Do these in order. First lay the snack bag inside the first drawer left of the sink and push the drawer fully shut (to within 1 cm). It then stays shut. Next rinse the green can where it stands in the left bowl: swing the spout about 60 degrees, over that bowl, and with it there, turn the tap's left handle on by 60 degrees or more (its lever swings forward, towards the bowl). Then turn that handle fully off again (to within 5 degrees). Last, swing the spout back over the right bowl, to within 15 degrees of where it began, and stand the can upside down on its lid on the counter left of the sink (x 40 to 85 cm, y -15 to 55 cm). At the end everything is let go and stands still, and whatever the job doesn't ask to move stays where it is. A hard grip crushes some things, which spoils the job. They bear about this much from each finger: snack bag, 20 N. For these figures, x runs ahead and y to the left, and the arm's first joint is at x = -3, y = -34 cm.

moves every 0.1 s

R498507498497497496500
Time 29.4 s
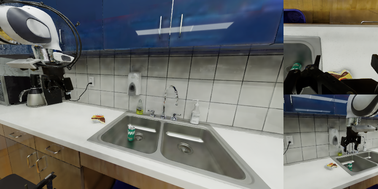C510 R403533358505599514403501526087e412441232

R495514497493495492500
R492526494488490485500
R489533493484487480500
R484536494483486477500
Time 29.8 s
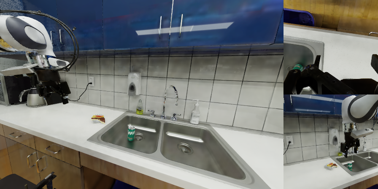C510 R401541354518598506402517514087e410439239

R481536497482485476500
R478536498484484475500
R475536500485483475500
R469538501488482475473
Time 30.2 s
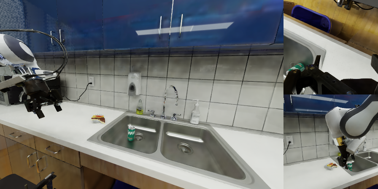C510 R394553351544590499410544491086e407436256

R464539502490482476473
R457542505492480477475
R452546507493480478485
R445552511496479480468
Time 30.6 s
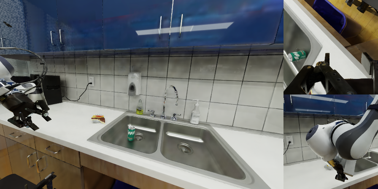C510 R384564350566575508430565468059e406437282

R440558512497478482474
R437567516500477483474
R439572519502476484480
R444576525504475486489
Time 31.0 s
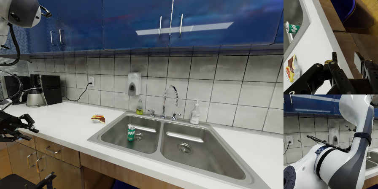C510 R367582353572563529454575452034e398452312

R450576529506475487500
R460570532507478490500
R468562533507480492500
R475556534507482495500
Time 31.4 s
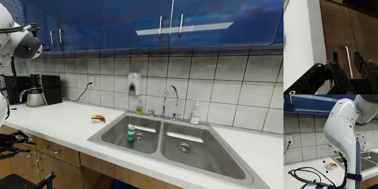C510 R356604360567555550474580447033e384471324

R479552535508482497500
R487546534507486498500
R494541531505489499500
R502533530503494500500
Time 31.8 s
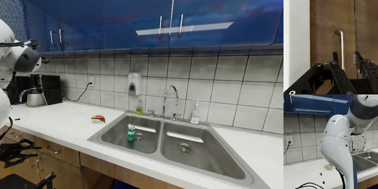C510 R354617369560550563485584448033e378482327

R508526530502497501500
R509519527
R509515524
R508513520
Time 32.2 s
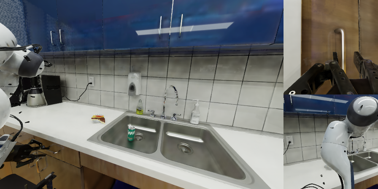C510 R357623375559549564486585449033e378486329

R508513519
R505510514
R502508510
R499506506500500502486
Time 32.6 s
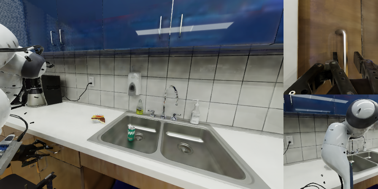C510 R360625378559549564486585449032e379487330

R497504503500500502486
R497504503500500502469
R498503502501500501478
R498503502501500501480
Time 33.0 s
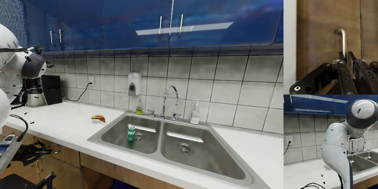C510 R359625378559549565486585449010e379487330

R498503501501500501488
R494504490500500501491
R491504479500500501491
R487503464500500501491
R482503450
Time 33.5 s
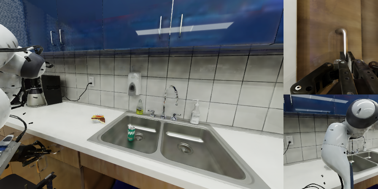C510 R359625376559549565486585449009e378487330

R479503439
R477503434
R477503434
R478502437
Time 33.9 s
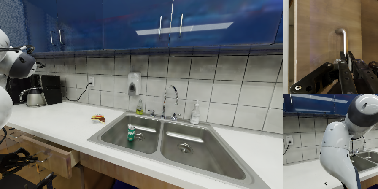C510 R354624360559548565486585449009e372487326

R481502447
R484502457
R487502466
R488502472
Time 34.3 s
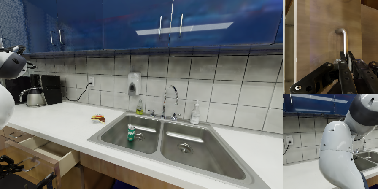C510 R351624349559549565486585449009e368488322

R491502480
R492502485
R493502489
R494502490
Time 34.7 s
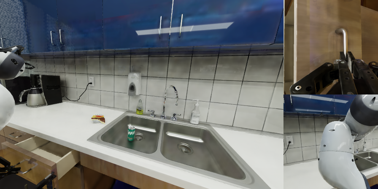C510 R350624347559549565486585449009e367488322

R494502490
R494502490
R494502491
R494502492
R495502493
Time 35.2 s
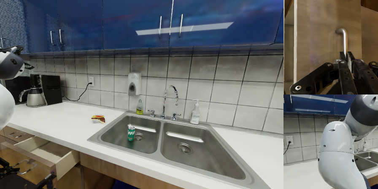C510 R350624346559548565486585449009e367488321

R495502493
R495502493
R495502493
R495502494
R495502493
R495502493
R495502493
R495502494
R495502496500500501525
R496502498500500501525
R496502501500500501524
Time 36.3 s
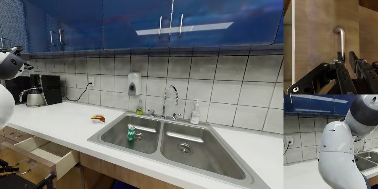C510 R349625345558549565485585449022e367488321

R500500507500500500516
R496494502500501500507
R491487496
R489472492499503502515
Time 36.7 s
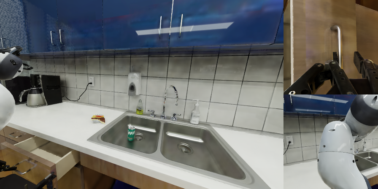C510 R346625343557551564484584448035e367487321

R489456491497505503515
R496432499495509506538
R503414507493512508529
R519407522490514510526
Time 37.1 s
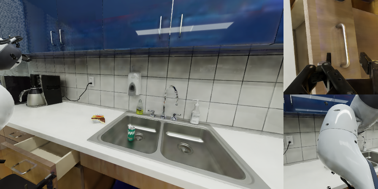C510 R340610339559558556472580446058e372476318

R532407534489514512520
R547417547489514512525
R557426553489513512516
R562436556490513511513
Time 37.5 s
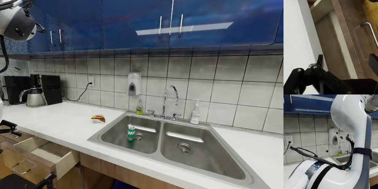C510 R347588353557573537452567443084e392455313

R563441556490513511507
R562448556490512511500
R561454557490512511500
R562463559490512511500
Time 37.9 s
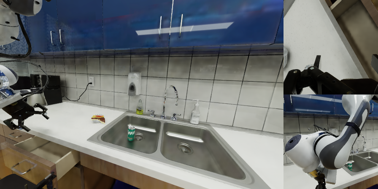C510 R362574371551583520435553445087e407445306

R562471562490513511500
R561479565490513512500
R559486567489514512500
R557491568488514513500
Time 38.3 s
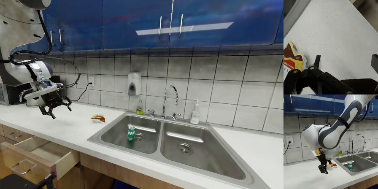C510 R380567390542590506422540452087e415444307

R554496569488513513500
R552503570487514513500
R551508570486514513500
R547515572485514514500
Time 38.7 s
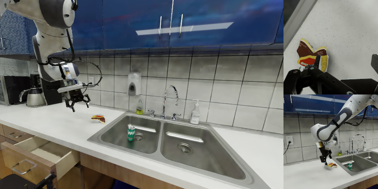C510 R395566411530595492411525462087e422453318

R545521574485514514500
R540528574485514514500
R534532571486514514500
R524527554489510511500
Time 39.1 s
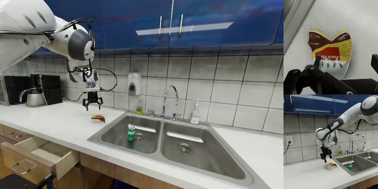C510 R406575428515596476404508473087e427471335

R517518550493508508500
R515507545495506506500
R511501529496504504500
R507500518497502502500
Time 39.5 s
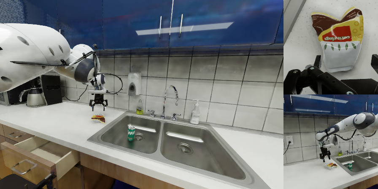C510 R409579440507596471402501479087e426489344

R506500509
R507497505
R509495502
R510495501
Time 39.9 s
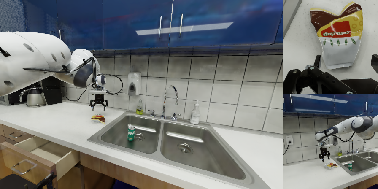C510 R408579441506595470402500480087e423494345

R509496501
R506498501
R503500500
hold
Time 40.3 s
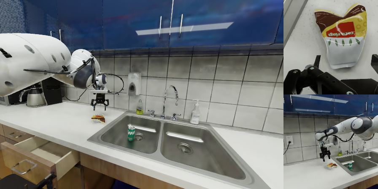C510 R410578442506595469402500479087e423495346

hold
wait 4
R500511499
R499523498
R499534496
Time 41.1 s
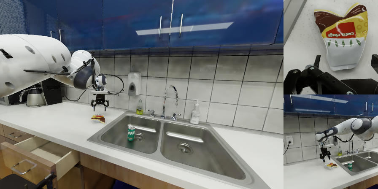C510 R410581441507595469402500479087e423496346

R499542496
R502534484495501499500
R505523473490502498500
R506511463487503498500
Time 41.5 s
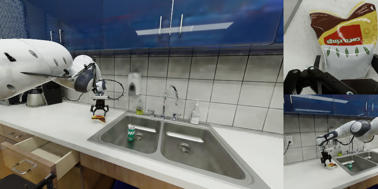C510 R411591436507592463402499479087e424500346

R506503458485504497500
R505498455483505497500
R504498454483505496500
R502499466488504497500
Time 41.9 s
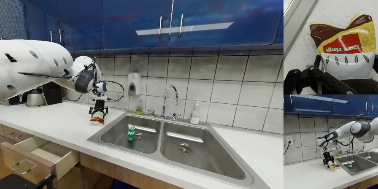C510 R413591423508585447402498482087e424501347

R501500470490504496500
R501500472490504496500
R502500472491504496500
R501500476492504497500
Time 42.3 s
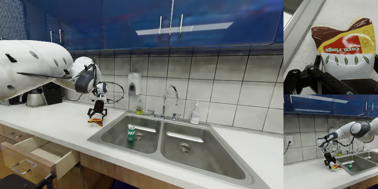C510 R414591416508579439401498484087e424501347

R501501482495503497500
R501500484495503497500
R501500485495503497500
R501499485495503498500
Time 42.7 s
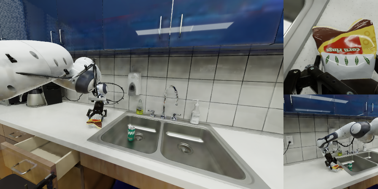C510 R415591412509576435401498485087e424501347

R501500486496503498500
R500500486496503497500
R501500485496503497500
R501500487496502498500
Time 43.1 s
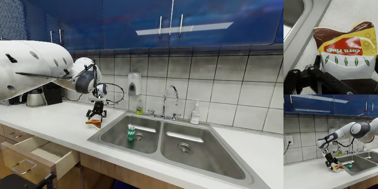C510 R415591410509573432401498486087e424501347

R500500490498502498500
R500500493499502498500
R500500494499502498500
R500500495499502498500
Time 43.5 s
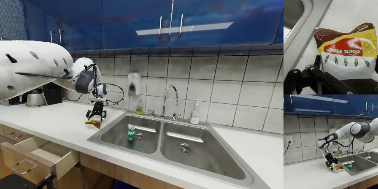C510 R415591409509572432401499486087e424501347

R500499495499502498500
R500499495
R500499496
R501498498
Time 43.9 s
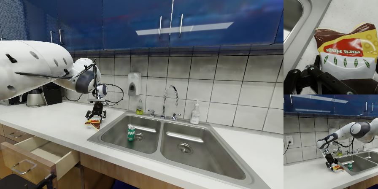C510 R415592408509572431401500487087e424501347

R501497499
R501497500
R501497500
hold
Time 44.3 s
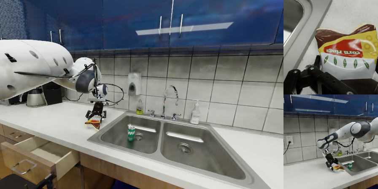C510 R415591408509572431401500488087e425501347

hold
hold
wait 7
R500501503501503500500
R500501505501505500500
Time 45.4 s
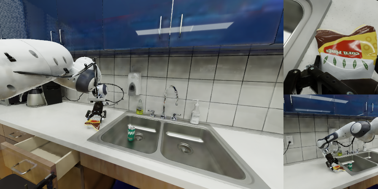C510 R415591407508571431401500488087e425500347

R500501507501507500500
R499501509501508500500
R499502509501506500500
R499503507500504500500
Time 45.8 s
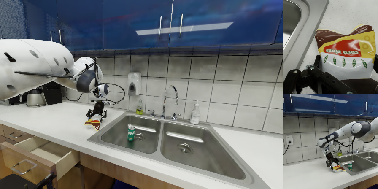C510 R415590408504572431400500494087e426501347

R499504505
R499504504
R499504503
R498503504
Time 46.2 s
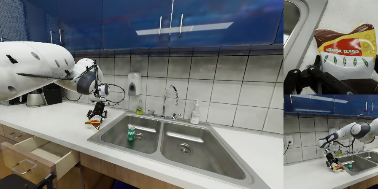C510 R415591408503571430400500495087e426503347

R498501505
R499498506
R500496505
R502496504
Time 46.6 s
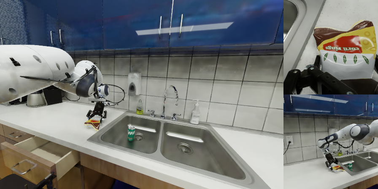C510 R414591409503572430400500496087e425505347

R503498502
R503500500
R502501499
R501501498
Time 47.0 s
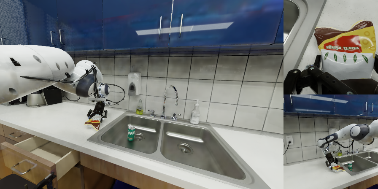C510 R415591410503572430400500496087e425505347

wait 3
R500500499500500500492
R500500499500500500492
R500500499500500501494
hold
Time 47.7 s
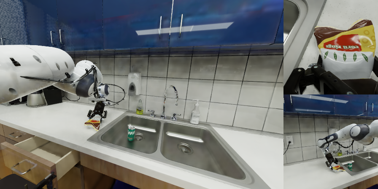C510 R414591410503572430400500496079e424505347

hold
hold
hold
hold
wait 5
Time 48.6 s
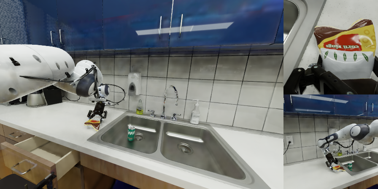C510 R415591410503572430400500496079e425505347

hold
hold
hold
hold
R499488498504498500500
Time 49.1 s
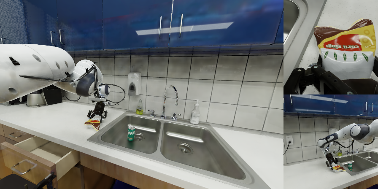C510 R415591410503572431400500496079e425503347

R499477496508496500500
R498467491514490502500
R500467487512490501500
R501463480516484501500
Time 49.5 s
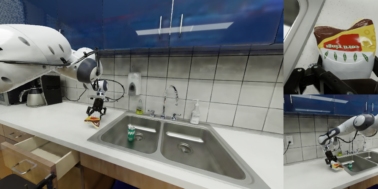C510 R413584412503581441401497490079e429487342

R495467474519477502500
R489468471522470504500
R476471462520463506500
R465475455518459507500
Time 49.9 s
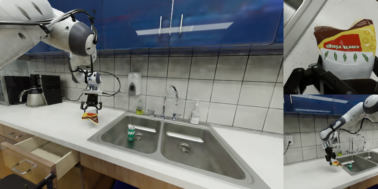C510 R406575408508592462408493462079e431464329

R457481455517456507500
R453481460517455508500
R453481465516454509500
R453480469515453510500
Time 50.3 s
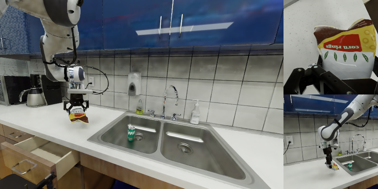C510 R389571396510598482434492425079e427449313

R453481472513453511500
R453481473511453511500
R453483475508453511500
R453484477506453511500
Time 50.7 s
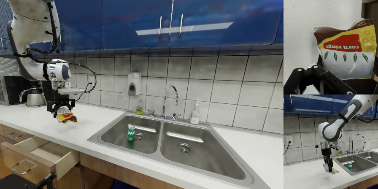C510 R374569386502600493477494403079e422441302

R452486479504452511500
R452488480503452511500
R451490481502452511500
R450491481501452512500
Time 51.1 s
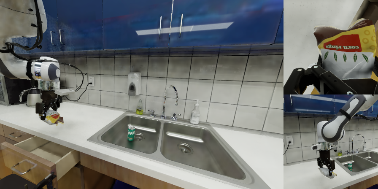C510 R362568377495600492525494404079e420439298

R451493481500451512500
R450495481498451512500
R452499480497453512500
R454502479495454512500
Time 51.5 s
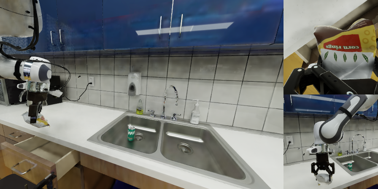C510 R351570368492599486567496426079e421440300

R458505479494455511500
R460507479493456510500
R464505484493463508500
R467502490494470507500
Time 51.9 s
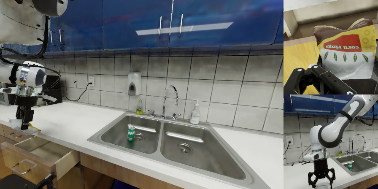C510 R344575357493597476591497459079e424444307

R473496500496480506500
R479493508498488504500
R484490513500493503500
R486489515501496502500
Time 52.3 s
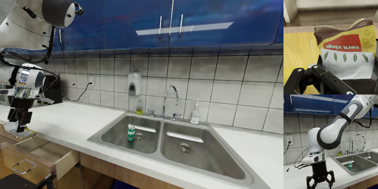C510 R342577355493596472595498469079e425447312

R486489515501497502500
R487488515501497501500
R488489514501497501500
R490492512
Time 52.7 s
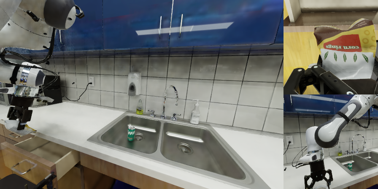C510 R340575357493596473596499472079e425448313

R494495508
R497498504
hold
hold
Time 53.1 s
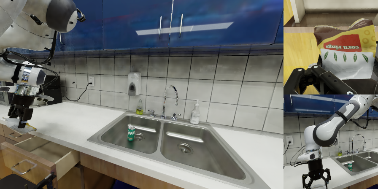C510 R338574359492596473596500472079e425449315

hold
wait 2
R502513501
R502526502500501500500
R501539503
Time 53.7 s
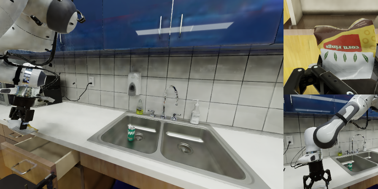C510 R340577359494596473596498473079e425450316

R498547504498502502500
R495541503498502503500
R494541506499503503500
R493541510500503503500
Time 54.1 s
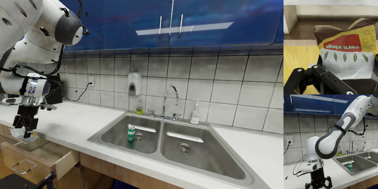C510 R341590360494596472597498475079e424457323

R494542514501503502500
R495542516501503501500
R495541517502504501500
R495539518504504501500
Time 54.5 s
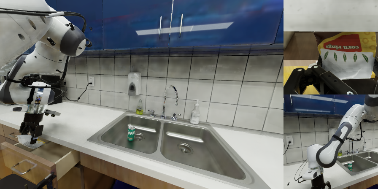C510 R343602364495596473597498475079e422464330

R494533518509504500500
R495528517513503498500
R495521515516503497500
R495516513518503496500
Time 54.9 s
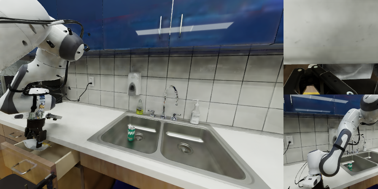C510 R343612370498599485597498474079e417468333

R496513511519503496500
R499510510520503496500
R501508507521503496500
R502507504520503496500
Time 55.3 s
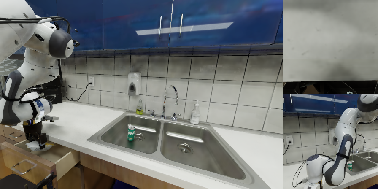C510 R343618376504600505597498474079e406468331

R502508502520503497500
R502509501519503498500
R501505497513503500500
R500505496510503501500
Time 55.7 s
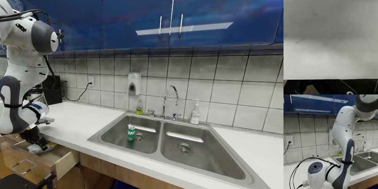C510 R345622378510597524597497474079e395467327

R499505497508503501500
R499506498508503501500
R498508497507503502500
R497508495505503502500
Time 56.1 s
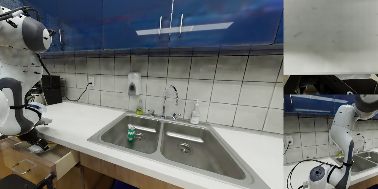C510 R345622380512593534597497474079e390467325

R498510495504502502500
R499513495504502502500
R500514495504503502500
R499513493502503502500
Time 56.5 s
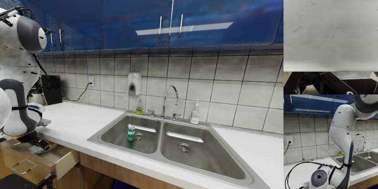C510 R345623381512591539597498474079e387468324

R498511492500503502500
R498509491499503502508
R499508491498503502508
R500508491498503502506
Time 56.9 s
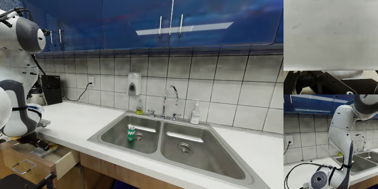C510 R345624381513591540596498473087e386469324

R500507491498502502500
R499506492
R498503494
R497501496
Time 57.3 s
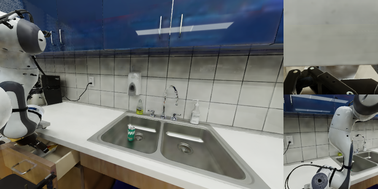C510 R345626380513591539596499472087e386470325

R498499497
R499499498
hold
hold
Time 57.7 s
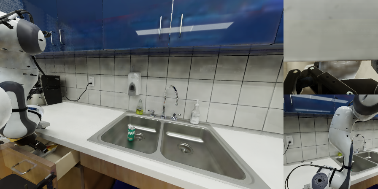C510 R345626379512592539596500472087e386470325

hold
hold
hold
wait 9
R498486495
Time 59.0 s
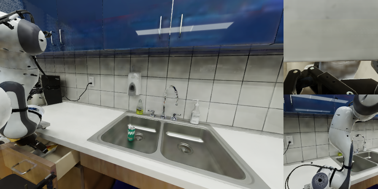C510 R345626379512592538596500472087e386469324

R497474490
R495458482502500499500
R495446476504500498500
R492436469507500496471
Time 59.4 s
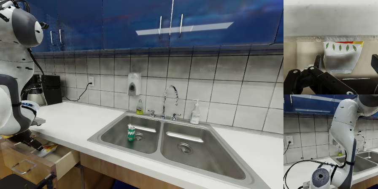C510 R341616375509591540596502472086e388463319

R490431463510501494471
R486445460512501493460
R482461458513501493461
R479476458513502494470
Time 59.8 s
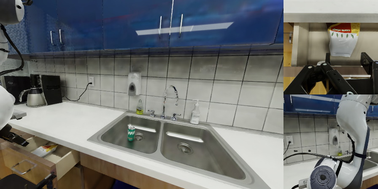C510 R335601364512586550597501474052e389452307

R486488471509503495479
R484500475509503496489
R482509477510504496500
R478515474511503496500
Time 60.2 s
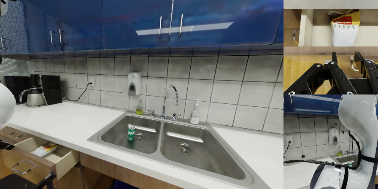C510 R330600354515581557596500473036e384452302

R479530480511502496483
R481542489511502496483
R486545499509502497486
R490548508507502497495
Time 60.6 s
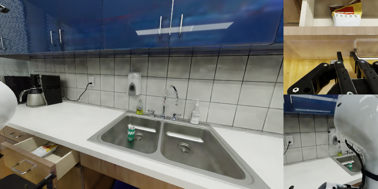C510 R326609348518575564596500473019e375458302

R493547514507502498500
R496536520506502498500
R497526522505501499500
R497516523504501499500
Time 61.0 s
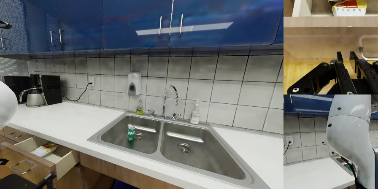C510 R327618352519573566596500472019e370466306

R497510524503501499500
R499508526
R501508529
R505509536
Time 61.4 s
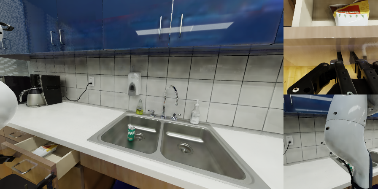C510 R328619357519572567596500472019e370467308

R508509546
R512508556
R514508562
R512508555
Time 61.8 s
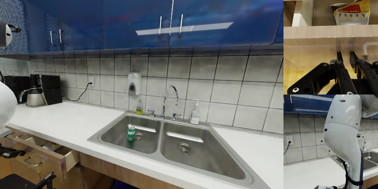C510 R331619368519572567596501472019e372468312

R510508550
R508508542
R506508536
R504508529
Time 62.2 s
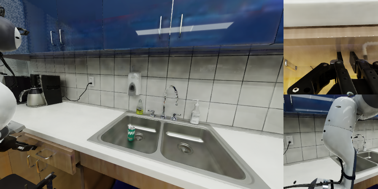C510 R334619378519572567596501471019e374470315

R503508526
R502508524
R502507523
R501507521
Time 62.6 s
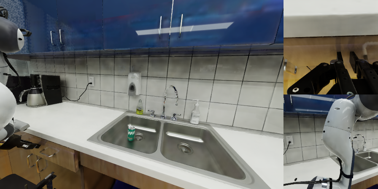C510 R335619382520572567596501471019e375471317

R501507521
R501507521
R501507522
R502507523
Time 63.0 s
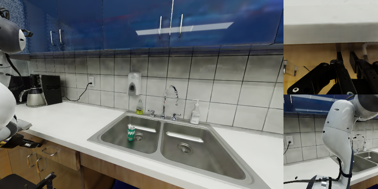C510 R336619384520572567596501471019e375471317

R501507521
R500507518
R500507515
R499507513
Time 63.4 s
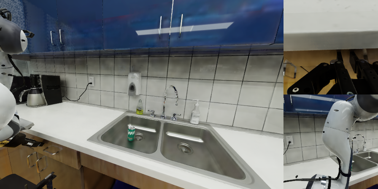C510 R336620386520572567596501471019e375472318

R499507513
R499506512
R499504509
R499503506
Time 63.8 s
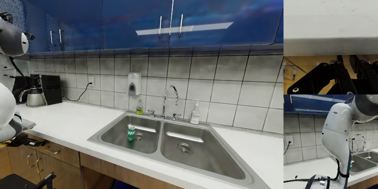C510 R336621388520571567596500472019e375473319

R499501503
hold
hold
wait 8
R496496488
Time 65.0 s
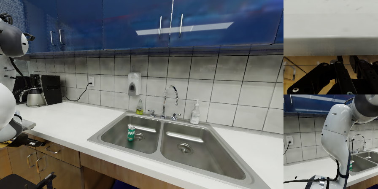C510 R336621389520571567596499472019e374474319

R492494474
R487482451500503502500
R483471430499505505500
R490444428496512512500
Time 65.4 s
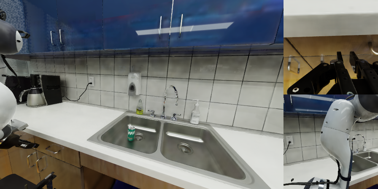C510 R330618380520573566595502469019e374470315

R500421437494518517500
R522407461493526520508
R540404479491530522508
R564421502491534519522
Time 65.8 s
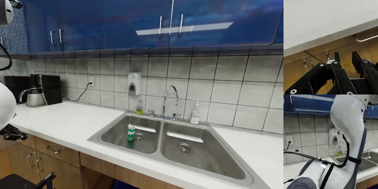C510 R331594374522580556581517444029e385453305

R581439519491537515516
R591457527491538512513
R591469529490537511505
R592475526491536511514
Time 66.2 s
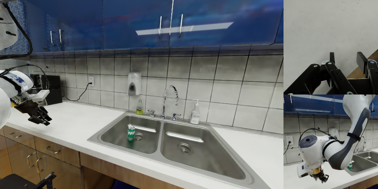C510 R358578388531587539549520415043e400444300

R591477524492535511514
R591477520493534512514
R591477518494534513507
R592477515495533513500
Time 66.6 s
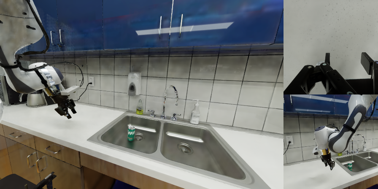C510 R388570399530593521510519402058e410441299

R593478513496532513500
R593480508497531513500
R593482505497530514500
R592483501498529514500
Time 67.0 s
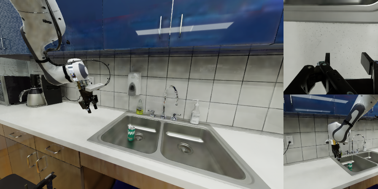C510 R420563406521597512474517405058e418439297

R592484499499528515500
R592485497500527515500
R591485495501527515500
R590486493502526515500
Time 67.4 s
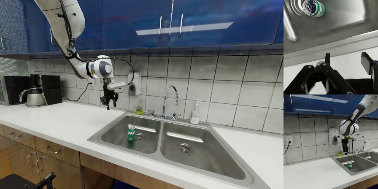C510 R452556408510599511444515418058e426439296

R588488492503525515500
R588490491504524515500
R588492491505524515500
R588494490506523515500
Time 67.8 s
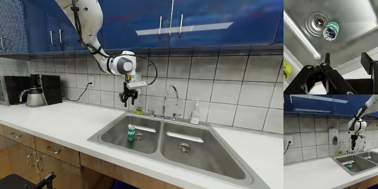C510 R484549406500598519422512438058e433440296

R588495489507522514500
R588495486509521514500
R588494484510521513500
R585494481510520512500
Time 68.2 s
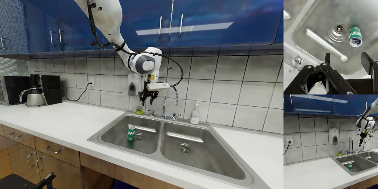C510 R516544400496595532408509461058e442442298

R582494480510519511500
R578494478511518511500
R576494477512517510500
R576493476513517509500
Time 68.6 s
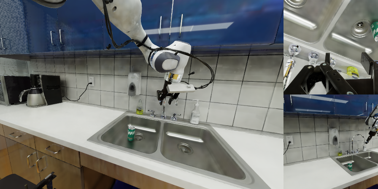C510 R544539391498589545402507483058e451446298

R577493476513517509500
R565496502512514508500
R554499528510511507500
R530505547506506506500
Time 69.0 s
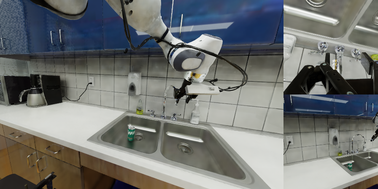C510 R566533388504583556400505499058e460451299

R512510556503503506500
R501513543501501506500
R497512527500501506500
R496511512500501506500
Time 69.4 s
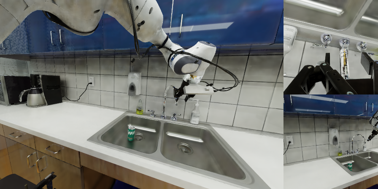C510 R569534399504582557400505500058e464457305

R495510505500501506500
R493509503500501506500
R493509502500501506500
R494508502500501505500
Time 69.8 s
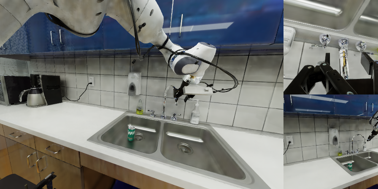C510 R568535400502582557400502501058e465458305

R496506502500500503500
R498504501
hold
hold
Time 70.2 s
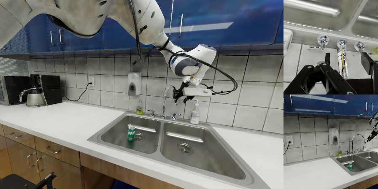C510 R568537400500582557400500501058e466459305

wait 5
R500503507
R500506515
R500510524
R502513530
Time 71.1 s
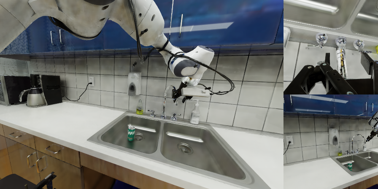C510 R567537404499581558400499500058e467460306

R503514530
R505514528
R506511520499501498473
R506507512499501498473
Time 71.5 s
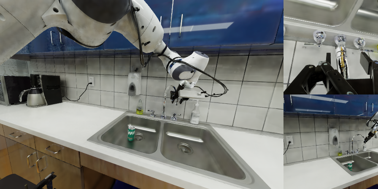C510 R566541411498581558400498499050e469465310

R503503506499503498476
R499501503499504498485
R495500501499505498494
R491500500498506497500
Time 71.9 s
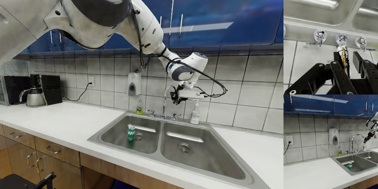C510 R567541413499581559400498502030e468465310

R485501498498507497500
R480501495498508498500
R473500492498509498500
R469499490498511499500
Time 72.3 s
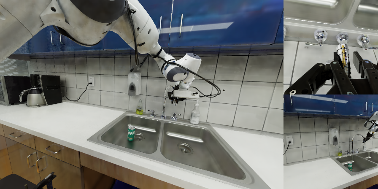C510 R563542414504581558400498509030e465462311

R463499490498512499500
R459499490498514499500
R454499491498515499500
R450499492498517498500
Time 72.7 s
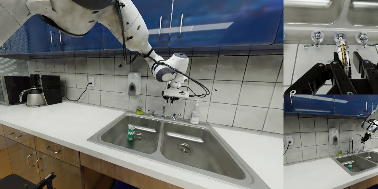C510 R554541416511581557402498522030e457456310

R447500494498518498500
R446500496498519499500
R447500499498519499500
R449499502498520499500
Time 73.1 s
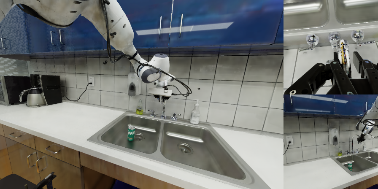C510 R540541420522582553408499540030e447452311

R452499505499520499500
R455499508499520499500
R458499512500520499500
R462499515500520498500
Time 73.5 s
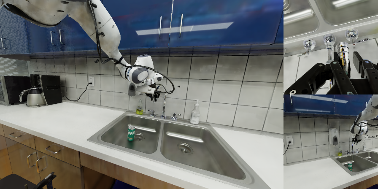C510 R526541427531583547418499557030e437450314

R470499516500518498500
R477501516500515498500
R489502509500510498519
R498501503500506497519
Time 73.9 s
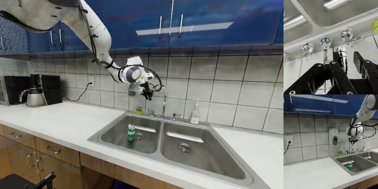C510 R518542432537583542426498568037e428452317

R499495490500503498516
R494489479500502498508
R483489474502502500500
R471493470505503502500
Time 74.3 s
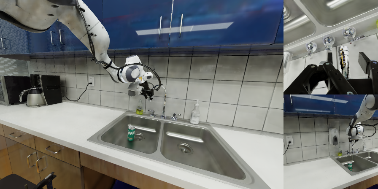C510 R517540430540582541429500570050e426451317

R464506482510504506500
R462519493514506509500
R469521498513505508500
R473525505514507509500
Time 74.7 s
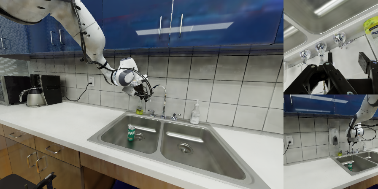C510 R507545430536580548433486573050e425449314

R477526510516509509500
R485520508513508507500
R491523510513509507500
R496524513515511507500
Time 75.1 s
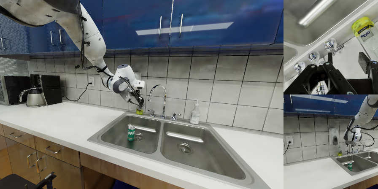C510 R500552435533576557443468576050e430452317

R502524518517513508500
R510523522517515507500
R519521525516517507500
R523520527516519507500
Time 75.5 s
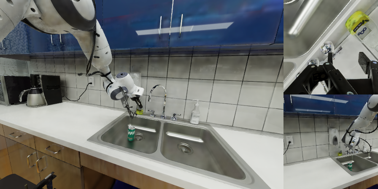C510 R501559441534569563458451576050e439458322

R523519529517520508495
R522519530517520508500
R523520530517520508500
R524520530517520507500
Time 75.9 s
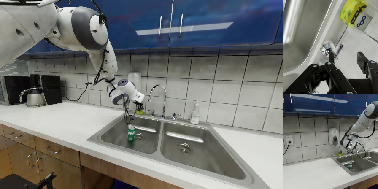C510 R507564449540563567479435573045e445468329

R524519530517520507500
R522518528516519506500
R517513522513515504500
R515511519511513503500
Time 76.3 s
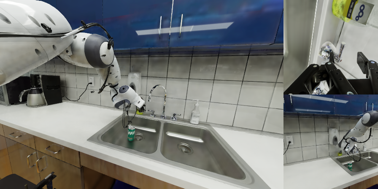C510 R512570456546557568497425566045e448480335

R512508517510511502500
R509506515509510501500e487529517
R507505514507509500500e483526516
R504504511506508499500
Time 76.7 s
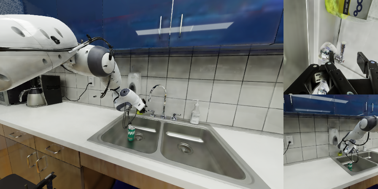C510 R516572460549554568507420559045e447487338

R502503511505507499500
R503502510505506499500
R505502509505506499500
R505502508504505499500
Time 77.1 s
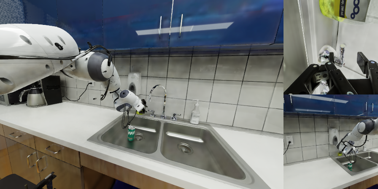C510 R517574463552552568512417555045e445492341

R503501505503504498500e485513508
R501500503501503498500e485509507
R497500502500501497500
R496499502
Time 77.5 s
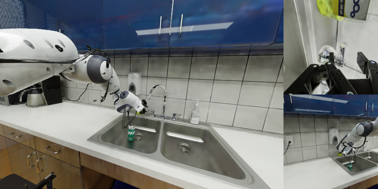C510 R517574464553551567513416553045e443494342

R498498501
hold
hold
hold
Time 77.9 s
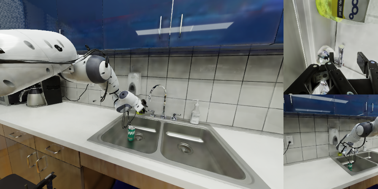C510 R517574464554551567512416553045e442495343

hold
hold
hold
hold
hold
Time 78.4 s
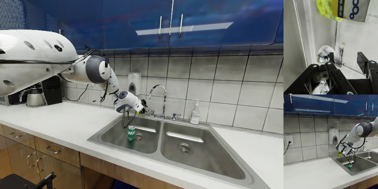C510 R517574464554550567512416553045e442495343

hold
hold
R504505506
R509510511
R512515517
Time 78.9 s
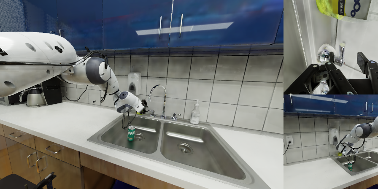C510 R519575464555550566513416553045e441498344

R513517523
R512516524
R510513525
R508512523
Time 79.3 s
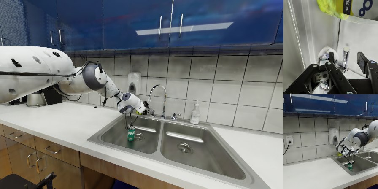C510 R523579469555551566512417554045e436508346

R509512521
R508510514502499501479
R507509508501500501479
R507506504501501502482
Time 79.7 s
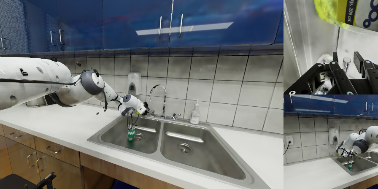C510 R523581473555549567510416553029e434516347

R507503502501501502491
R506503497499500500500
R506505492497499498500
R506504488495498495500
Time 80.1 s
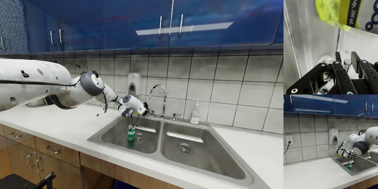C510 R523582473556549567508416554024e434518347

R506503485493497491500
R507500482490495487500
R507499479486494485500
R508499477484493483500
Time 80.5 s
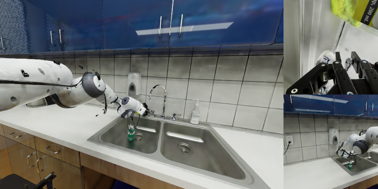C510 R524582471559545567493420560024e434518347

R507499476482492483500
R506500477481492482500
R506500477480492483500
R506500478480491482500
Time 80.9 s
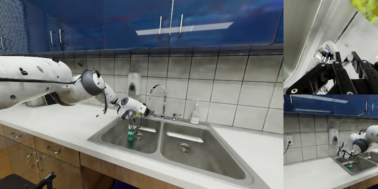C510 R525581468561544566473433569024e434515347

R506501478480491482500
R506501478479491482500
R506501479479491482500
R506501480478491482500
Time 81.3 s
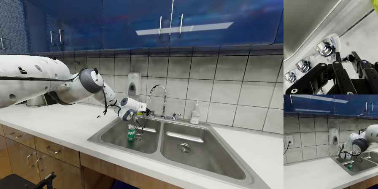C510 R526580466563542565455452575024e432514347

R506501481478491483500
R506502481478491483500
R506503482478491484500
R506503483477491484500
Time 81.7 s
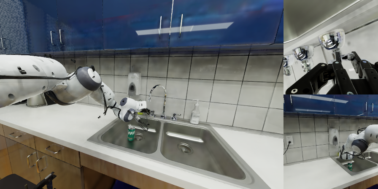C510 R527579465565541564440475576024e430513347

R507504483477491484500
R507504484477491484500
R508505484477491484500
R509505484477491484500
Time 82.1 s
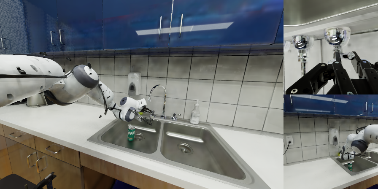C510 R527579464565542563431500572024e428512348

R509506483477491484500
R510506483477491484500
R510506483477491484500
R511506483477492484500
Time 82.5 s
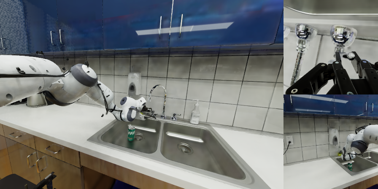C510 R528578463566542562426525562024e426512348

R511506483477492484500
R511505484480493486500
R510505484483495489500
R510505484488498493500
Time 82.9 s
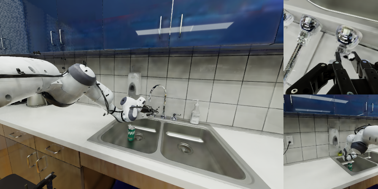C510 R528579462567542561426544551024e425513348

R510505485491500496500
R509505486493501498500
R508505486494501499500
R508505486495501500500
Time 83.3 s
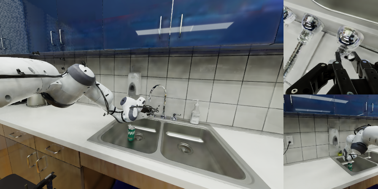C510 R529579462567542561426547549024e425513348

R508504486495501500500
R507503488496501500500
R505500491497501501500
R503498495
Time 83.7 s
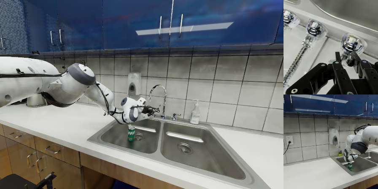C510 R531581459568544558427550547024e425512348

R501497498
R499497500
R498498502
R498500502
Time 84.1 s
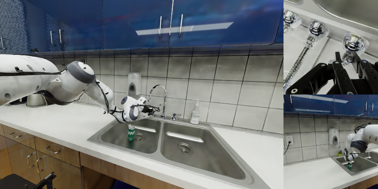C510 R531579458568545558427549548024e425510348

R499502502
R500503501
R500503501
hold
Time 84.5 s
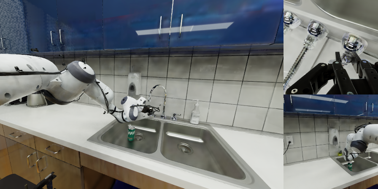C510 R530580458568546558427549547024e425510348

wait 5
R499500503504502502500
R498500503508504505500
R496501505513508510500
R494501506517510514500
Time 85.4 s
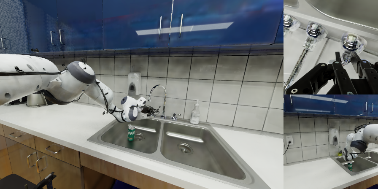C510 R530580459568545558426542553024e425510348

R493502508520511516500
R493502508521512517500
R495501507521512517500
R496501507521512518500
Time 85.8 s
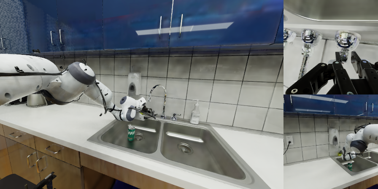C510 R528580460567545559428519567024e424511348

R496502507522512518500
R496501506522512518500
R496499506522512518500
R496499506522512519500
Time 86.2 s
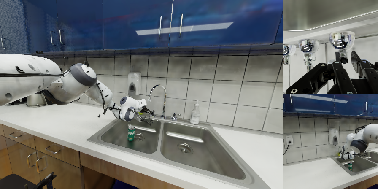C510 R527580461566545560435494576024e426511348

R496498506522512519500
R496498505522513519500
R497498505521513519500
R496498505521512518500
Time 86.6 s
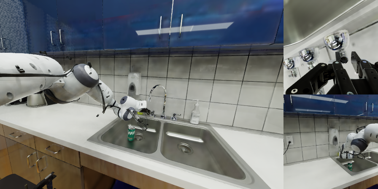C510 R527580462565546561448468579024e428511348

R495499506521512519500
R496499505521512519500
R497500505521513520500
R497500506520513520500
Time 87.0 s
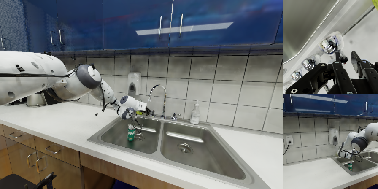C510 R526579464563546562465445576024e430510347

R496501507520512520500
R495502508520512521500
R496502509519512521500
R497502509519512521500
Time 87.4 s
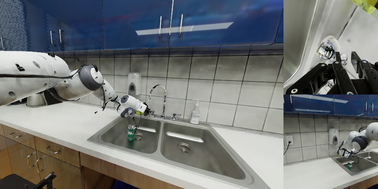C510 R525579466561547564486427567024e432510347

R496503511518511521500
R495504513517510520500
R497505514514507517500
R497505514511505514500
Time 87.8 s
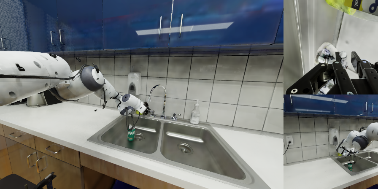C510 R525579468558549565505418557024e434511347

R498505514508503509500
R498505514505502507500
R499505514504501504500
R498505513503500503500
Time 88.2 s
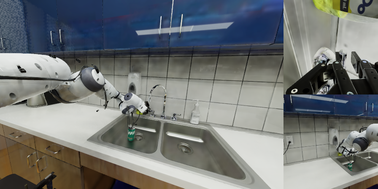C510 R525579471555551566511417555024e434513347

R497505513503500501500
R497505513
R497505512
R495504511
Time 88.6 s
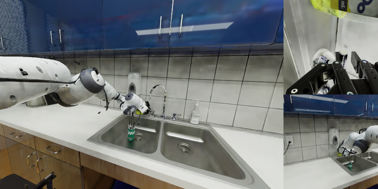C510 R527579472555551566512417554024e434515347

R493505508502500500513
R492506506502500500513
R492508503502500500523
R493512499501500500514
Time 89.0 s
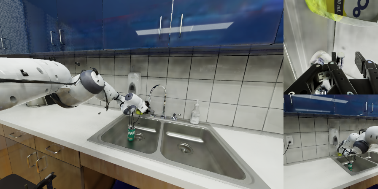C510 R526579473554550567511416554041e434516347

R494513498501501500512
R497510498501501500505
R495505494e502492500
R491502490
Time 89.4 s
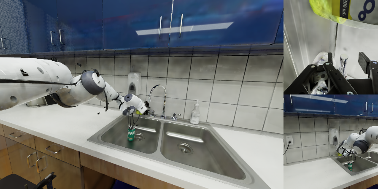C510 R525580473555549568511416553050e435516347

R488499487
R486496483
R481492477497500502500
R476491471496500502500
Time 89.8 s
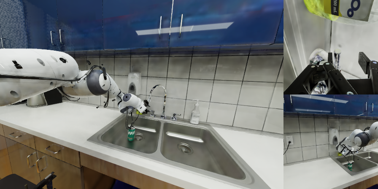C510 R524575471556546569510414550050e441508345

R471493466493497501500
R467495462490494499500
R466499458485489497500
R467502455482486495500
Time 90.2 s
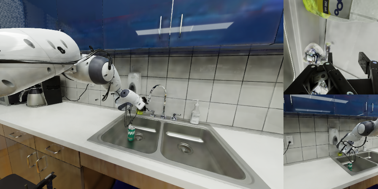C510 R518567466553547571502416554050e446492341

R469503452479484494500
R470503450478484493500e493436473
R470503449478483494500
R470504449478483494500
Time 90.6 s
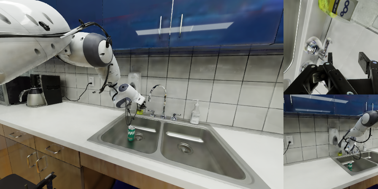C510 R511561459546553571483426566050e446477334

R473504448477483494500
R476505447477483494500
R478503448477484493500
R478502448478484493500
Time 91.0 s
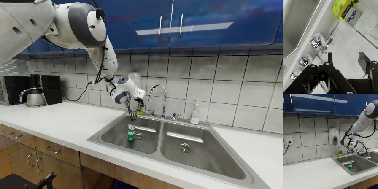C510 R506556450539561569463442572050e443464326

R481500449478485493500
R484498449478485493500
R491494449478487492500
R496490449478487492500
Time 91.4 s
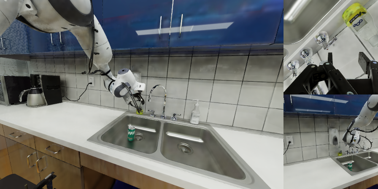C510 R504550442535569563444461573050e436454319

R502487449477488491500
R507485449477489491500
R513482449478491491500
R517480451478492491500
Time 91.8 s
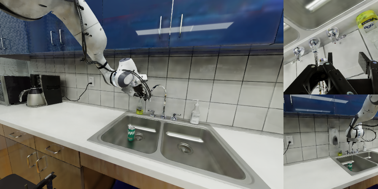C510 R507540432537577553430485570050e428447312

R516485457482494493508
R513489463485496495508e497487479
R506500473490499498506
R501507480494501501500
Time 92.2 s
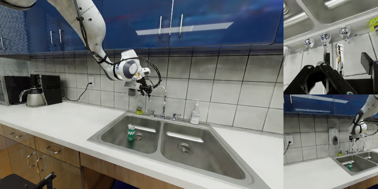C510 R512533425539580546424500565058e427444306

R497512485496503503500
R496514487497504503500
R496513488497504503500
R496512488498504502500
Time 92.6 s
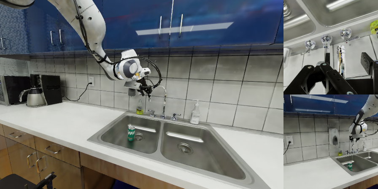C510 R512534423539581544424501565058e427444306

R497510490499504502500
R498506494499503502500
R499502497
hold
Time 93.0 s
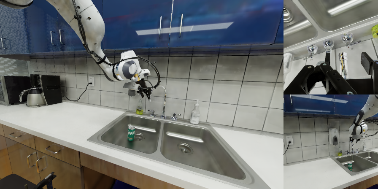C510 R511536421539582542426500567057e427443305

hold
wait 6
R506503507
R512506512
R519510519
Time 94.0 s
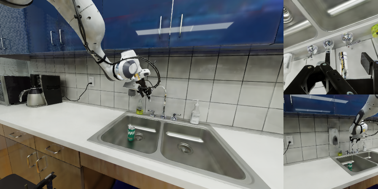C510 R512536422538582542427499568057e427444306

R526514525
R528516527
R528518527
R521515522500499498473
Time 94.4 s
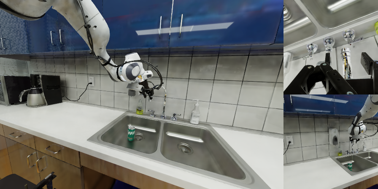C510 R517538426538582542427499568056e429447311

R515512516500499499473
R512509509500497499476
R512506504500496499485
R514505500501495500495
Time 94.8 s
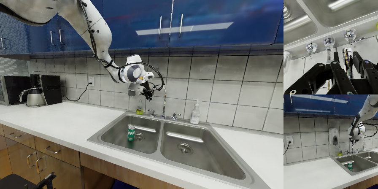C510 R519540428538582542426501567030e431449314

R516504497501494500500
R518503493501493500500
R519502490501492499500
R523503487501491499500
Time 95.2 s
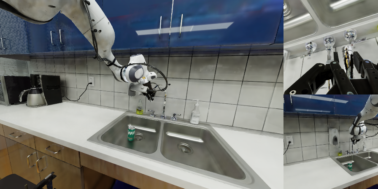C510 R522540426535583544422500562031e434448312

R525504484501490499500
R529505481501488499500
R532506478501487499500
R537507476501485499500
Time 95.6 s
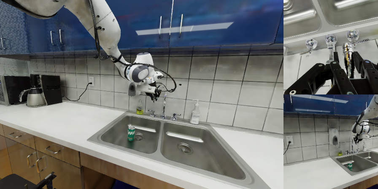C510 R529539421530582548415500552031e440447308

R540508476501484500500
R544508478501482500500
R547508482501481500500
R550507488501481500500
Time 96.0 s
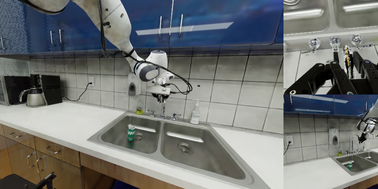C510 R540539413520583552407500536031e448448304

R553507494502481500500
R556508500502481500500
R558509505503480499500
R560510510503480499500
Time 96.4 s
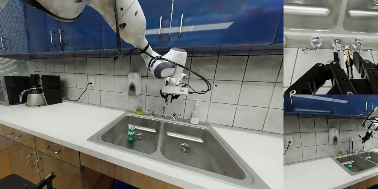C510 R553539409509584554401500517031e457452304

R562511514503481500500
R557511517504483500500
R553511519504485499500
R540511519504490499519
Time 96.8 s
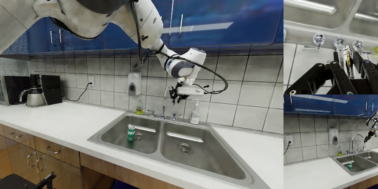C510 R565539408499584555400499500032e468461306

R528511519504495499519
R516507507504497499516
R508502495504498499507
R497498483503500500500
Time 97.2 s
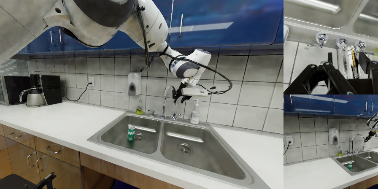C510 R569539409498583555400500497050e471465307

R489495470501501500500
R474502474499503501512
R462508481497505501512e473465482
R455516489496507500509e470468486
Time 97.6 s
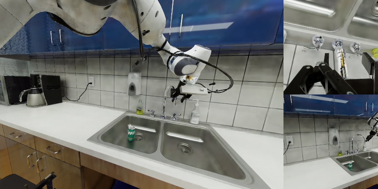C510 R563537404497585553400498498061e467459304

R451521495494509500510
R449524497494510500509
R450523497493510500509
R466518494495508500500
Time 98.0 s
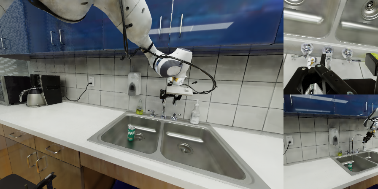C510 R547542406499588548400497504071e459452302

R468518493495508500507
R470519493495509500508
R465522494494510500508
R473518496496508499500
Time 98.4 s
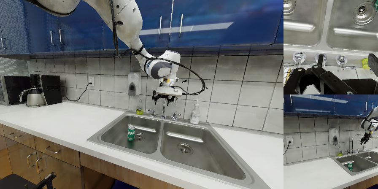C510 R536546406501591542401496510078e453449302

R472520498496508499500
R471522498495509499500
R467525499494510499500
R475520499496508499500
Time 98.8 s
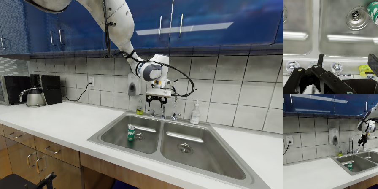C510 R526551407502593536401496517078e449448303

R474521501496507499500
R474523501496508500500
R470527503495508500500
R478522502496507499500
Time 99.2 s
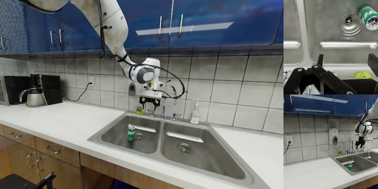C510 R516557408503595530403496522078e446447305

R478525505496507499509
R477528506496507499509
R474533508495508499507
R482529508497506499500
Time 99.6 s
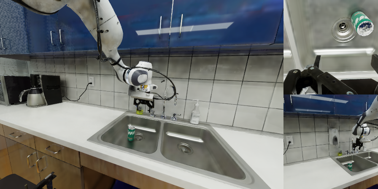C510 R506562410503597524404496527087e443448307

R482531510496506499500
R481533510496507499500
R477537512495508500500
R483531511496506499500
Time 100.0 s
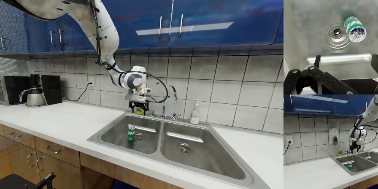C510 R497570412503598519405497532087e441450311

R483530511496506499500
R486528512497506499500
R487527513497506500500
R488526513497505500500
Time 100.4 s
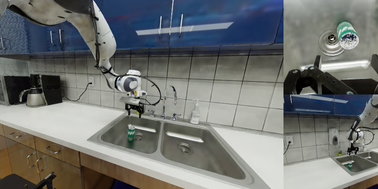C510 R490576414504599514407498536087e439452315

R492524512497504499500
R497519510498503499500
R499517509498503499500
R500515508499503500500
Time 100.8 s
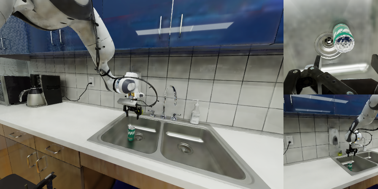C510 R486579415504599512407499538087e438454318

R500515508498503500500
R499515507498503500500
R498515508498503500500
R498515508498503500500
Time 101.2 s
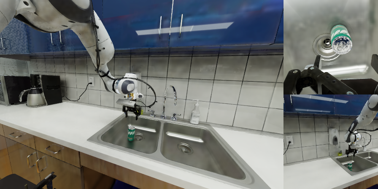C510 R485581416504599511408499539087e437455319

R499515507498503500500
R501513506
R503511505
R505510505
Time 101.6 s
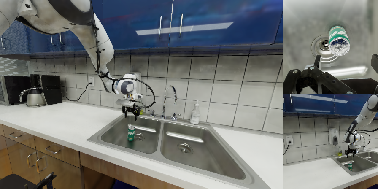C510 R483582417504599510408499540087e437455320

R505509504
R505509504
R505509504
R504509504
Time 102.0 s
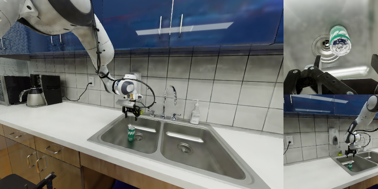C510 R484583417504599509409500541087e437456321

R503507504
R501504503
hold
hold
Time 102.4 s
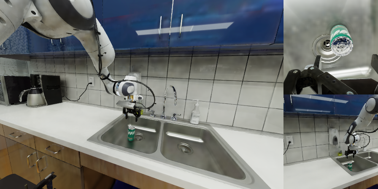C510 R485585418504600509409500541087e437458322

R499498499
R499498499
R499498498
R499498499
R499498499
R499498499
R499498499
R499498499
R499511501
R500523502
R501541505
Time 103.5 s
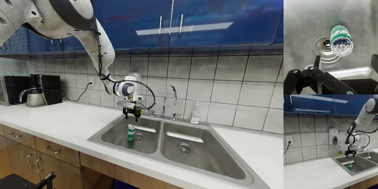C510 R485586418504600508409500542087e437459323

R502557509
R503560513
R504558515
R505549516503498500500
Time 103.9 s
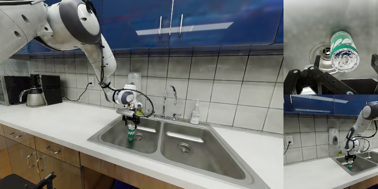C510 R484601418504600507410501543087e439466329

R506541515503498500500
R505528513503498500500
R505517511503498500500
R504509509503498501460
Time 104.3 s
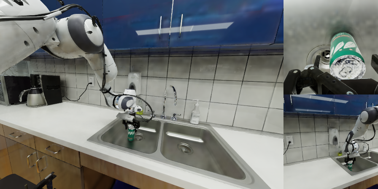C510 R485608419505600507409502542086e439471333

R503504507503498501460
R503503505503498501460
R502502504503498501465
R501502503503498501474
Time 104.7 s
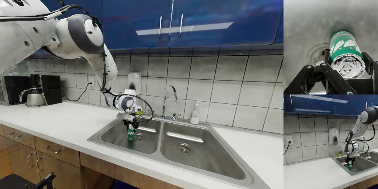C510 R485608420505600507410502543058e439471333

R501501502502498501481
R501489502502498501481
R501478502502498501481
R500458501502498501490
R499440499
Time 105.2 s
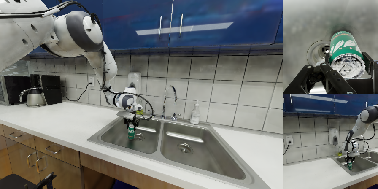C510 R485603421505599509410501543058e439469331

R495428497
R491423494
R483425492
R478430491
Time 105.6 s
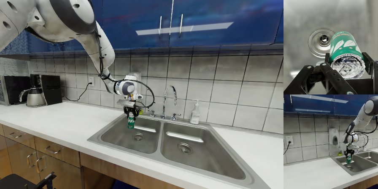C510 R483581423504599510409499542058e436459324

R478445490
R481459491
R489477490
R497490491
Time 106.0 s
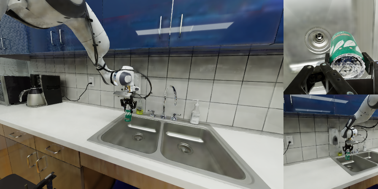C510 R477568423503599510409499541058e433452318

R501498492
R503500493
R502499495
R502498496
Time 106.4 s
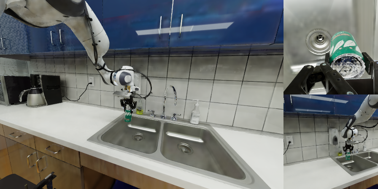C510 R477569421503600509409499541058e433452317

R501498497
R500497498
R500498499
hold
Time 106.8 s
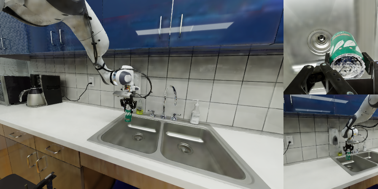C510 R478568421504600509409500541058e433452316

hold
hold
hold
hold
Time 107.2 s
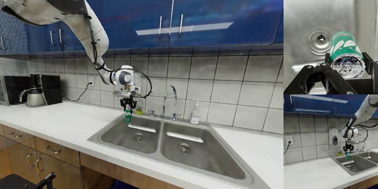C510 R478568420504600509409500541058e433451316

hold
hold
R487500496
R474500491
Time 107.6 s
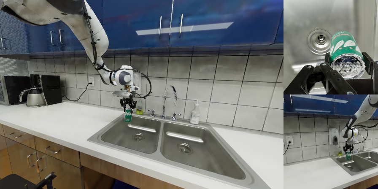C510 R476568420505599509409500541058e432451315

R449499481
R429497472
R414495465
R407493459
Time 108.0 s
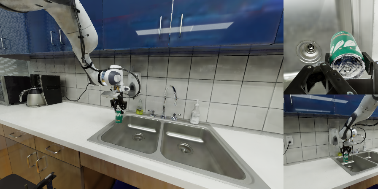C510 R456569415505599509409501541058e426446310

R406493457
R408493456
R409493461
R409493467
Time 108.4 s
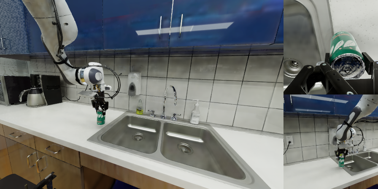C510 R426568404505600509409501541058e420440299

R409493477
R408493485
R409494496
R409495504
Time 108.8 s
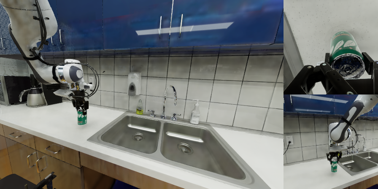C510 R396567398504599510408500540058e414439295

R410496514
R409497523
R409500529
R409504532497501499490
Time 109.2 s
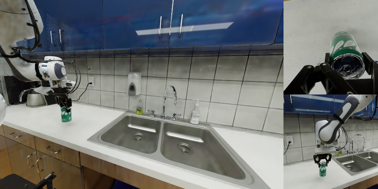C510 R367564401503599512408498540058e408441299

R418510531497501499490
R427515529497501499490
R437520527497502498490
R443523525497502498490
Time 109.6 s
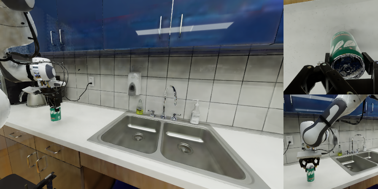C510 R345567406503599512409498540058e399448307

R457524521497501498490
R470524517497501498490
R484524513497501498490
R493522511
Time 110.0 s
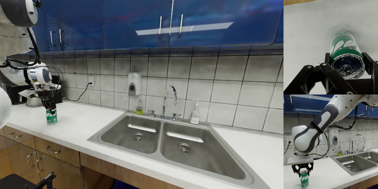C510 R336574408504599511409499541058e393454313

R497515509
R498509508
R498505508
R499504507
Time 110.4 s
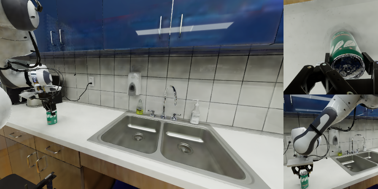C510 R335576409504599511409499541058e392456315

R499504506499501499529
R499504506499501499529
R499503505499500499529
R500504503498500499521
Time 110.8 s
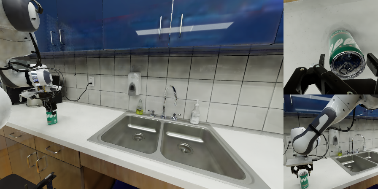C510 R335575410504599511409500541079e392457315

R501505502503500498512
R501506501508500496500
R501507500515500493500
R498507498520500492500
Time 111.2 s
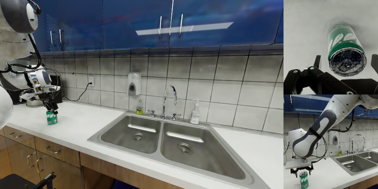C510 R336577413511598519409502542087e389457315

R498508494523499491500
R499508492524499491500
R500507491525499492500
R501507491524499492500
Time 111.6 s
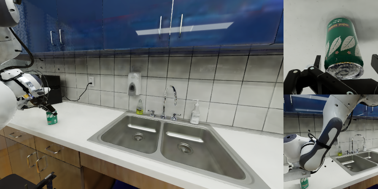C510 R335578414523587544409503542087e381458309

R501508491524499492500
R501510491523498492500
R501511492523498492500
R502512492522499492500
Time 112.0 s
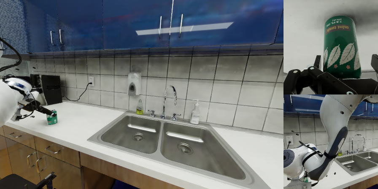C510 R334579414531568566409501541087e372461302

R504511492522499491500
R504510492522500490500
R504509493522500489500e469524482
R504509495522500489500e469529484
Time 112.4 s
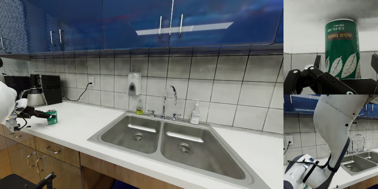C510 R335580413538545581409500542087e362467296

R503508497523499489500
R504508499523499489500
R504508499522499489500
R504509499522499488500
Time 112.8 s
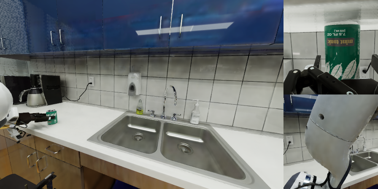C510 R334579413541517590409499542087e353478291

R504509500518499490500
R504509500514500491500
R505509501507500494500
R507508501502500497500
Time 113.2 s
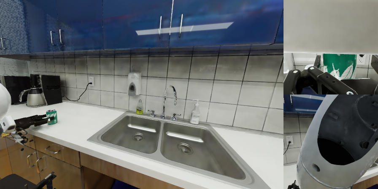C510 R333580413540498592408499540087e347488288

R509507501
R510506500497502499500
R511507499496502499500
R511508497496502499500
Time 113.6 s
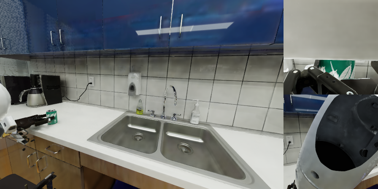C510 R333579414540497592408498540087e346490287

R511509497496502499500
R510508497496502499500
R508507498496501499500
R505505498496501500500
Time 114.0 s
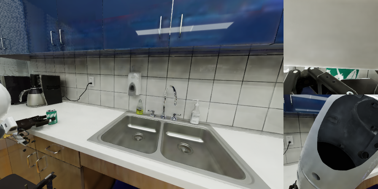C510 R335581413540498591408500540087e346490288

R503503499
hold
R501498500
R500497500
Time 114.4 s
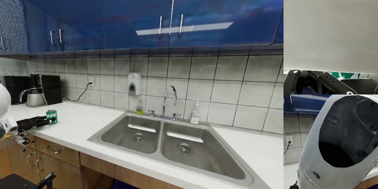C510 R335582413541500591409500541087e347489288

R500497500
R501499499
hold
hold
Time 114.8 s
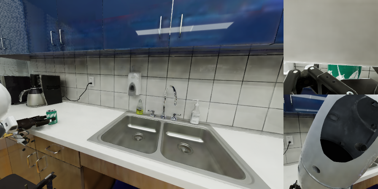C510 R336581413541500591409500541087e347488288

hold
hold
hold
hold
R499500500501500500460
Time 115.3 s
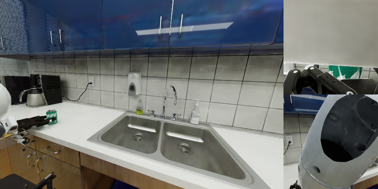C510 R336581413541500591409500541086e347488288

R499500500501500500460
R499500500501500500460
R499500500501500500465
R499500500501500500474
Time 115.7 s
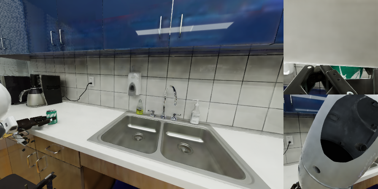C510 R336581413541501591409501541058e347488288

R499500501501500500482
R499488500496500489482
R499477500491500477482
R499474500483500460490
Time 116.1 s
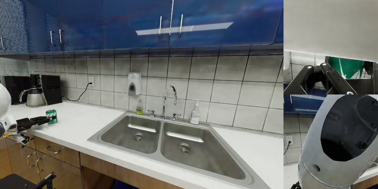C510 R335580413541501591410515541058e347488288

R500472500477500448490
R501473500474499440490
R502475500472499437490
R503477500472499435490
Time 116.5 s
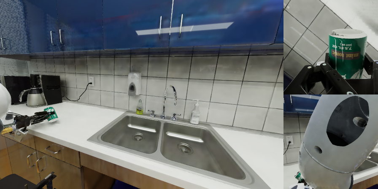C510 R335576413542502591436572528058e349484288

R503478500472498434490
R503481502472498434490
R503483503472498434490
R504487506472499434490
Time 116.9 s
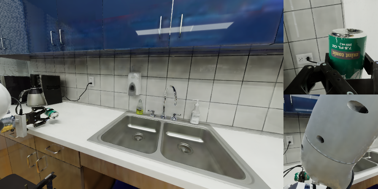C510 R335573413541501591497600500058e350482288

R504491509471499434490e508492512
R504494511471499434490e508494515
R504495513471499434490
R502495515472499435490
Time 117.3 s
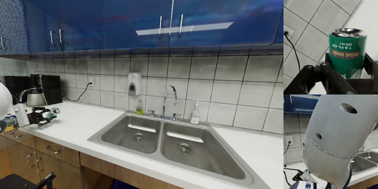C510 R337575415542502591560575471058e351481291

R500494516472498435490
R498496514477498446490
R497498512482498456490
R496503511487498467490
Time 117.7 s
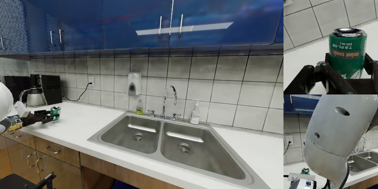C510 R339575417543503590587524458058e352482293

R495507510490498473490
R494510510494498480490
R494511510496498485490
R494511510499498490490
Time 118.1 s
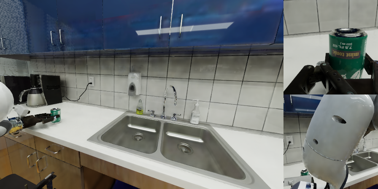C510 R339579417543503590590503457058e351484294

R494511510501498494490
R494507509502498496490
R495505509502499498490
R495505508
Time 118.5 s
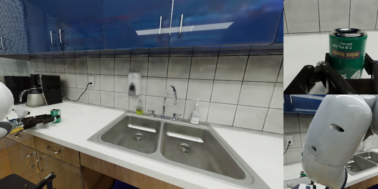C510 R339580418542501591591500458058e350486295

R496505507
R496505507501499499529
R496505506501499499529
R496505506500499499529
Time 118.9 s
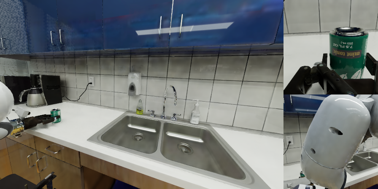C510 R338581419542501591591500458070e350487295

R497503504500499499521e501503506
R494498494500499499512
R491493484
R487489472
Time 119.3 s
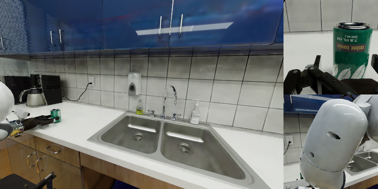C510 R336583418541500591591499459087e350488296

R484485463
R484477456
R487471451
R490463448
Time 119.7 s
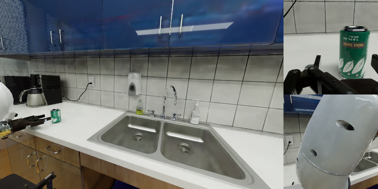C510 R328579409540499592592499460087e349485291

R493458447
R498461453
R503466459498502501500
R509477470498502501500
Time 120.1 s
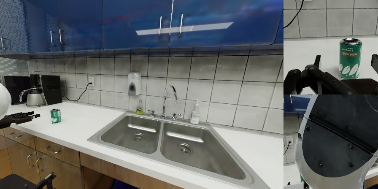C510 R323569399539498592592500461087e351478285

R513486479498502501500
R514492485498502500500
R514495487
R512495488
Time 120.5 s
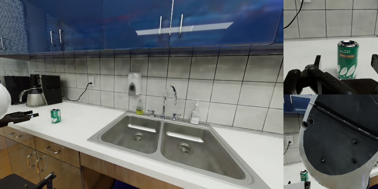C510 R324568398540499592592500460087e352475284

R511495488
R509494489
R506495491
R504496495
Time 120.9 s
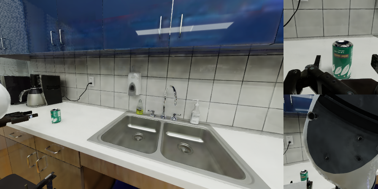C510 R326567395541500591591500459087e353473283

R502498499
R501499502
R500501503
R499501503
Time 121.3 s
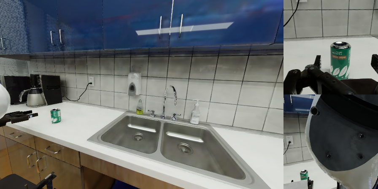C510 R327566394541500591591499459087e354472282

R498502502
R498502501
R498502501
R498502501
R498502501
R498502501
R498502502
R498502502
R498502502
R498502502
R498501502
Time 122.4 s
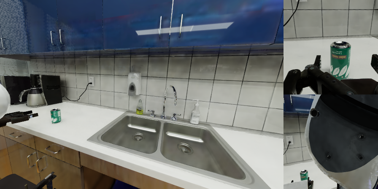C510 R327566394541500591591499459087e353472282

R498500502
hold
hold
hold
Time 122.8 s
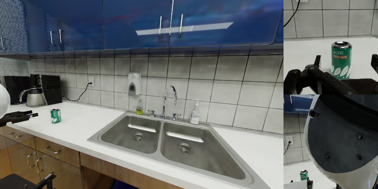C510 R326566395541500591591500459087e353472282

hold
hold
hold
hold
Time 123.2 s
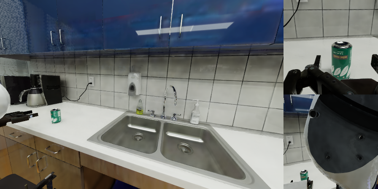C510 R326566395541500591591500459087e353472282

done
